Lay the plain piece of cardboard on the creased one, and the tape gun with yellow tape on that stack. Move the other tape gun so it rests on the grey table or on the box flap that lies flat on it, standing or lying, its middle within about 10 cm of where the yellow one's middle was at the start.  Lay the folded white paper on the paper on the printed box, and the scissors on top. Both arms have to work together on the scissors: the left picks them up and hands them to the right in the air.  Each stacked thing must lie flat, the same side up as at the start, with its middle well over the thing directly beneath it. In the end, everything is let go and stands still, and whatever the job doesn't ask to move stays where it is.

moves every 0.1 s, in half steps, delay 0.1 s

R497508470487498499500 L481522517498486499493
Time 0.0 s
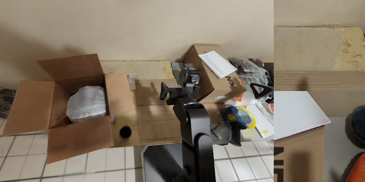C561 R661589314494536593600501507099e679600198 L548587310496535594600500505099e543600194

R496516439474498496500 L464544531493470496493
R494514407466496496500 L455570552487458491485
R492518389460494495500 L446576566487450489490
R491514383457494494500 L440586570487448489483
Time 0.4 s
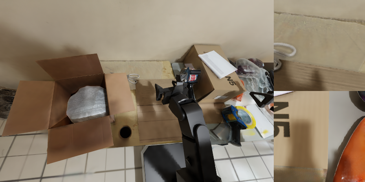C561 R660595299493560579600501508100e680600191 L537598317470540586594499533081e551601202

R491514383457492494500 L442592569485448489489e537488604
R493508401466494496500 L443600565483448488483e521478614
R496510413470494495500 L444596569482452492490
R499506436478496495500 L457586562483458490487
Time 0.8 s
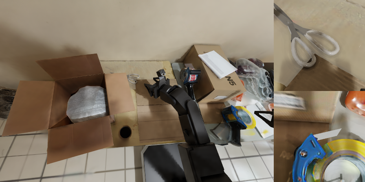C561 R657600280492579560599502512100e680598184 L524612328444547569577498564061e558598220

R501502454486496495500 L467580553485462489493
R503498477495498497500 L478564536487472491493
R504496489 L490552525487482491500e483464566
R505498495e520494499 L500532510492492494500e483482531
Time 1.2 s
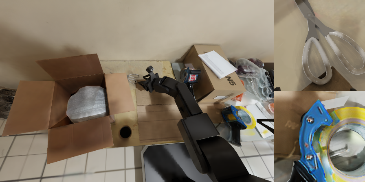C561 R657601273491585553599502513100e681597180 L517623337432554550558499581048e560591239

R505498495e520494499 L497510507
R507498494 L488496501
R507498494 L488492503
R507498496 L492494502
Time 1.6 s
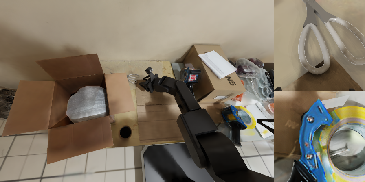C561 R657601273491585553599502513100e682597181 L518627337432557547557500582047e559589243

R505498497 L492494502
L494494501
L495494503
L499496502
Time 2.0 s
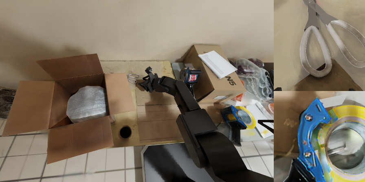C561 R657600272492585553599501513100e683597180 L517627337432556547557501582047e558589243

L500496502
L500496502
L499496502
hold
R495528512496500499500
R489554523494500499500
R484572526490500500500
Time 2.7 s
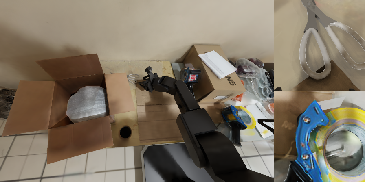C561 R657602273493584553599500513100e683597180 L517626338432556547557501582047e558589243

R482578529490500500500
R477574534490500502500
R476566528490500502500
R474562529493500504500
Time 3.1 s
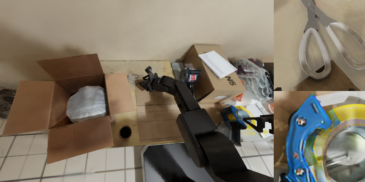C561 R657615278495587549599498513100e683597183 L517626338432556547557501582047e558589243

R476562528495500505500
R478560530495500503493
R477554526495500503493
R478534520
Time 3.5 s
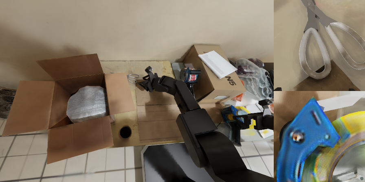C561 R656625283495588548599498513094e682598186 L517626338432556547557501582047e558589243

R480518509497500505460e493504514
R481506507497500505460e494502510
R485502506499498504460
R490502509499500504460
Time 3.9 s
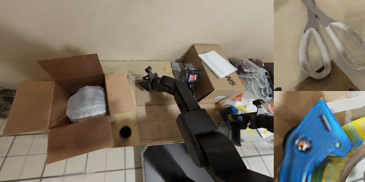C561 R654628284494588547599499514052e681599187 L517626338432556547557501582047e558589243

R491502506499500502460
R492502508500500502460
R493502504500500502460
R494492501
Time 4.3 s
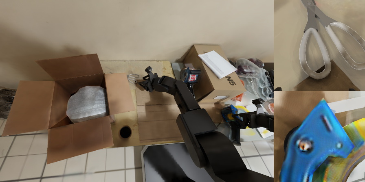C561 R654628285494588547599499514047e681599188 L517626338432556547557501582047e558589243

R494482499
R481460498
R470442497
R470444503509500502490
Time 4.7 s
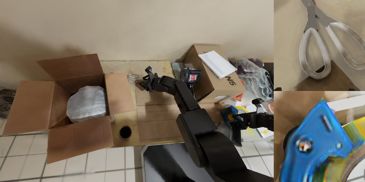C561 R653627283495590542599500514047e680599189 L517626338432556547557501582047e558589243

R483452514513500503490
R497466513511500502490
R500470510509500502490
R500470510508500500490
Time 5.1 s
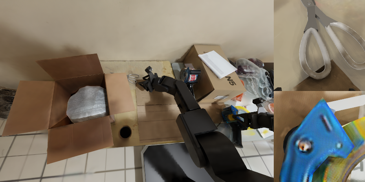C561 R650624282493590543599501514047e678600189 L517626338432556547557501582047e558589243

R500470510508500500490
R500476510508500500490
R501486506
R500496502
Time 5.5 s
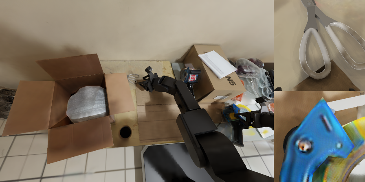C561 R650621284493589546599501514047e678600190 L517626338432556547557501582047e558589243

hold
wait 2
R472498503
R442498506
R407498506499498506490
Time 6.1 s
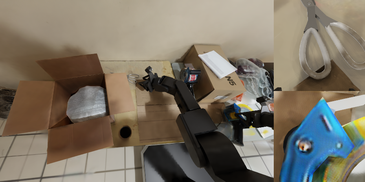C561 R649620284496588547599498513047e677600190 L517626338432556547557501582047e558589243

R428504501497498507490
R446514498495498503490
R455518500e484504520
R441516502e481504525
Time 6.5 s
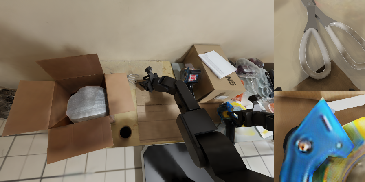C561 R638619285494588548599500512047e668601192 L517626338432556547557501582047e558589243

R438510500496494501490
R463520499
R477530497
R485534495e513500509
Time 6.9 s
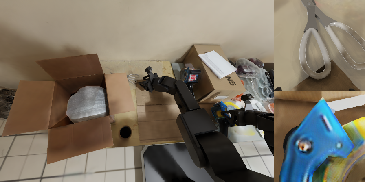C561 R630620286493588548599500514047e666602195 L517626338432556547557501582047e558589243

R486528493e517500510
R488524495
R506526499
R506528499
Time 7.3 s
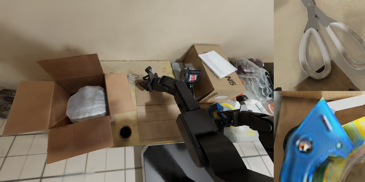C561 R627623286492588548599502514047e666602196 L517626338432556547557501582047e558589243

R505526497
R507526494e527498510
R507520494498500499536e527498510
R507518496497496495536
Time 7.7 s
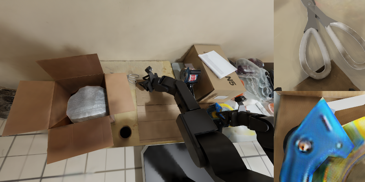C561 R627625286492588547599502513048e668602197 L517626338432556547557501582047e558589243

R503514497497500497532
R502518491495500497512
R501522487493498497500
R501522487493498497500
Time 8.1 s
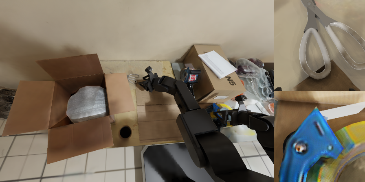C561 R628624287493587549599501513082e669602198 L517626338432556547557501582047e558589243

R504520489493500497500
R504518489
R503514493
R503510493
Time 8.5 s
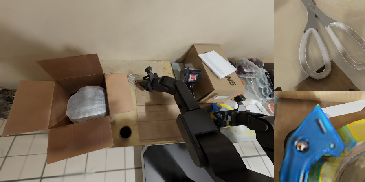C561 R627625287493587548599501513082e669602198 L517626338432556547557501582047e558589243

R503506495
R503506495
R501504498
hold
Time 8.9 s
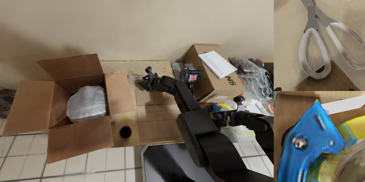C561 R628626286493588547599501513082e670602198 L517626338432556547557501582047e558589243

hold
R502482491
R504466481
R522446478
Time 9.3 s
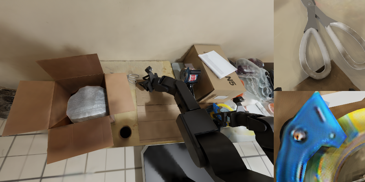C561 R628626284494589545599500513082e670602197 L517626338432556547557501582047e558589243

R536436479505498503500
R581444485506498501495
R613454490504500501495
R640462491503502497492
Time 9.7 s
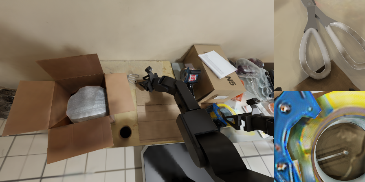C561 R637619279491590543599502516078e679600194 L517626338432556547557501582047e558589243

R638460494505500497495
R636462492505498497493
R637464490503500497500
R637464490503500495494
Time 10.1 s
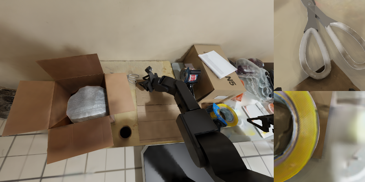C561 R663615276490590541598503517069e702591188 L517626338432556547557501582047e558589243

R634464491503500495500e619410472
R635466490503500495494e617396472
R639468489502496491500
R637474488499498494493
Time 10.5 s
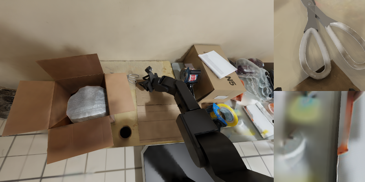C561 R688609274489590542598503520061e724574182 L517626338432556547557501582047e558589243

R639480488497502495495
R630482492499504494495
R613484492499502496500
R581490493
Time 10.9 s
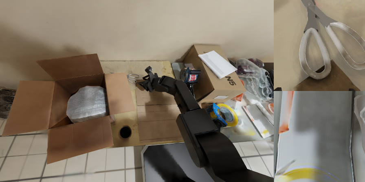C561 R712605271489591540597502522053e735557175 L517626338432556547557501582047e558589243

R563492495
R527494500
R513496501
R503496503
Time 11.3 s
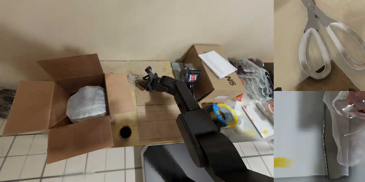C561 R721604270491591539598501521052e738552173 L517626338432556547557501582047e558589243

R503494503
R503494503
R503494503
R502496501
hold
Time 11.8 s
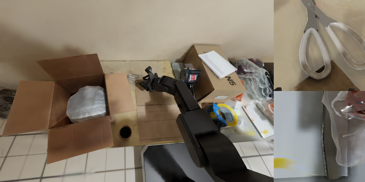C561 R722604270491591540598501521052e738552173 L517626338432556547557501582047e558589243

hold
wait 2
R508528506491500498500 L485508508
R515558513485500495500 L469516518
R522574522483500496500 L458520522
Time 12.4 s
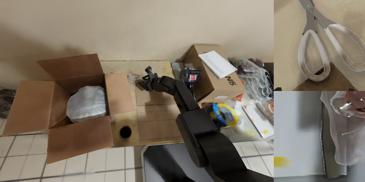C561 R723607270491592537598501521052e738552175 L515627338432555548558501582047e557588244

R514544517489500498500 L471508515
R518544514489500496500 L480510513
R517556519486498495500 L483520516
R522570524485500495500 L472524519
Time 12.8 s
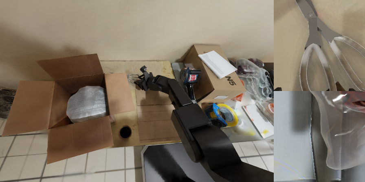C561 R726618272493596528598501522052e740553183 L510630341432555548558501582047e553585248

R516544515489502498500 L477510514
R515546511489502498500 L484514510
R511552514489498496500 L496524507
R513554520489500496500 L494528508
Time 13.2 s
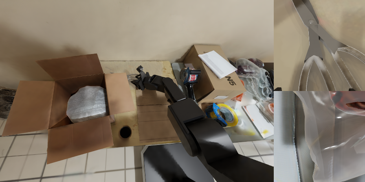C561 R729628275495598520598501522052e740556190 L505632344431555548558501582047e550582252

R505536511494502499500 L493514506e480480521
R497532507496500501500 L493514506
R489536505496498501500 L494512510
R487536507 L500520508
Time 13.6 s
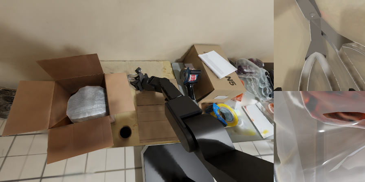C561 R733634276498599515597499522052e739558196 L504636344431555548557501582047e546579255

R483532506499502504500 L499516506
R482524504 L500512502
R481520507 L501508498
R479520507 L501506498
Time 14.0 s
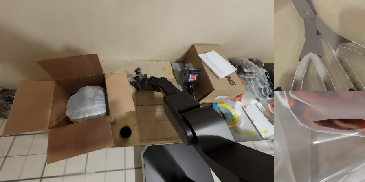C561 R734638276498599514598499521052e738560198 L503638346431555548558501582047e544575259

R477524506 L501506498
R476526504 L501506498
R477526506 L501506498
R479520505 L501506498
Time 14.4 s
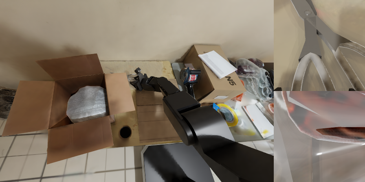C561 R733640276498599514598499522052e738561198 L503638346432555548558501582047e544574259

R479512507 L501504498
R479508507 L501504498
R479508507 L501504498
R482506504
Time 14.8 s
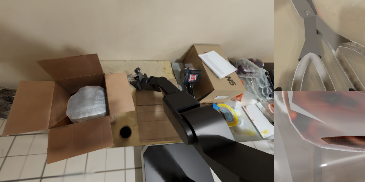C561 R732642277497599514598500521052e737562199 L503638346432556548558501582047e544574259

R492504502
R494502501
R496502501
R496502499
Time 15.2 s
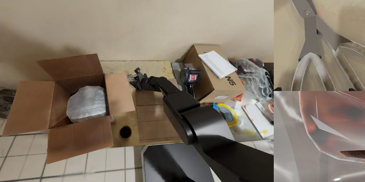C561 R731642277497599514598500522052e737563199 L503638346432556548558501582047e544574259

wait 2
R498502499 L502500500
R498504499 L502498500
R498504499498500500460 L502496500500498500460
R498504499498500500460 L502498500502500501460
R506504499500502498462 L502498500500500502465
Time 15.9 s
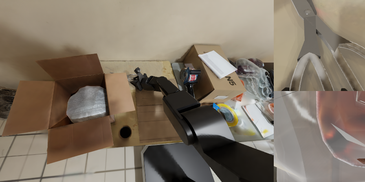C561 R730642278496599515597501523028e736563199 L503638346432556547557500582036e544574259

R507504494498500499482 L500500500500500502465
R504506491498500500492 L502500500500500502465
R505504495498500500492
R505504495498500499492
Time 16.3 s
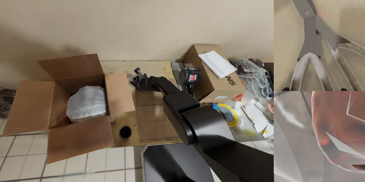C561 R730642278496599515597500523009e736563199 L503638345431555547557501582036e544574259

R498482490504500501492 L498484500
R489462488511498502492 L499470502
R483440479517494502492 L504462501503502505490
R479422491523492503492 L510450506505504505490
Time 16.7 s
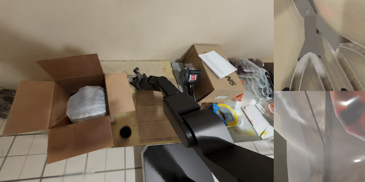C561 R728641275494598517598502522009e737562194 L502637343432559544555502583036e545577256

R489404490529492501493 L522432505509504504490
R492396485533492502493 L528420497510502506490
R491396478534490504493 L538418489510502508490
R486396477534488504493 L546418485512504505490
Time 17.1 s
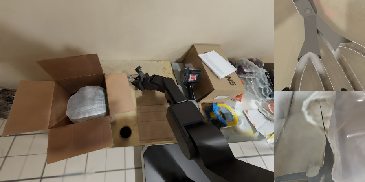C561 R725628269489593534597503524009e738556181 L506630339432560543555503583035e549584248

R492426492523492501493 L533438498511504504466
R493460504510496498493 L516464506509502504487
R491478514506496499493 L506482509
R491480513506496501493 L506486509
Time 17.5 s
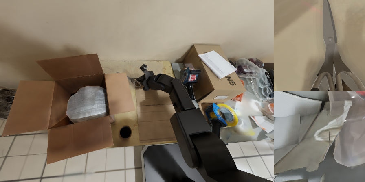C561 R725619266487589543596501527009e738550172 L510623337432558545556501583000e552588243

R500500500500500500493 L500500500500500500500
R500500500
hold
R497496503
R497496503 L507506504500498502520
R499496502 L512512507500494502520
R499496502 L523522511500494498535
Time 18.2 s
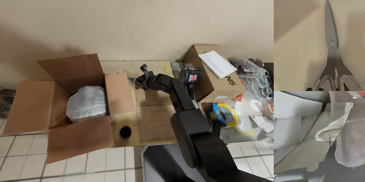C561 R725619266487589543596501527009e738550172 L510624336429556544554502584018e553588244

R500496502 L527512520501494498522
L522508522501492498531
L519510520501492498521
L519514518500494498528
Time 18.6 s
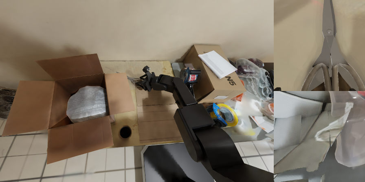C561 R725619266487589543596501527008e738550172 L513626338427555541550501587053e556585248

L520518516500494498518e502474533
L516522515500496498519e495474532
L506518517499500502510
L499522515500500498507
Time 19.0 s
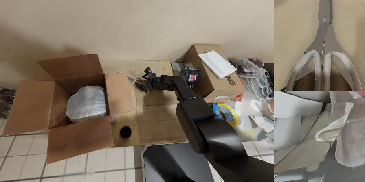C561 R725619266487589543596501527008e738550172 L516631340426555538546501589082e556582253

L496520511
L491516506
L487512505
L485508506
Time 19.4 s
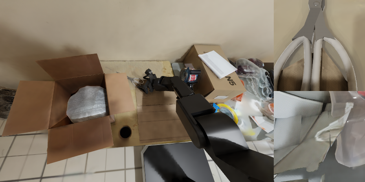C561 R725619266487589543596501527008e738550172 L517636341427556539547501588086e556578257

L486506510
L487506507
L487506507
L488506503e480474521
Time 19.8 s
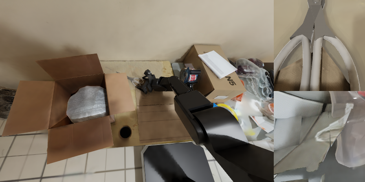C561 R725619266487589543596501527008e738550172 L516638342426555539547500588086e554575260

L492506500
L493504497
L497504495
L497504495
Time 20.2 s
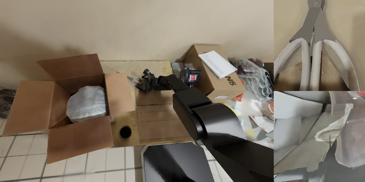C561 R725619266487589543596501527008e738550172 L515638343427556539546499589086e552573262

L497506495
L497506495e500498502
L497506495
L497506495
L497506495
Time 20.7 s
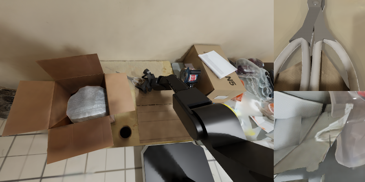C561 R725619266487589543596501527008e738550172 L515638343427556539546499589086e552573262

L497504497
L497504497
L497504497
L497502497
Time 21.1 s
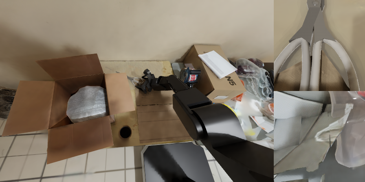C561 R725619266487589543596501527008e738550172 L515638343426555539547500588086e551573262

L497502497
L494498499e495492505
L490496500e494492508
L488498503
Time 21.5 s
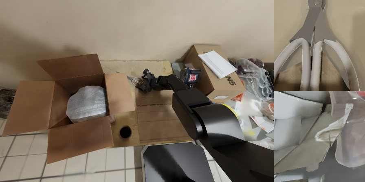C561 R725619266487589543596501527008e738550172 L515638343427556539546499589086e551572262

L491500504
L497500505500498500460
L499498502501496496460
L505500503499498494460e505498503
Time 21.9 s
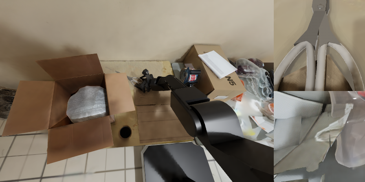C561 R725619266487589543596501527008e738550172 L513638343426555538546500589070e549570264

L505500503500500500460
L513504503503498495460
L513502503499500496460e506502501
L509500504
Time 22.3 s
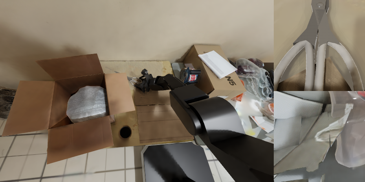C561 R725619266487589543596501527008e738550172 L512638343425555538545501589070e548569265

L509500502
L509500504
L509498504
L509498504
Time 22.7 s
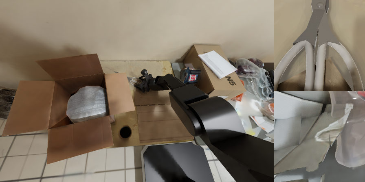C561 R725619266487589543596501527008e738550172 L511638343425555537545500589070e548569265

L509498504
L507500503
L507500503
L505500503
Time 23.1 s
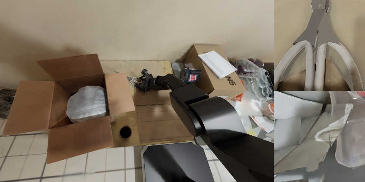C561 R725619266487589543596501527008e738550172 L512638343425555538545500589070e549569265

L503500503
hold
Le499504496
Le501508494
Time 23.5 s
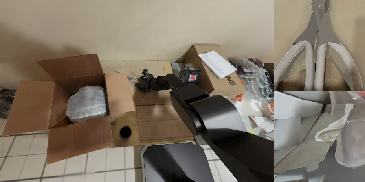C561 R725619266487589543596501527008e738550172 L513638344425553540549503587070e549569265

L499502494502492491490
L496498499
L497502497e491500498
L495500497e486494503
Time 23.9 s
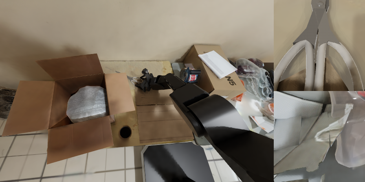C561 R725619266487589543596501527008e738550172 L513638343426556537544498590070e550570264

L494500499495506505490
L493502496
L495502495
L495500497
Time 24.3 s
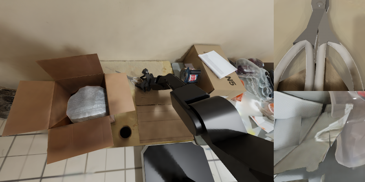C561 R725619266487589543596501527008e738550172 L513638343426556538546500589070e549569265

hold
hold
hold
hold
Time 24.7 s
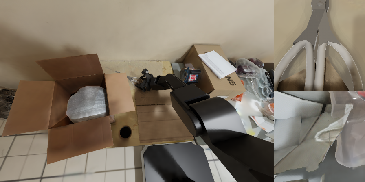C561 R725619266487589543596501527008e738550172 L513638343426555538546500589070e549570264

hold
L498492500
L500484502
L504480501
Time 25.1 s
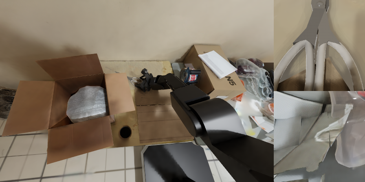C561 R725619266487589543596501527008e738550172 L512638342426557537545500589070e550571263

L509470510
L508464517505502503490
L507458521507502503490
L504460524507502504490
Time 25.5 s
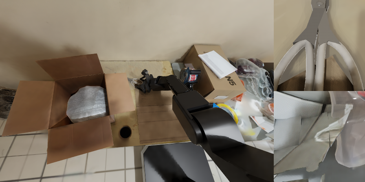C561 R725619266487589543596501527008e738550172 L513637340427558535544502590070e552576259

L502466524507502504490
L501472522505502503490
L501472522505502503490
L499472523505502505490
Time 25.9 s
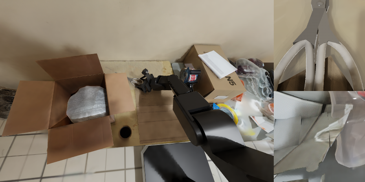C561 R725619266487589543596501527008e738550172 L513636340427558535544502590070e553577258

L500470525507504504490
L503478520
L502478516
L500488510
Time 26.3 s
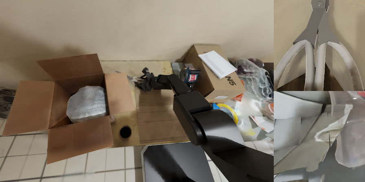C561 R725619266487589543596501527008e738550172 L513634342426556537545501589070e553577258

L502492508
L501496504
L501498504
hold
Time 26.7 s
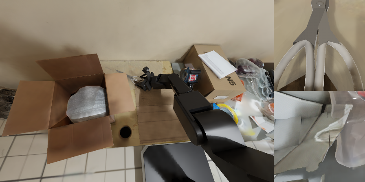C561 R725619266487589543596501527008e738550172 L513633342426556538546500589070e553576259

hold
hold
hold
hold
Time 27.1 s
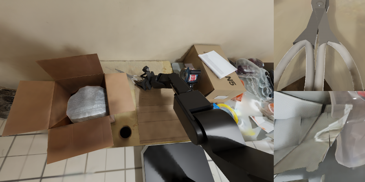C561 R725619266487589543596501527008e738550172 L513632343426555538546500589070e553577258

R492474520507498503493 L508486490498506500490
R485446539513496503493 L516468480498514500490
R478410563519494504493 L521446468505526505490
R473388578524494505493 L527448457505530503490
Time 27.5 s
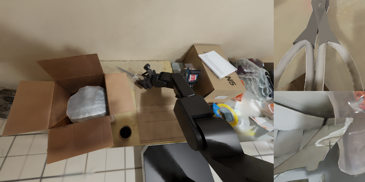C561 R722613269484587546596504528008e739550173 L517628342430558542553502585070e553581252

R476378588527492502493 L523434458507538504490
R472382583525492502493 L509420461507544504490
R470388583523492503493 L507416461510550506490
R465390584523492503493 L517426457507554504490
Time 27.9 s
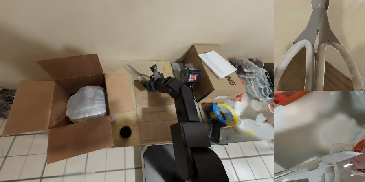C561 R717592284478578559595503531008e741549180 L524619335447559561576501565070e545592233

R459398588519492502493 L528442452505556503490e403502410
R450408584515492503493 L528446454505558503490e401490421
R445414589515492501493 L528446461503558505490
R441418590513492501493 L527450465503556503490
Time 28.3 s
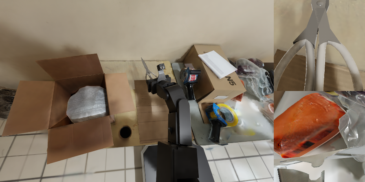C561 R709572301474569567594502534008e744548195 L532608329477558578596499528070e528592218

R439422589511490502493 L531458468501558504490
R444424592511492502493 L528466469499556506490
R447432595509496502493 L528470469499556504490
R445440599508498506493 L530472472499556502490
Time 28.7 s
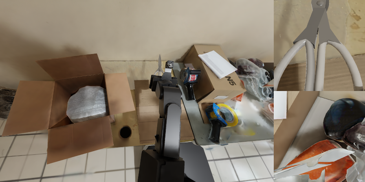C561 R696553321470563572591498540008e742548220 L542599324517557580598499480070e511584213

R431456599504496507493 L527470475501556504490
R431464601503498505493 L525462484503556503490
R425474600503498505493 L524466488501554504490
R421486601499498504493 L523476486499552504490
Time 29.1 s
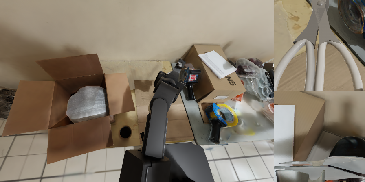C561 R683544337466558574590498543008e734551240 L550593319547556568583499444070e501576215

R415500600495496503493 L533482484499552502490
R411504603 L539484484499552502490
R411512601494498501493 L546484485500554500490
R407514600494498499493 L550486486500554500490
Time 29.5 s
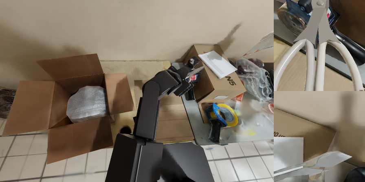C561 R665542358464558573589499545008e717549262 L563587314573556540547501412070e497566227

R409512602494498499493 L554490487498552500490
R407512602494498501493 L564490485498552499490
R423516590492500500493 L564492485497548497490
R432518578491500498493 L551494490498540499490
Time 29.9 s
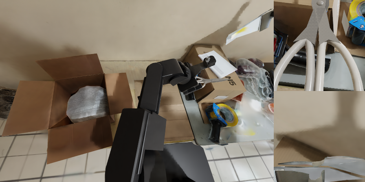C561 R647541376462559572588500547008e701543277 L575584309583555509509502400070e500560241

R456516558493500497493 L532498496496528499490
R468514540494500499493 L524498498498518499490
R489514521 L510502500498508500490
R496512509 L502504500
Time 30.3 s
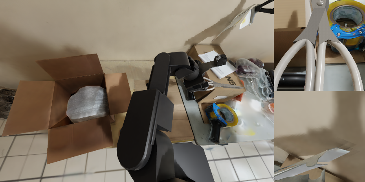C561 R640542384462560570588501548008e693538283 L580583308583555496494501400070e504557249

R495508505
R495506503
R492502502
R494498501
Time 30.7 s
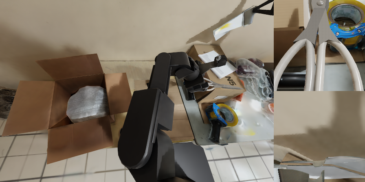C561 R640543385462561570588501547008e692537284 L580583308583555495494501400070e505557250

hold
hold
hold
hold
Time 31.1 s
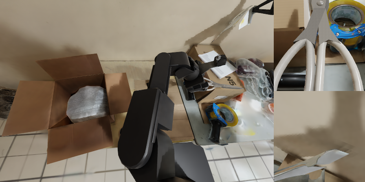C561 R640543385462561570588500547008e691537284 L580583308583555495494500400070e505557250

hold
hold
hold
hold
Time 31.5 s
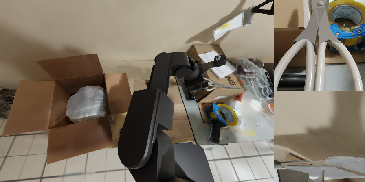C561 R640543385462561570588500547008e691537284 L580583308583555495494500400070e505557250

hold
hold
hold
hold
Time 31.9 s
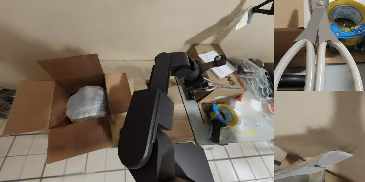C561 R640543385462561570588500547008e691537284 L580583308583555495494500400070e505557250

hold
hold
hold
hold
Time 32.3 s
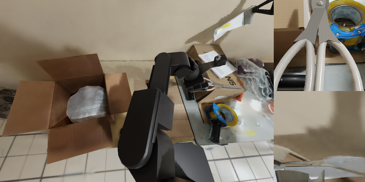C561 R640543385462561570588500547008e691537284 L580583308583555495494500400070e505557250

hold
hold
hold
hold
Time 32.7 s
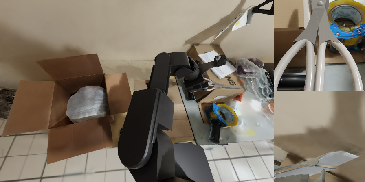C561 R640543385462561570588500547008e691537284 L580583308583555495494500400070e505557250

hold
hold
hold
hold
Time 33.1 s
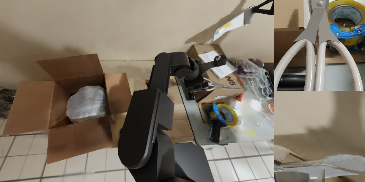C561 R640543385462561570588500547008e691537284 L580583308583555495494500400070e505557250

hold
hold
hold
hold
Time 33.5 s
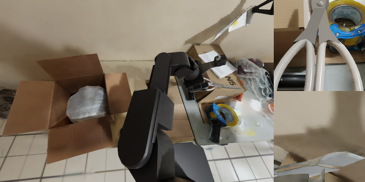C561 R640543385462561570588500547008e691537284 L580583308583555495494500400070e505557250

hold
hold
hold
hold
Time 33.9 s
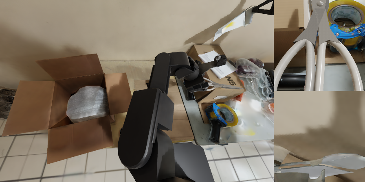C561 R640543385462561570588500547008e691537284 L580583308583555495494500400070e505557250

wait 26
R501518498498502499493
R504536493495502497493
R507562486490500494493
R512586481486500493493
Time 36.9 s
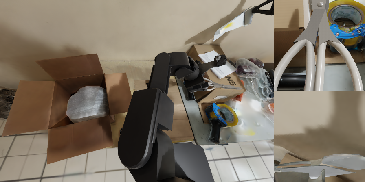C561 R640545385463562570588500547008e691538284 L580583308583555495494500400070e505557250

R522592472484502492493
R529586466484502492493
R533576457486500491493
R544570452485502489493
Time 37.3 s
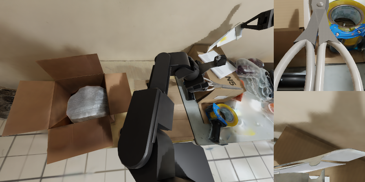C561 R640560380465570562588501548008e692544281 L580583308583555495494500400070e505557250

R552568449483504488493
R547570448481502488493
R541568447481500488493
R543568449479502489493
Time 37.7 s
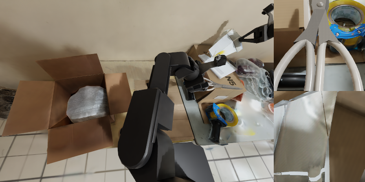C561 R646572371471580553588500547008e696550277 L580583308583555495494500400070e505557250

R542572453479502489493
R539574458481502488493
R536576461479502489493
R536576463478502487493
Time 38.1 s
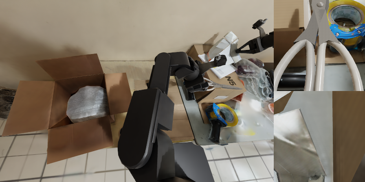C561 R650586362478589540588500548008e698553274 L580583308583555495494500400070e505557250

R535564473481502488493
R532560480483504490493e512492499
R527546485486504493493e511488502
R531532491492502492493
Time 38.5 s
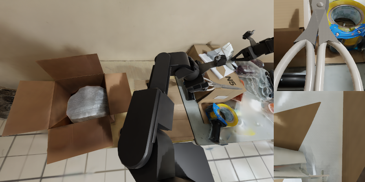C561 R651595358482593531588501548008e698554274 L580583308583555495494500400070e505557250

R533510498497504497493
R529504499
R527502500
R527502500
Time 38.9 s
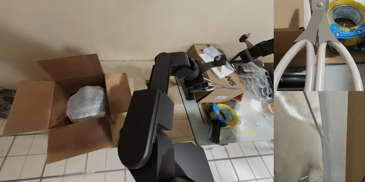C561 R651597358483594529588501548008e698554274 L580583308583555495494500400070e505557250

R527502500
R527502500
R523502501
R512502499
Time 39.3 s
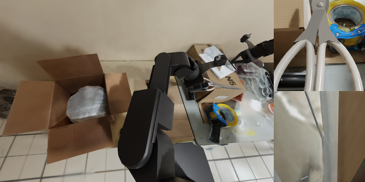C561 R654597358484594529588500547008e699553274 L580583308583555495494500400070e505557250

hold
hold
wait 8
R494474508505502503493
R490446517512504505493
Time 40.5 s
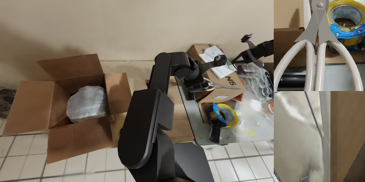C561 R655597358485594529589500546008e699553274 L580583308583555495494500400070e505557250

R483422523518502508493
R480408527521502509493
R478410528521502509493
R477416526518504508493
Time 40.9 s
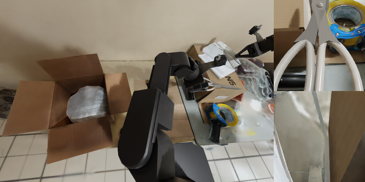C561 R652585361481590539590500544008e700550275 L580583308583555495494500400070e505557250

R473418527518504508493e500470516
R466416529518502508493e494468520
R465418525517500504493
R463426525518504506493
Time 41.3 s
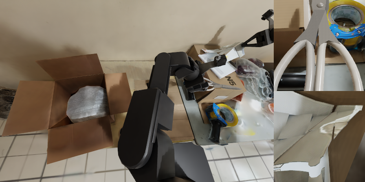C561 R650571367479585549592500540008e699546277 L580583308583555495494500400070e505557250

R452432524516504506493
R435430522514500509493
R427432520514498509493
R432440518512500507493
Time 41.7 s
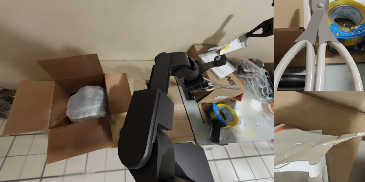C561 R644560371479580556593499536008e696543280 L580583308583555495494500400070e505557250

R433454514510500506493e462478523
R431460512509502504493e460478524
R448476504
R445486501
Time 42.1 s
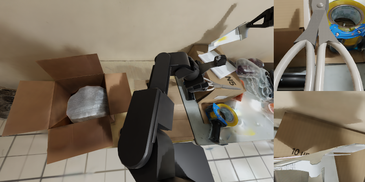C561 R637554373479576561594499533008e692540283 L580583308583555495494500400070e505557250

R449490502502500501493
R448486504
R455488500
R466490502
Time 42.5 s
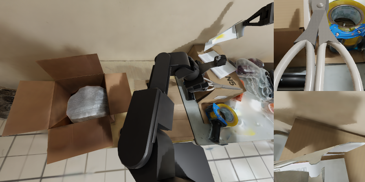C561 R631552373479576562594499533008e688539285 L580583308583555495494500400070e505557250

R470492503502500501493
R464490502
R457490502
R459488501502500501493
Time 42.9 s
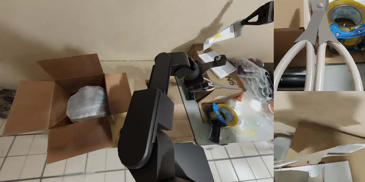C561 R629552374479575562595500532008e686539285 L580583308583555495494500400070e505557250

R464488502
R467492500e484484510
R473492500e488484509
R484492500
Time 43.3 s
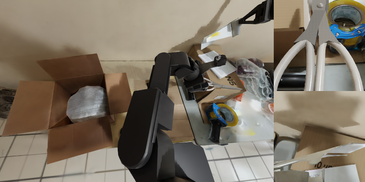C561 R625551374479575563595500532008e684538286 L580583308583555495494500400070e505557250

R490494502
R490494502
R490494502
R490494502
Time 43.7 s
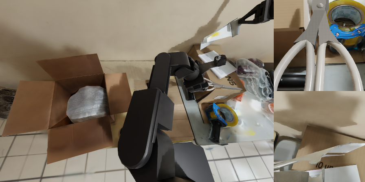C561 R625551374479575563595500532008e683537287 L580583308583555495494500400070e505557250

R488494501
R489496498
R493498497
hold
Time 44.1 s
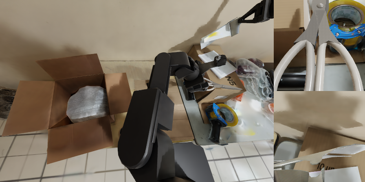C561 R624550374479575563595500532008e683537287 L580583308583555495494500400070e505557250

hold
hold
hold
hold
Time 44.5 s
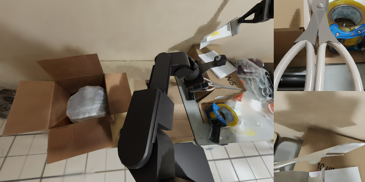C561 R624550374479575563595500532008e683537287 L580583308583555495494500400070e505557250

hold
hold
hold
hold
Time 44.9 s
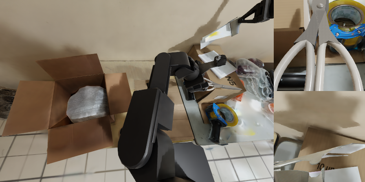C561 R624550374479575563595500532008e683537287 L580583308583555495494500400070e505557250

hold
hold
hold
hold
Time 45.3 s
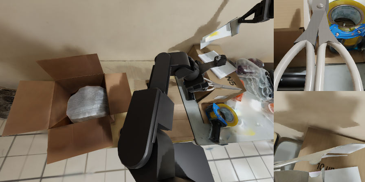C561 R624550374479575563595500532008e683537287 L580583308583555495494500400070e505557250

hold
hold
hold
hold
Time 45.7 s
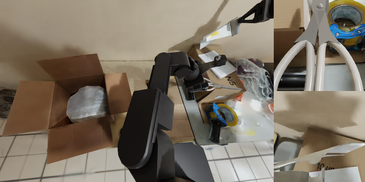C561 R624550374479575563595500532008e683537287 L580583308583555495494500400070e505557250

hold
hold
hold
hold
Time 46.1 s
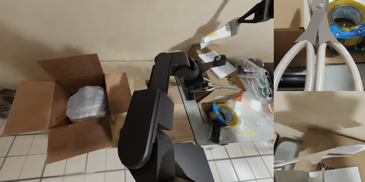C561 R624550374479575563595500532008e683537287 L580583308583555495494500400070e505557250

hold
hold
hold
hold
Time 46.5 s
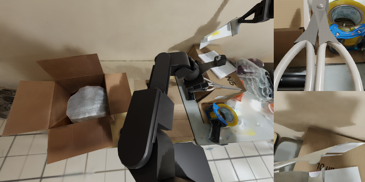C561 R624550374479575563595500532008e683537287 L580583308583555495494500400070e505557250

hold
hold
hold
hold
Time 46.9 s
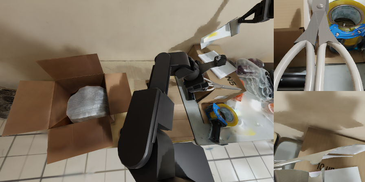C561 R624550374479575563595500532008e683537287 L580583308583555495494500400070e505557250

hold
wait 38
R504512493
R509524486
R513534478498500499493
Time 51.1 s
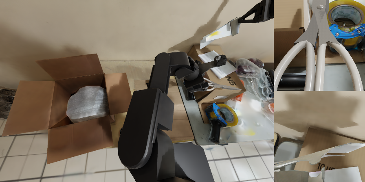C561 R623551373478574563595500533008e683538286 L580583308583555495494500400070e505557250

R524540478495502497493
R538536479495502497493
R540536476495502497493
R541540472493502496493
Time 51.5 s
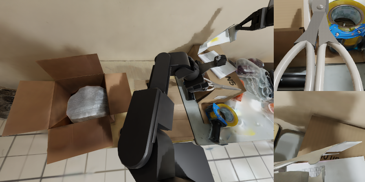C561 R625556369478576562594500533008e685542284 L580583308583555495494500400070e505557250

R540538470491502496493
R541536472493502496493
R543538471493502496493e543502482
R542542469488500495493e543498484
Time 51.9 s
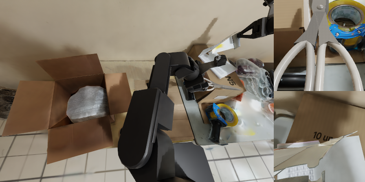C561 R630563364480579557595501532008e691545281 L580583308583555495494500400070e505557250

R547540474490500492493
R538540477488502495493
R532540478488500495493
R529532483493500496493
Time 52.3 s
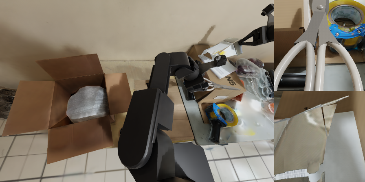C561 R635569359482583552595501532008e696546279 L580583308583555495494500400070e505557250

R526520488
R526520488495500497493e525484494
R522520489493500497493e524478498
R532514495496502493493
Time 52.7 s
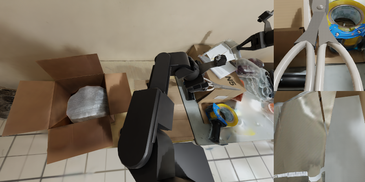C561 R637574356482586548594502533008e698546278 L580583308583555495494500400070e505557250

R527500500
R522502497499502496493
R523508494
R521510495497502497493e518480498
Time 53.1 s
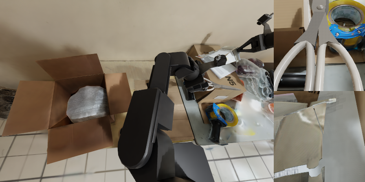C561 R639575356484587547595501532008e700544278 L580583308583555495494500400070e505557250

R520506497e518480500
R521498503
R518490506
R515492505
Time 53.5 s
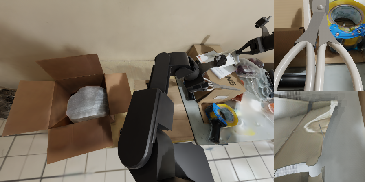C561 R640577354484588545595501532008e701543278 L580583308583555495494500400070e505557250

R517492504
R513494503
R507496503
hold
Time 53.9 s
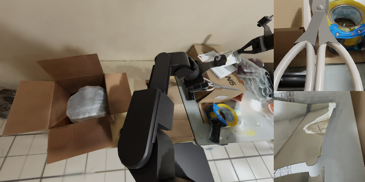C561 R641576355485588545595500531008e702542277 L580583308583555495494500400070e505557250

hold
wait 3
R511516495496498499493
R520532491491498496493
R532548486486500495493
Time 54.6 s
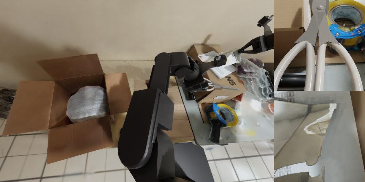C561 R642576355485588545595500533008e702542277 L580583308583555495494500400070e505557250

R533558484483500496493
R535566483483502496493
R538568487482502494493e511498495
R536566487482500494493e510492498
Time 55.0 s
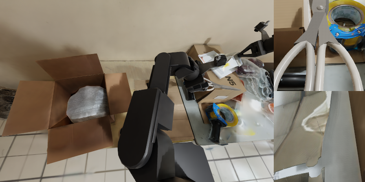C561 R646584352485592537594501535008e704542276 L580583308583555495494500400070e505557250

R542556496486500491493
R530528503493502497493
R526524504493502497493
R521528501491500498493
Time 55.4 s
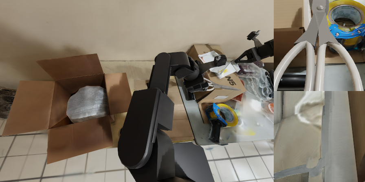C561 R650591352488594532593500536008e705542276 L580583308583555495494500400070e505557250

R523530503493502497493
R519524502494502499493
R514522499494502499493e501488504
R516524500495502497493e501488504
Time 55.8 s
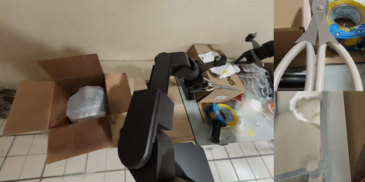C561 R652594352487595529593501538008e705542276 L580583308583555495494500400070e505557250

R521520503497502495493
R522520505
R519520502
R514518499
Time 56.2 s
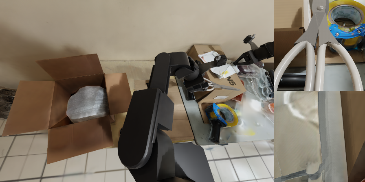C561 R654596353489595529593500537008e705540276 L580583308583555495494500400070e505557250

R510516498
R510516498
R509514496
R507514496
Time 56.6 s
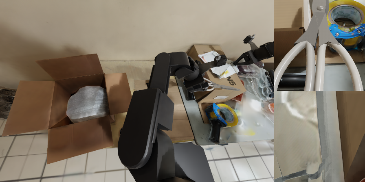C561 R654596353489595529593500537008e705540276 L580583308583555495494500400070e505557250

R507514496
R508510498
R503508497
R501506498
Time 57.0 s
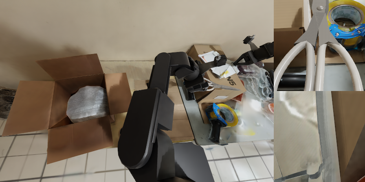C561 R655597353489595529593499537008e705540276 L580583308583555495494500400070e505557250

R501504498
R501504498
R499504496
R500504498
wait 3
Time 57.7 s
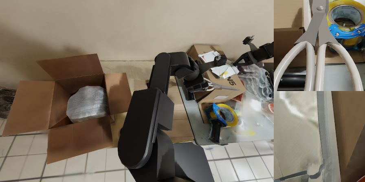C561 R655598353489595528593500536008e705541276 L580583308583555495494500400070e505557250

hold
R500500500498500500523
R500500500498500500523
R500498500500500500519
R496496501
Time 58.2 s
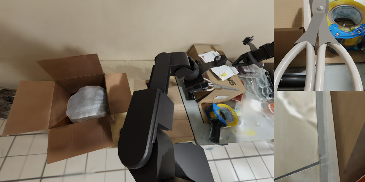C561 R656598353489596527593500536029e705541276 L580583308583555495494500400070e505557250

R496496501
R498498500
hold
R497478497502494501500
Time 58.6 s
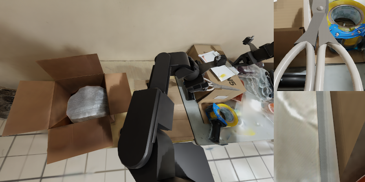C561 R656598353489596527593500536030e706540276 L580583308583555495494500400070e505557250

R498458490503490503500
R495440481511482510500
R491424478516476515500
R476428458524468521507
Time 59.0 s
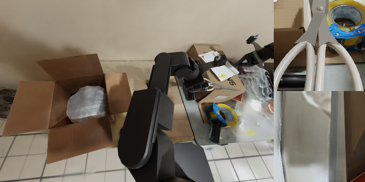C561 R655593349484595528589502545030e710539274 L580583308583555495494500400070e505557250

R462444443528460524507
R455460422526454525509
R456468420526456525506
R457460424526458525508
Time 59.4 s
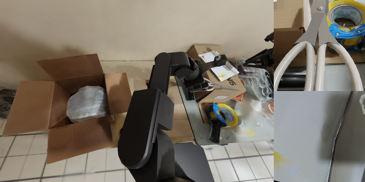C561 R648582339459583537573505569040e721539265 L580583308583555495494500400070e505557250

R455458424524456525506
R445468425520456522506
R437480427516458517500
R419492427511458514500
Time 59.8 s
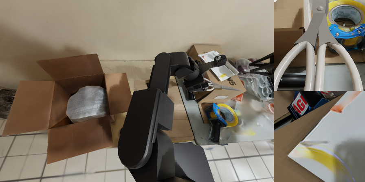C561 R637576325435569533547502588048e727540259 L580583308583555495494500400070e505557250

R404500424506458509500e467534518
R388512428501460506500e448544533
R374514429500460508500
R397516448501470506500
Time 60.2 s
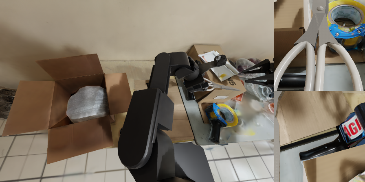C561 R621576312425565517522500598049e722545261 L580583308583555495494500400070e505557250

R417522464500478502500
R434528481499486502500
R441534495499494502500
R457534502
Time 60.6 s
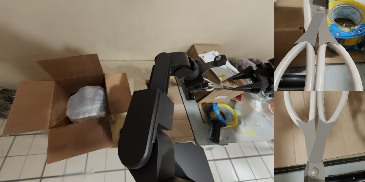C561 R607580306423563507508499600049e713550267 L580583308583555495494500400070e505557250

R462532497
R469526499
R473518498
R481512498
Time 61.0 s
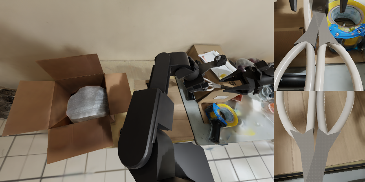C561 R602585306423563507508499600049e708552269 L580583308583555495494500400070e505557250

R487508497
R489506496
R488504495
R488504495
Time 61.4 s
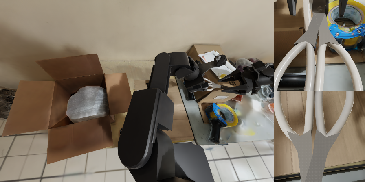C561 R601586306423563507508499600049e707553269 L580583308583555495494500400070e505557250

R491502496498500500460
R496502499500500500460
R498500499500500500466
R500502500500500500482
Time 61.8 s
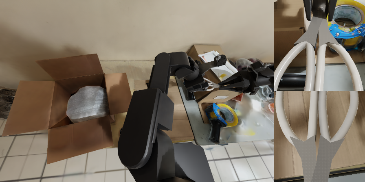C561 R600586306423563507508500600019e706553269 L580583308583555495494500400070e505557250

R500500498500500500482
R500500500500500500482
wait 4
L500500500500500500521
L500500500500500500521
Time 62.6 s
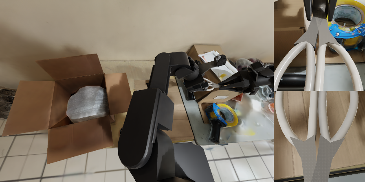C561 R600586306423563507508500600019e706554269 L580583308583555495494500400070e505557250

L500500500500498500519
hold
hold
L501504498
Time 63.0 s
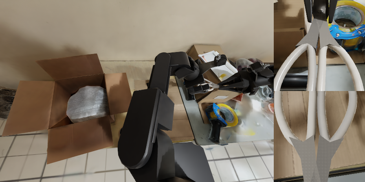C561 R600587306423563507509500600019e706554269 L580583308583555495494500400089e505557250

hold
L485480499
L467456502
R525496517500510500490 L451468510501488506500
R549494534500522500490 L448484516502478508500
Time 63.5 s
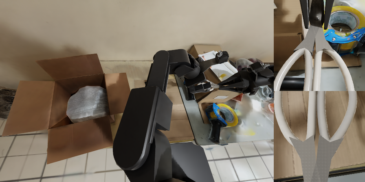C561 R600587306423563507509500600019e707554268 L576577309584554498498500400089e501554249

R560496537500524500490 L466500504499484504500
R568498545500528498490 L465518500497478505505
R560496556499532496490 L458526506497468505504
R543492541500524498490 L463524499497476505500
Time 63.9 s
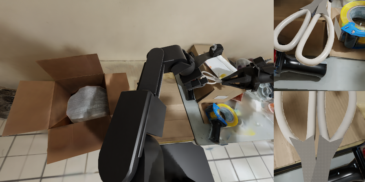C561 R608587315426564520526501597019e711553266 L571577312582557510513500401092e497552245

R542494548500526498490 L463522501497478505500e476502460
R549500560497534497490 L461518509499470506500
R543500551500526498490 L461520501499476506500
R544502553499526496490 L462524497497478505505
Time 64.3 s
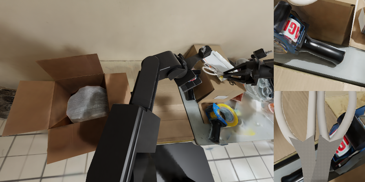C561 R614585325431565533544501590018e712553265 L562581314575560526533500406093e492553236

R550504564497534495490 L463524507497470505505
R542500556500528498490e497512495 L467520500499478504500
R536496555501526498490e491514498 L464524496497478505500
R531498561498532500490 L461524507495468505500
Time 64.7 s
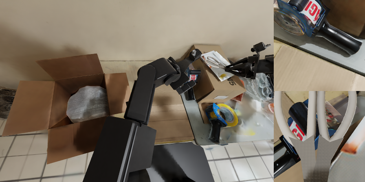C561 R622586334440567544559500581018e712554265 L557584316569562537548500412097e490555231

R521500546498524500490 L469520499495478503500
R529500551500526498490 L469528497495478503500
R538498563499532496490 L461528507493468504500
R524494550500522498490 L470526497493478504500
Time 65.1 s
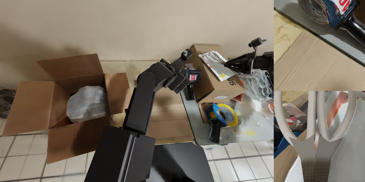C561 R628588345453570554575501566018e708556266 L549588320557565550567498426097e489557226

R519496547502518500490 L474528496493478504500
R525504552502522500490 L465532506491468504500
R521520546500518500490 L466540502488464501500
R515530536500510500490 L469544499486464501500
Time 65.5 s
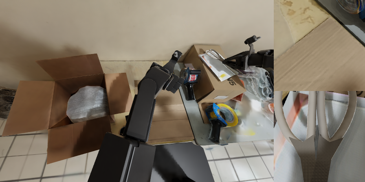C561 R630591352459570558582500558018e705557268 L543592321546568557580496440097e489559223

R512538524502506500490 L478542501487466499500
R508548517 L481540505487466499500
R506534507 L476542504485464499500
R504524499 L474542504487464499500
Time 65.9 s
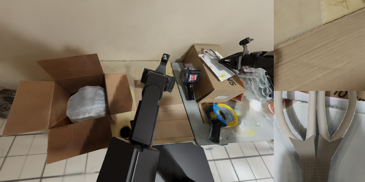C561 R632596357460569561584500554018e702558269 L535599323529574560593493465097e492564221

R504506499500500498519 L476540504489468498500
R502500500500500500519 L482540500489474498500
R502500500500500500517 L482536500490476500500e525528500
L487528497492486500500e518522498
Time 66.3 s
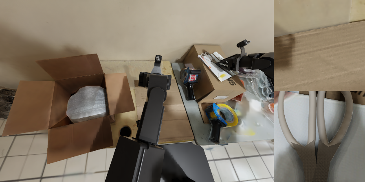C561 R632598356461569560584500554035e702558269 L530603325516578561599491486097e496568222

L493526497493490497500
L486528495492486500500
L485528497492486500500
L491524498494488499500
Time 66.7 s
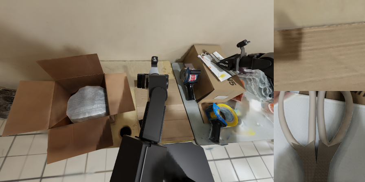C561 R632598356461569560584500554036e702558269 L528606325511580559599491495097e498570223

L485524499494486499500
L488522501494486499500
L492518500496490501500
L498512500
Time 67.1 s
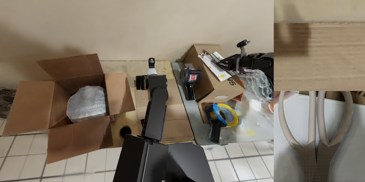C561 R632598356461569560584500554036e702558269 L526609325506582558600491503097e500572223

L498508499
L498508499
L498508499
L498506499
L498506499
L498504500
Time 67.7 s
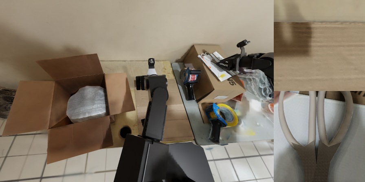C561 R632598356461569560584500554036e702558269 L526610325505582557599491504097e500572223

L498504499
hold
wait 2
R501482498
R504462493
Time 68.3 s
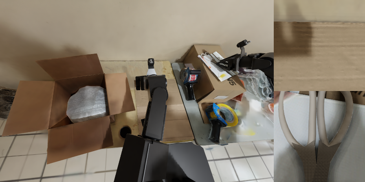C561 R632598356461570560584500554036e702558269 L526610325505582557599491505097e500572223

R500438482502502501500
R505424476504504501500
R485440446507508503506
R466462418509512502506
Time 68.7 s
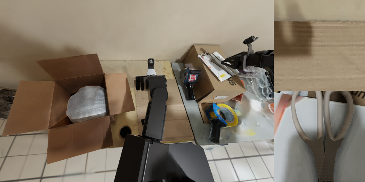C561 R632590352464570561586500551037e704558267 L526610325505582557599491505097e500572223

R436488379505510505509
R427502365503512505507
R413500360505510505509e450576463
R398496358504508507506e429578468
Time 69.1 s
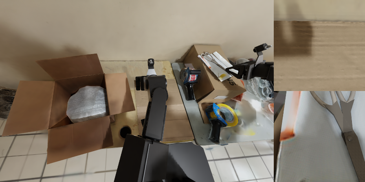C561 R627588330479567571594495533049e701569260 L526610325505582557599491505097e500572223

R401502359501510512509
R413506367502510510506
R427528374499510506506
R432550376495510505500
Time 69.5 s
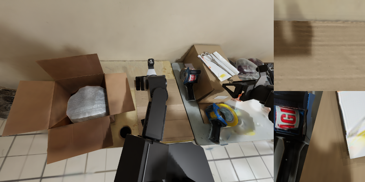C561 R615589309485564576598497522057e689580254 L526610325505582557599491505097e500572223

R448566395493508504500
R459570415490508502500e448562410
R481558447493508497500e462548419
R482546459490508500500
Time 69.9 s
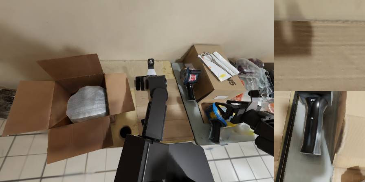C561 R606599290488565575599500516060e678591242 L526610325505582557599491505097e500572223

R492518485
R494504499
R496502501
R496502501
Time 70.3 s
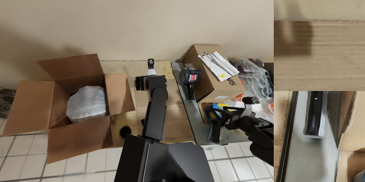C561 R605603286490567574599499514060e675595236 L526610325505582557599491505097e500572223

R496502501
R496502501
hold
hold
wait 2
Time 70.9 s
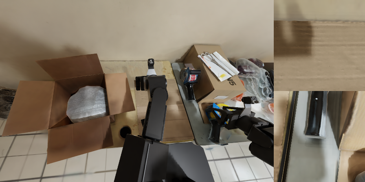C561 R605603286490567574599500513060e675595236 L526610325505582557599491505097e500572223

R495524515504502499500
R493548532505502497500
R496560536504502491500
R497558540506504492495
R492558543507504494495e478506493
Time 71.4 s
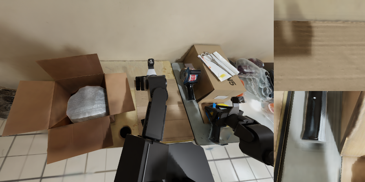C561 R604612291492565576599498512059e673595235 L526610325505582557599491505097e500572223

R493552541506504492500
R499558537503506493500
R497566538504504493500
R500554533503504493500
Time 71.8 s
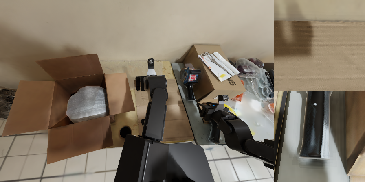C561 R601623301497559581600495508054e668596235 L526610325505582557599491505097e500572223

R501552529501504494500
R499544531
R502538526
R504528526501502496500
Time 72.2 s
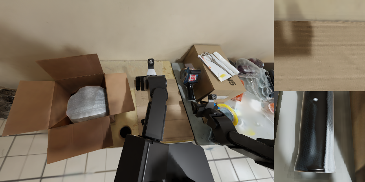C561 R601632306499559581599492507054e664596234 L526610325505582557599491505097e500572223

R503520528
R498516525
R500504525
R500498525
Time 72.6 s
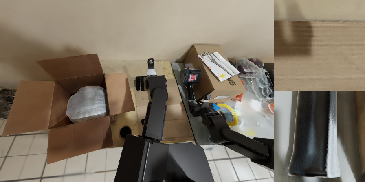C561 R601637309501559580599491506054e662596234 L526610325505582557599491505097e500572223

R499500523
R497500523
R500500525
R500500525
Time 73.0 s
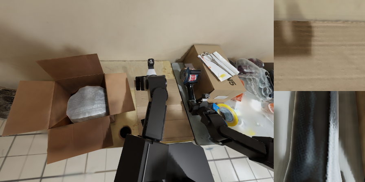C561 R601639310501559580599491506054e661596235 L526610325505582557599491505097e500572223

R499498523
R498494517e501492520
R499490515e503492520
R497484515506496499500
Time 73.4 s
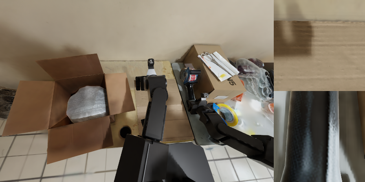C561 R601640312501560580600492505054e660596236 L526610325505582557599491505097e500572223

R503490512
R505492511
R505492511
R502492510
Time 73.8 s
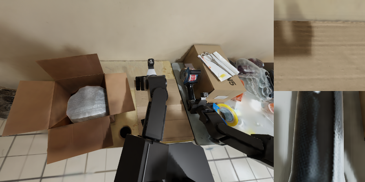C561 R600639313500559581599492506054e660595237 L526610325505582557599491505097e500572223

R504494507
R505500503
R507500503
R507500503
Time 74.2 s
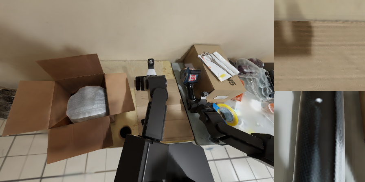C561 R600639313500559581599491506054e660595238 L526610325505582557599491505097e500572223

R504500501
hold
hold
hold
R498500500500500500460
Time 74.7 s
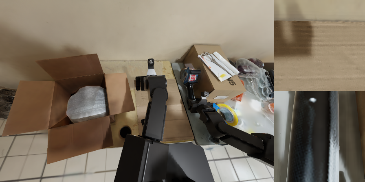C561 R601639314501558581599491506054e661595238 L526610325505582557599491505097e500572223

R498500499500500500460
R497500488500500500460
R498498474500500500463
R498498455500500502463
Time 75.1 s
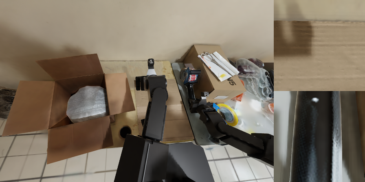C561 R601639313501559581599490506038e661595237 L526610325505582557599491505097e500572223

R496500441500500502463
R494502433
R494500440
R496500456
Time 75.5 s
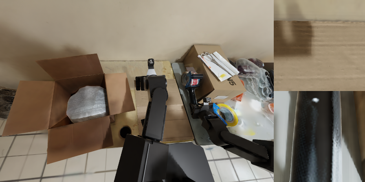C561 R601639303501558581599490505038e662597232 L526610325505582557599491505097e500572223

R498500464
R498498466
R498500464
R498500467
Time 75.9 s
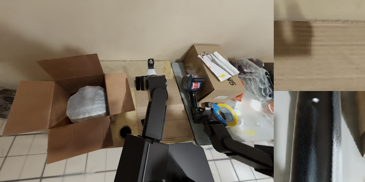C561 R601639298501558581599490506038e663598229 L526610325505582557599491505097e500572223

R499500478
R499500478
R499502478e507502494
R500502473e507502494
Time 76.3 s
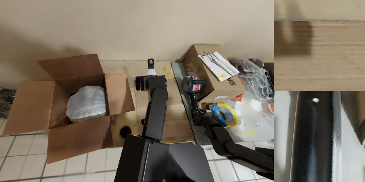C561 R601638295501558581599490505038e664599227 L526610325505582557599491505097e500572223

R498500476
R498500482
R497502486499500502519
R499502488499500502519
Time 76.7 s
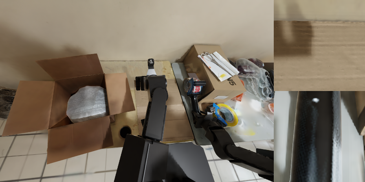C561 R601638293501558581599490506038e665599227 L526610325505582557599491505097e500572223

R499502488499500502518
R499504488
R502506489
R502504491
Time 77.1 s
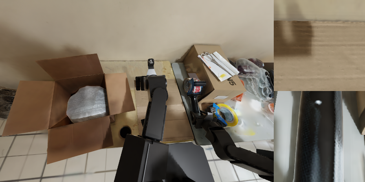C561 R601638292500558581599491506055e665599226 L526610325505582557599491505097e500572223

hold
hold
hold
hold
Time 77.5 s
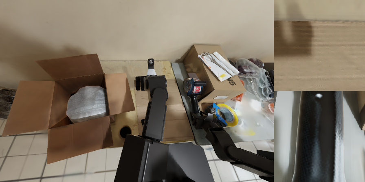C561 R601638291500558581599491506055e665599226 L526610325505582557599491505097e500572223

hold
R499482515494500501500
R499462529489502505500
R496436550494502508500
R491424558496502511500
R491430549494500510500
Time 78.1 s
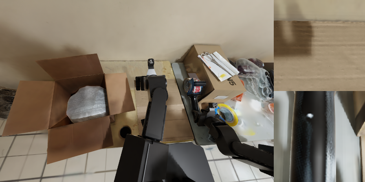C561 R601634294500567574600495505055e666597232 L526610325505582557599491505097e500572223

R495438547494502508500
R497454538
R495474522
R497492507
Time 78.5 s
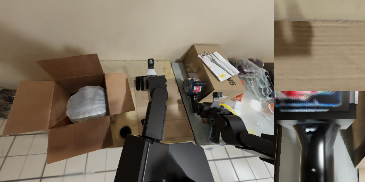C561 R601625301497570572600499504055e667594240 L526610325505582557599491505097e500572223

R499496504
R499496504
R499496504
R499496504
R499498502
R499498502
R499498502
R499498502
R499498502
R499498502
R499498502
R499498502
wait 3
R498516517500502500496
R496534534500506500500
R500548535496508499500
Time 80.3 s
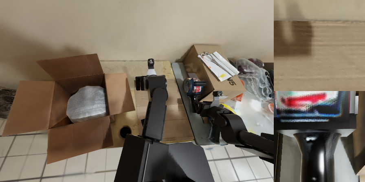C561 R601626303498568573600500503053e666594240 L526610325505582557599491505097e500572223

R494544526
R496540526
R498540525
R497526515498502500460
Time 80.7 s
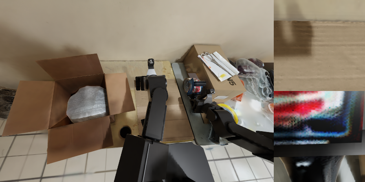C561 R601633310499569573600499502051e663594240 L526610325505582557599491505097e500572223

R495512503498502500460
R493504497498500500463
R493504496496500501470
R493504496499500502470
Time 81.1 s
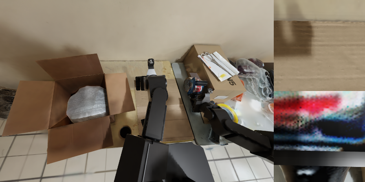C561 R601635311500569573600499501031e662594240 L526610325505582557599491505097e500572223

R493502497499500502470
R494486491
R493470487
R491452469
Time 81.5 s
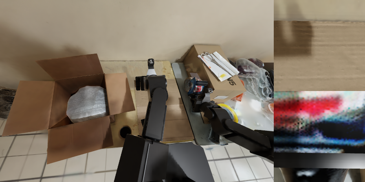C561 R601635310501571571600499500031e662594241 L526610325505582557599491505097e500572223

R490434459505496503490
R491422447509494504490
R497426435509496502490
R498452457505496503490
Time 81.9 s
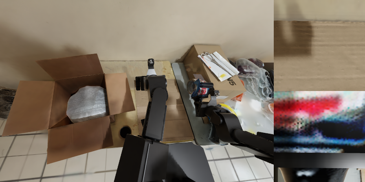C561 R600625301502571570600498499031e663593241 L526610325505582557599491505097e500572223

R492476485505494505490
R505486503
R507488504
R507490503
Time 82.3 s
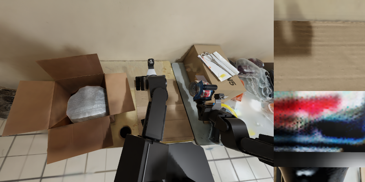C561 R599622296500571571600499500031e664593241 L526610325505582557599491505097e500572223

R507490503
R505492503
R502494501
R502496501
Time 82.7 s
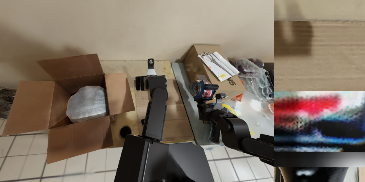C561 R599621297500570571600500501031e665593241 L526610325505582557599491505097e500572223

hold
hold
hold
hold
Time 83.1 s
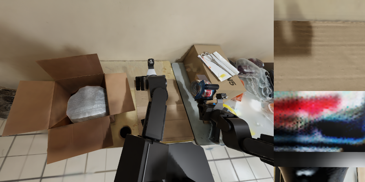C561 R600621297500570572600500501031e665593241 L526610325505582557599491505097e500572223

hold
R502490473500498500490
R505480443
R500480422499492502490
R492494442497492503490e504524439
R497492445496496501490e502530421
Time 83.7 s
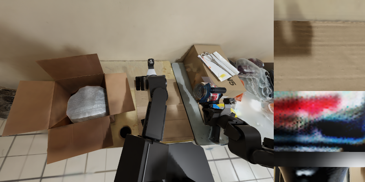C561 R601616289498568573600499504031e668594239 L526610325505582557599491505097e500572223

R509490434495504503490
R492478422496496507490
R505472427497498505490e503522409
R523478431497502503490e509522389
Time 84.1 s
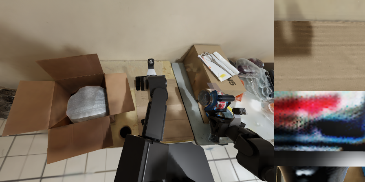C561 R603612276498567574600497505031e670599223 L526610325505582557599491505097e500572223

R528496444491508506490
R533492467497508505490
R557484489503514503490e522502437
R565494487499514502490e523502425
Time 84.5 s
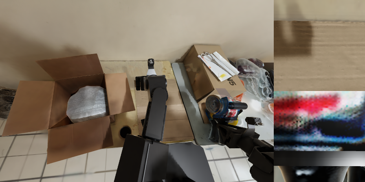C561 R610610269501568573600499499031e672601210 L526610325505582557599491505097e500572223

R567508480492518502490
R566502493498518500490
R577494504502520501490
R549500499500512500490e514496456
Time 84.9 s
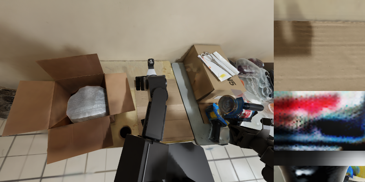C561 R624610268510569572599500487031e677601200 L526610325505582557599491505097e500572223

R548504495496512501490e504496446
R555506491493520506490
R559498498499522504490
R564498503501522504490
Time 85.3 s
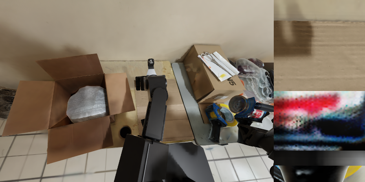C561 R636610268518570569597499476031e681600193 L526610325505582557599491505097e500572223

R572506501498524500490e506494466
R564510499498520499490e499494461
R559512496499528502490
R555512499497532505490
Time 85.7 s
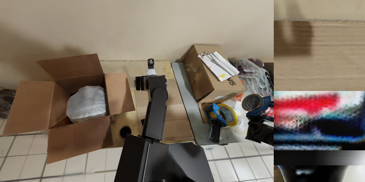C561 R651611270530568567592498460031e683598189 L526610325505582557599491505097e500572223

R538510503497524505490
R538518505499524502490
R545526506497530503490e462506488
R547538509496530501490e461506491
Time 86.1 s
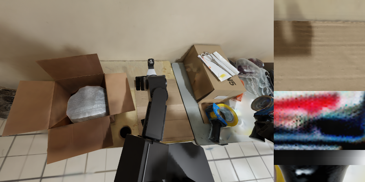C561 R661612270541569560583500444031e682598187 L526610325505582557599491505097e500572223

R534548506497528505490
R515564503494514501490
R508566506496508499490
R499548502e480502492
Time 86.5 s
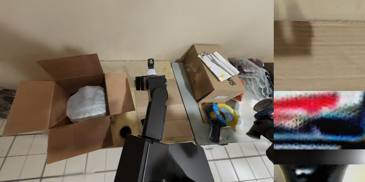C561 R669620271549570553572502431031e679599186 L526610325505582557599491505097e500572223

R499540502e475502481
R498542492497504503490
R488552484493502504490
R489546486494500501490
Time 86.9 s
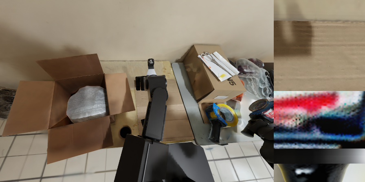C561 R670626273550568554573501431031e677599186 L526610325505582557599491505097e500572223

R489534490e475500483
R489530488495500503490e474500484
R488530484493502506490
R489530488494500501490
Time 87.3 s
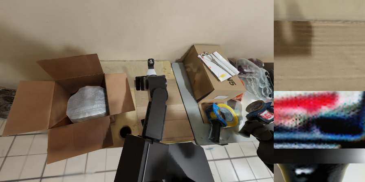C561 R670630273550568554573501431031e675599184 L526610325505582557599491505097e500572223

R490528492
R487528491495502503490
R487526491495502503490
R487520491495500503527
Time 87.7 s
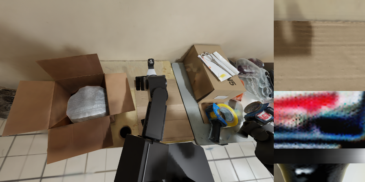C561 R670633273551568553572500431031e675599184 L526610325505582557599491505097e500572223

R487518491495500503527
R487516491495500503525
R487516489495500503506
R487516489495500503500
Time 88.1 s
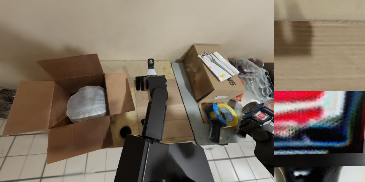C561 R671633273551567554572500431057e674599184 L526610325505582557599491505097e500572223

R487516491495500505500
R487514491495500503500
R492512492
R495508495
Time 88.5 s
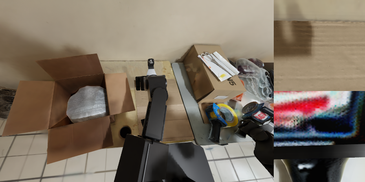C561 R669633273550569553572501431057e674599184 L526610325505582557599491505097e500572223

R497508495
R497506497
R500504498
hold
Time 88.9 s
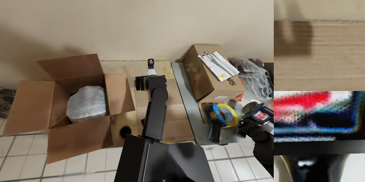C561 R669634272550569552572500431057e673599184 L526610325505582557599491505097e500572223

hold
hold
R494476493
R489450488
R479422491505496503500
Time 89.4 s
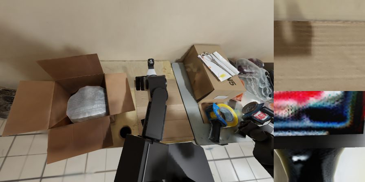C561 R669633270551570550572497431057e673599183 L526610325505582557599491505097e500572223

R478402493507494503500
R462410497505484505507
R445426501504474507507
R430442506505458503514
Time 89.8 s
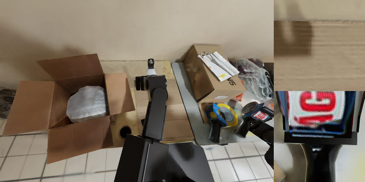C561 R663618269546570554578497437061e673599181 L526610325505582557599491505097e500572223

R421454513505448503511
R419462513502440501517
R429462515504440499512
R425462522506440501515
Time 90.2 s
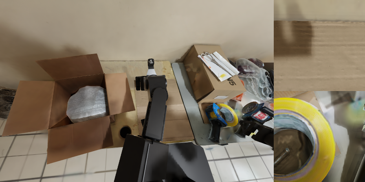C561 R645612269521573565595499470080e676599183 L526610325505582557599491505097e500572223

R422460535507442503510
R421468548504448501511
R419478556502454501506
R412492572501462504506e483508601
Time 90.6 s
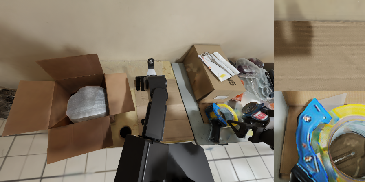C561 R623607276487573567599505514097e682599197 L526610325505582557599491505097e500572223

R412510580496466501500e469504602
R406520590492472502500
R400518600491476506500
R403522603491476504500
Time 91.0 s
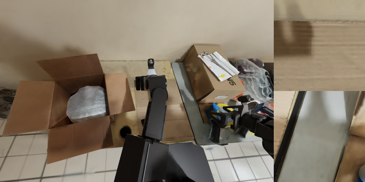C561 R606610288471576558593509535100e676600215 L526610325505582557599491505097e500572223

R408526604490476502500
R419524593492480502500
R434522584492484500500
R454518558494488499500
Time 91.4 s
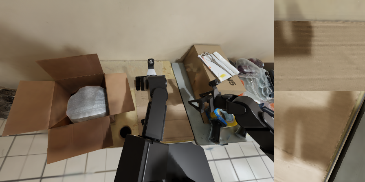C561 R586615304458578546585516550100e666596234 L526610325505582557599491505097e500572223

R472512548498494499500
R490504527
R498498517e503490522
R501490514e508492517
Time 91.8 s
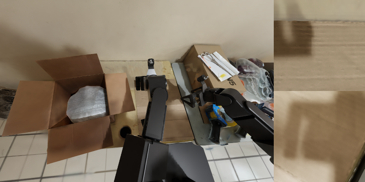C561 R580618310455580541583519553100e661593242 L526610325505582557599491505097e500572223

R506490515
R509494512
R511496512
R509494510
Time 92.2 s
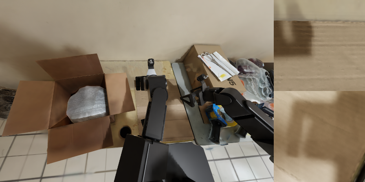C561 R579617310455579542582518554100e661593243 L526610325505582557599491505097e500572223

R508496508
R507502504
R507502503
R504502501
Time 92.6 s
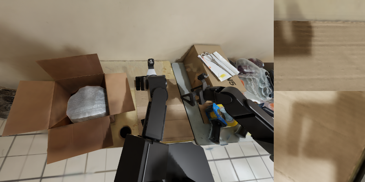C561 R580616312456579543582517554100e661592244 L526610325505582557599491505097e500572223

hold
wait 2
R498520517 L495530503495496497500
R496542534 L489558507489492496500
R500558541 L487578507485490495500
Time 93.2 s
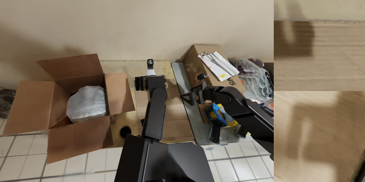C561 R579618314455578544582517554100e661592245 L525613325504583556599491506097e501573224

R495564538 L486574510488492495500
R490560537 L480562513491492496500
R483544525e481480531 L480542513493492497500
R475534508495500503500e481484523 L482532512
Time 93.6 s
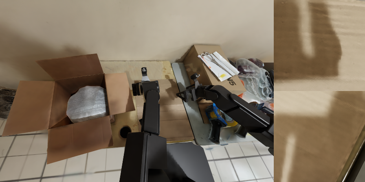C561 R581630322457579544583516553100e660589250 L521628325503587549599489513097e504575226

R476528502 L484526512
R481530496 L483524508
R473522490 L490520509
R467510489 L496514511
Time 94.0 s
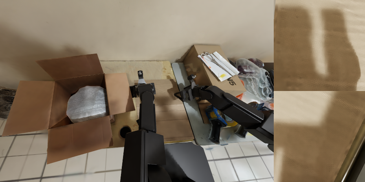C561 R582636325458579544584516553100e659587253 L518634325503587548598489514097e505575226

R467504489 L501510512
R469502491 L503504512
R473498492e491490513 L505502511
R471494492e493490514 L507504513
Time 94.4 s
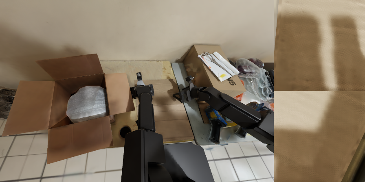C561 R579638324456579542583518552100e658586253 L517638325503588548598489514097e506576227

R483492498 L509508512
R491496498 L507506513
R493498496 L507504511
R493498496 L506504507
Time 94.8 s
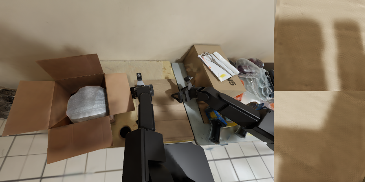C561 R577637324456579543582517554100e657585255 L517639325503587549598489514097e506576227

R491498496 L508504506
R493498496 L508504506
R495500497 L508504506
R495500497 L508504506
R495498497 L508504506
R495500497 L507504504
R496498499 L508504506
R496498499 L508504506
R495498497 L508504506
R495498497 L507504504
R496498499 L508504506
L508504506
L508504506
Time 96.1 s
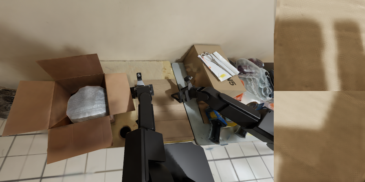C561 R577637324456579543582517554100e657585255 L517639325503587549598489514097e506576228

L508504506
L508504506
L507498504
L507494504
L520494508
L531494509
L545496510
L558496511
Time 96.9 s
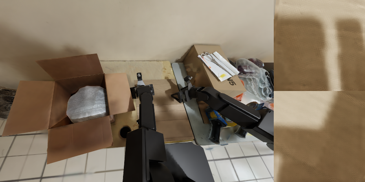C561 R577637324456579543582517554100e657585255 L518639325502588548598489516097e507576228

Re507492513 L556494511
Re507490513 L547494509
R507500504503496495500 L532494507
R508500506 L535494510501506498500
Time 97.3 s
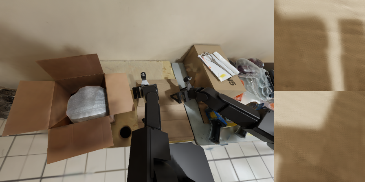C561 R576637323456579542583518553100e657585256 L523638326501588548598489517098e509578229

R506498507 L535492510501506498500
R501494506 L531488511501506498500
R499488504 L528482512
R499482502 L526474514503504497500
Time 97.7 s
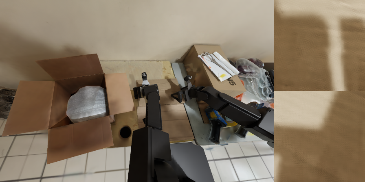C561 R577637324456579542583517553100e658584256 L524639326502588547598489516098e510578229

R498472500 L524464515504504499500
R496462499e515492513 L522458513506504499500
R491468498e511492512 L518464514506504499500
R487478499504496501500 L513476511506504499500
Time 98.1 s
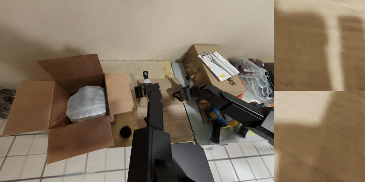C561 R579634324457580542584517552100e659583257 L526635326502588547598489516098e510578229

R489490496 L511484510
R488492495 L511486510
R488492495 L511484510
R486490495 L511486510
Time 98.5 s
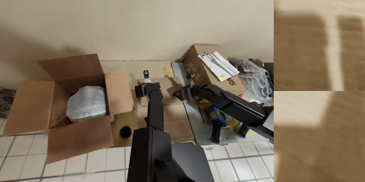C561 R579633325458580542584517552100e660583258 L526634326502588547598489516098e509578229

R489490496 L510488508
R489492496 L510492508
R489492496 L510492508
R489494496 L510494506
R490488474 L510490483
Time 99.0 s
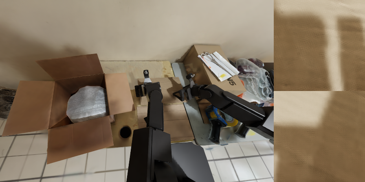C561 R579633324458580542584516552101e660583258 L526634326502588548598489515098e509578228

R489484447 L509488459
R486486423 L508494430
R488500406 L510508413
R489498412 L512502419
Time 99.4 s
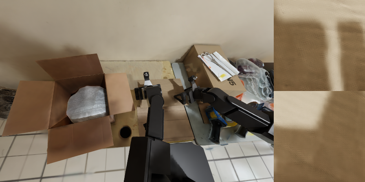C561 R578630316458580543584516552101e662586254 L525631319502587549598489516098e506578221

R490496416 L513496425
R490496416 L511494425
R490502408 L512502419
R493504434 L513504443
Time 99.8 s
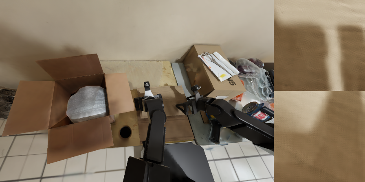C561 R577630302458580544584516552101e665591245 L525631304501587549598490516098e502578208

R493502434 L514502445
R495500429 L514496437
R491504410 L512502421
R492512405 L513510415e495494425
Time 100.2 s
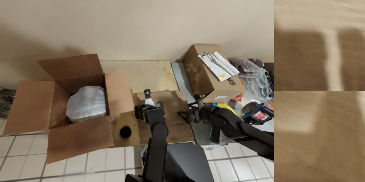C561 R577629291458579544584516552101e666594238 L525631293501587550598490515098e499577198

R493510411 L514506421e499494428
R493506438 L515502449
R492512448 L514508462
R494512458 L513508470
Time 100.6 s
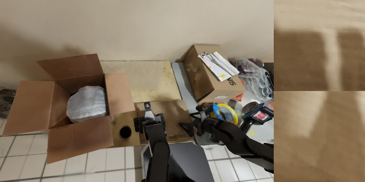C561 R577631278458579544584516552101e668598230 L524632280501587549598489516098e498576186

R495520460 L514516472
R494528466 L514528474496504499500
R506526480 L504522489
R516530482 L495524489
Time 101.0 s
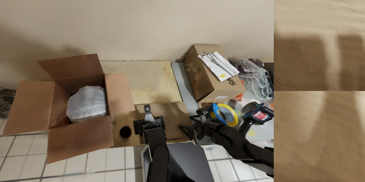C561 R576632275456578544583517553101e668598227 L524634278501587550598490515098e498575183

R527530483 L487520487
R534524488 L474516486
R534512494 L468510487
R534508498 L464506488
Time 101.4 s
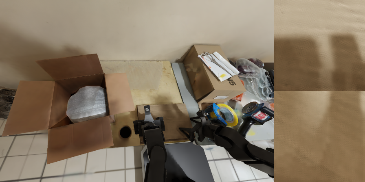C561 R578634273455578543582518555101e671598227 L525635278505586550598487512098e498575183

R531486499 L466482487495498503500
R526466498497504497500 L474458488
R519472504 L484464492
R516494506 L491484498e498496490
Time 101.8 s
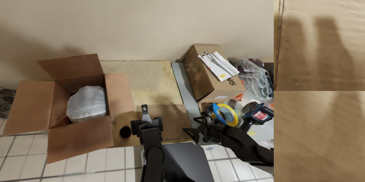C561 R580628272454579542582519555101e672598227 L522630277505587549598488512098e495572182

R520512508499504496500 L490506492
R520514508499504494500 L487508491
R520514508499504494500 L491512490
R520514508 L491512490
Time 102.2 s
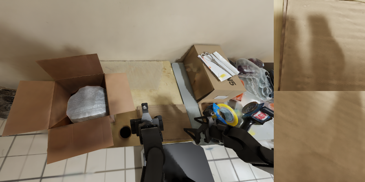C561 R580627272454578542582519555101e673598227 L521628277505587549599488512098e495571182

R518512506 L492508494
R514510505 L493506497
R505506503 L495504497
R502504501 L497504497
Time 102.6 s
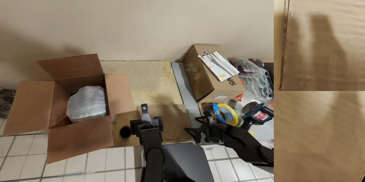C561 R581628272455579542582518554101e674598227 L521629277504587549599488512098e495571181

R502504501
R502504501
R502504501
hold
hold
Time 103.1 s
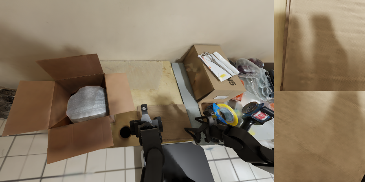C561 R582628273455579542582518554101e674598227 L520629276504587549599488513098e495571181

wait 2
R519472502503506495500 L504466501509496504500
R538444503504514491500 L511432502517492510500
R551408500507516494500 L532388505528494512500
R557390499509518494500 L544364510534494513500
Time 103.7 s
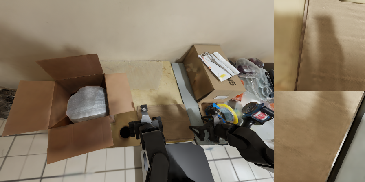C561 R590624274467582546588510546101e675598227 L518622276494584553598495519098e495571179

R579410496507520494500 L531360519534492513500
R591438493503520497500 L521368528533492511500
R613466490499522496500e567496455 L491382549535488510500
R622478487496524499500e573496437 L473386570539488509500e510520543
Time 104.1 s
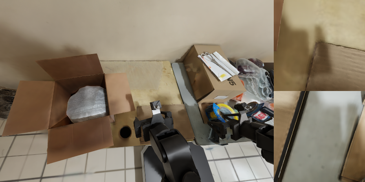C561 R608610275481582553595502531101e683596227 L519599278479570568596502528098e496572179

R610486480494522499500 L457404572533486509500e511520545
R596484488498520499500 L454422564529484508500
R564484493498514500500 L463444550522488505500
R543490490498508500500e519500459 L472462538515492503500
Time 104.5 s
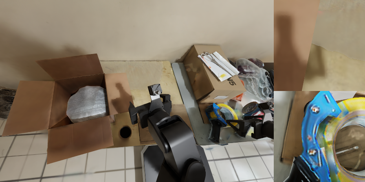C561 R631608274493585553599499514101e695594219 L511582290466552578592502539098e498575186

R518492490e504504464 L487478522506496501500
R503496487 L495484514
R489494490 L500486510
R488494493 L502488510
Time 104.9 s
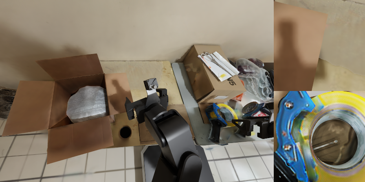C561 R635608274495585552599498512101e698594215 L509581292465551578592501540098e498576188

R488494493 L502488508
R488494493 L502486510
R492496492 L502490508
R494498493 L501494504
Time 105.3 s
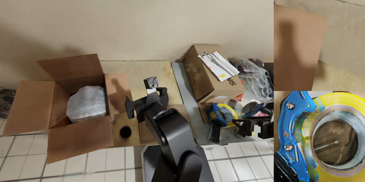C561 R634607274494585553599499512101e698594215 L509579293465550579591501540098e498576189

R495500495
R495500497
R496500499
R495500497
R496498499
hold
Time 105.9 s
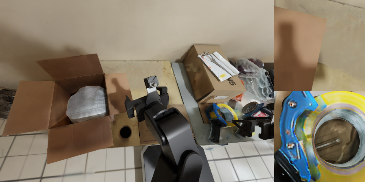C561 R634607273494585552599500513101e698594215 L509579293465550579591501540098e498576189

hold
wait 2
R490522517498500500500
R477544534494500499500
R480554538493502496500
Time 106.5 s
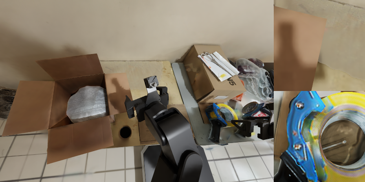C561 R631610274491586550599502514101e696594216 L509579293465550579591501540098e498576189

R485552549495502495500
R487558548493502496500
R496544542496504493500e475506514
R499540537497504495500e477506507
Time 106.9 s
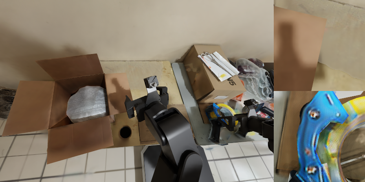C561 R626619280492588547599502515101e692595219 L509579293465550579591501540098e498576189

R500544535
R505552532497504497492
R510548533497504495492
R510528526499504496460
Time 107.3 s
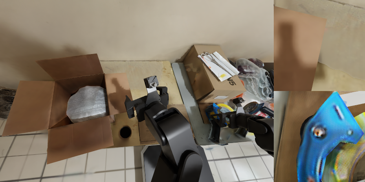C561 R625627285492588546599501514092e688596219 L509579293465550579591501540098e498576189

R511510520500504498460
R510502514500502498460
R507500513501502498460
R507500513501502498460
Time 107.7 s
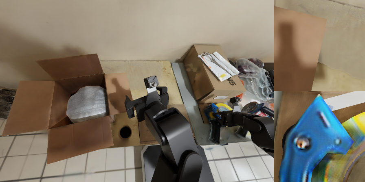C561 R625629286493588546599501513046e688596220 L509579293465550579591501540098e498576189

R507500511500502498460
R505500511500502498460
R504492509
R501484504
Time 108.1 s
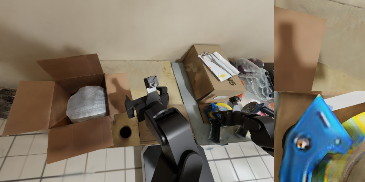C561 R626629287494589546599500513046e688596220 L509579293465550579591501540098e498576189

R494468501
R485454499
R467430502507498504490
R453412501508496508490
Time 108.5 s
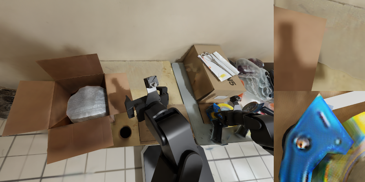C561 R627627286499590543599496511046e687596222 L509579293465550579591501540098e498576189

R460430505509496510490
R477456507508498508490
R495480503505500505490
R497482503505500503490
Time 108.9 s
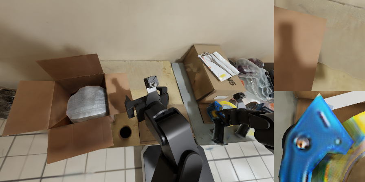C561 R622619286496590544599498513046e684596225 L509579293465550579591501540098e498576189

R496482501505498503490
R496482501505498503490
R497482503505500503490
R499490502
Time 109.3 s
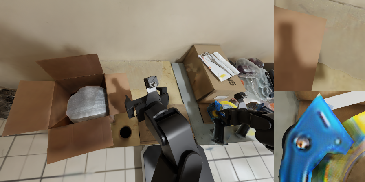C561 R621618286495589545599499513046e684596225 L509579293465550579591501540098e498576189

R498494500
R498496500
hold
hold
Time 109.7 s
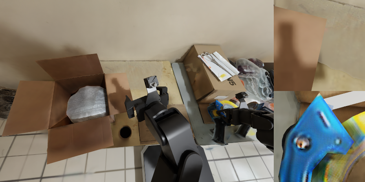C561 R621617286495589546599499513046e683596226 L509579293465550579591501540098e498576189

hold
R469496499500488502490
R437494496500476500490
R427494495500474502490
R425498495498476500490
R430508492497474497490
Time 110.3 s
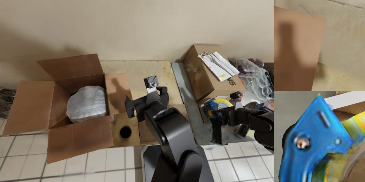C561 R611614285487588546596500527046e680596229 L509579293465550579591501540098e498576189

R435508495498476499490
R433506493498476499490
R428506492498474499490e460498520
R435506495498476499490e463498517
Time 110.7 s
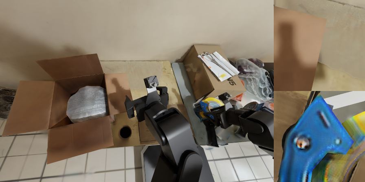C561 R598614284480588543590499544046e674595234 L509579293465550579591501540098e498576189

R435506493498476500490
R431510494498472499490
R443510493497478497490
R437506494498478499490
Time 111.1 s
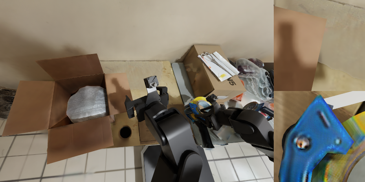C561 R585614282472588538580500560046e668594238 L509579293465550579591501540098e498576189

R430510492498472499490
R443510493498478499490e472482539
R441508493498478499490e471478542
R435510495500470498490
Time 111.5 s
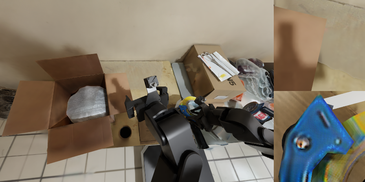C561 R573614280465588532568500573046e661592244 L509579293465550579591501540098e498576189

R443510495500478498490
R441504493500478498490
R432508491498472499490e456470541
R442508497498480499490e461468542
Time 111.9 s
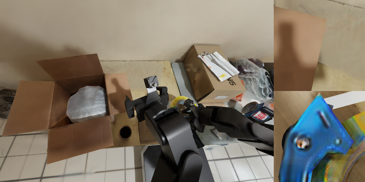C561 R560615278459588523551501586046e655587252 L509579293465550579591501540098e498576189

R442506499501478498490
R441512493498476499490
R452514495497482497490
R460516497498488499490
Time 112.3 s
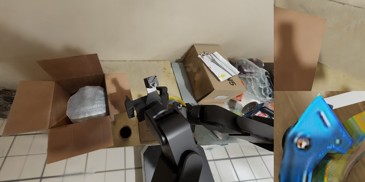C561 R550615277457588519538499592046e649582258 L509579293465550579591501540098e498576189

R469524499498490499490
R481524498497494497490e482480519
R491524498e489484515
R497522505
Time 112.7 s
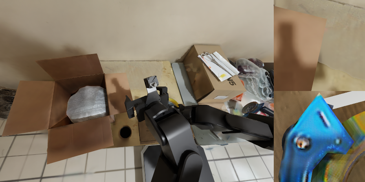C561 R545618276456588515532500595046e645579260 L509579293465550579591501540098e498576189

R501528504
R502526501
R501524498
R501524496
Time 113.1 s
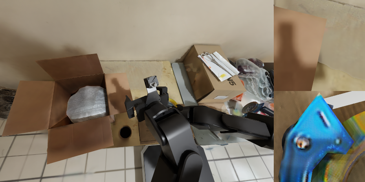C561 R545621278456588516532499595046e644578261 L509579293465550579591501540098e498576189

R501524496
R503526493e497498503
R500526492e497496503
R503520495497500497540
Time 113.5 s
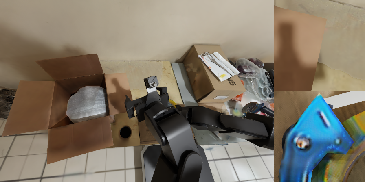C561 R544623277455588515531499595046e644578261 L509579293465550579591501540098e498576189

R506510509498502499540
R504506507498502499535
R506512501495504497515
R506516499495504497500
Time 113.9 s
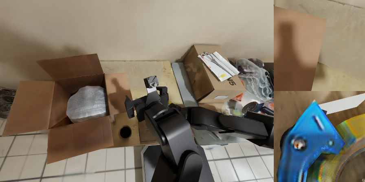C561 R544623277455588516531498595084e644577262 L509579293465550579591501540098e498576189

R505514497
R505514497
R503512497
R503512497
R503510497
R503506497
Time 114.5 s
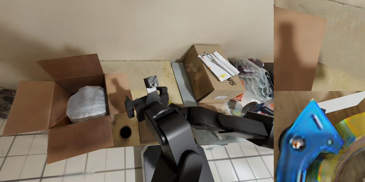C561 R544624277456588516531499595085e644578262 L509579293465550579591501540098e498576189

hold
R509484496
R517466494
R535438492504502509500
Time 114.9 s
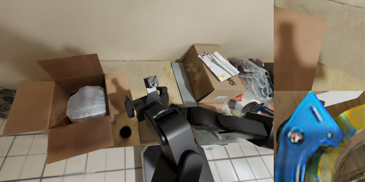C561 R545623277457589515532500595085e645578261 L509579293465550579591501540098e498576189

R557424497507508513500
R592420505513520520500
R601412501517526529500
R594416488514522532500
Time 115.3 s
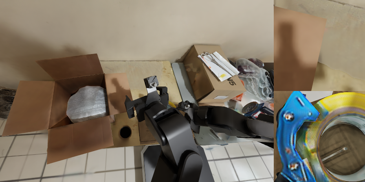C561 R558607277449582528546498589085e657582259 L509579293465550579591501540098e498576189

R581424487513520528500
R560440494511516520500
R546456493508508515500
R529478501506504507500
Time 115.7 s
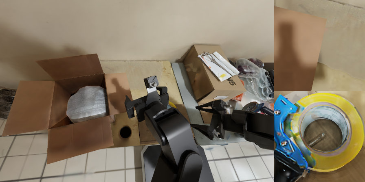C561 R568597275442573537555501583085e669586254 L509579293465550579591500540098e498576189

R521494503
R513500503
R513500503
R513500503
R513500503
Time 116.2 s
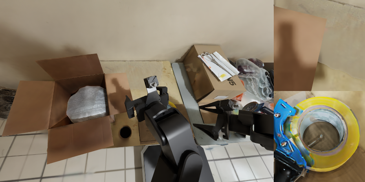C561 R570595275441571539556501583085e671586253 L509579293465550579591500540098e498576189

R511500502
R506500501
hold
hold
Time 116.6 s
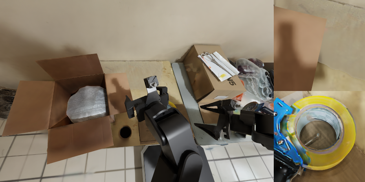C561 R571595275441571539556500583085e672586253 L509579293465550579591500540098e498576189

hold
hold
hold
hold
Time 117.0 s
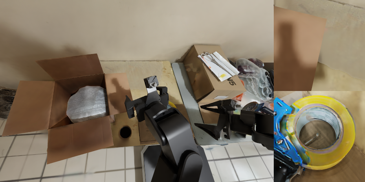C561 R571595276441571540556500583085e672586253 L509579293465550579591500540098e498576189

hold
hold
hold
hold
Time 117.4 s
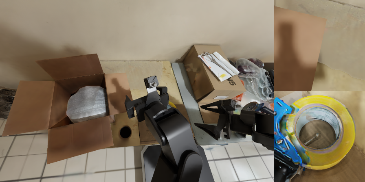C561 R572595276442571540556500583085e672586253 L509579293465550579591500540098e498576189

hold
hold
hold
hold
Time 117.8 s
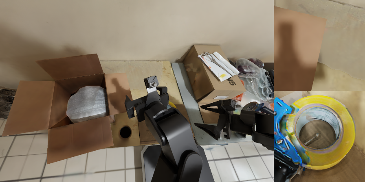C561 R572595276442571540556500583085e672586253 L509579293465550579591500540098e498576189

done
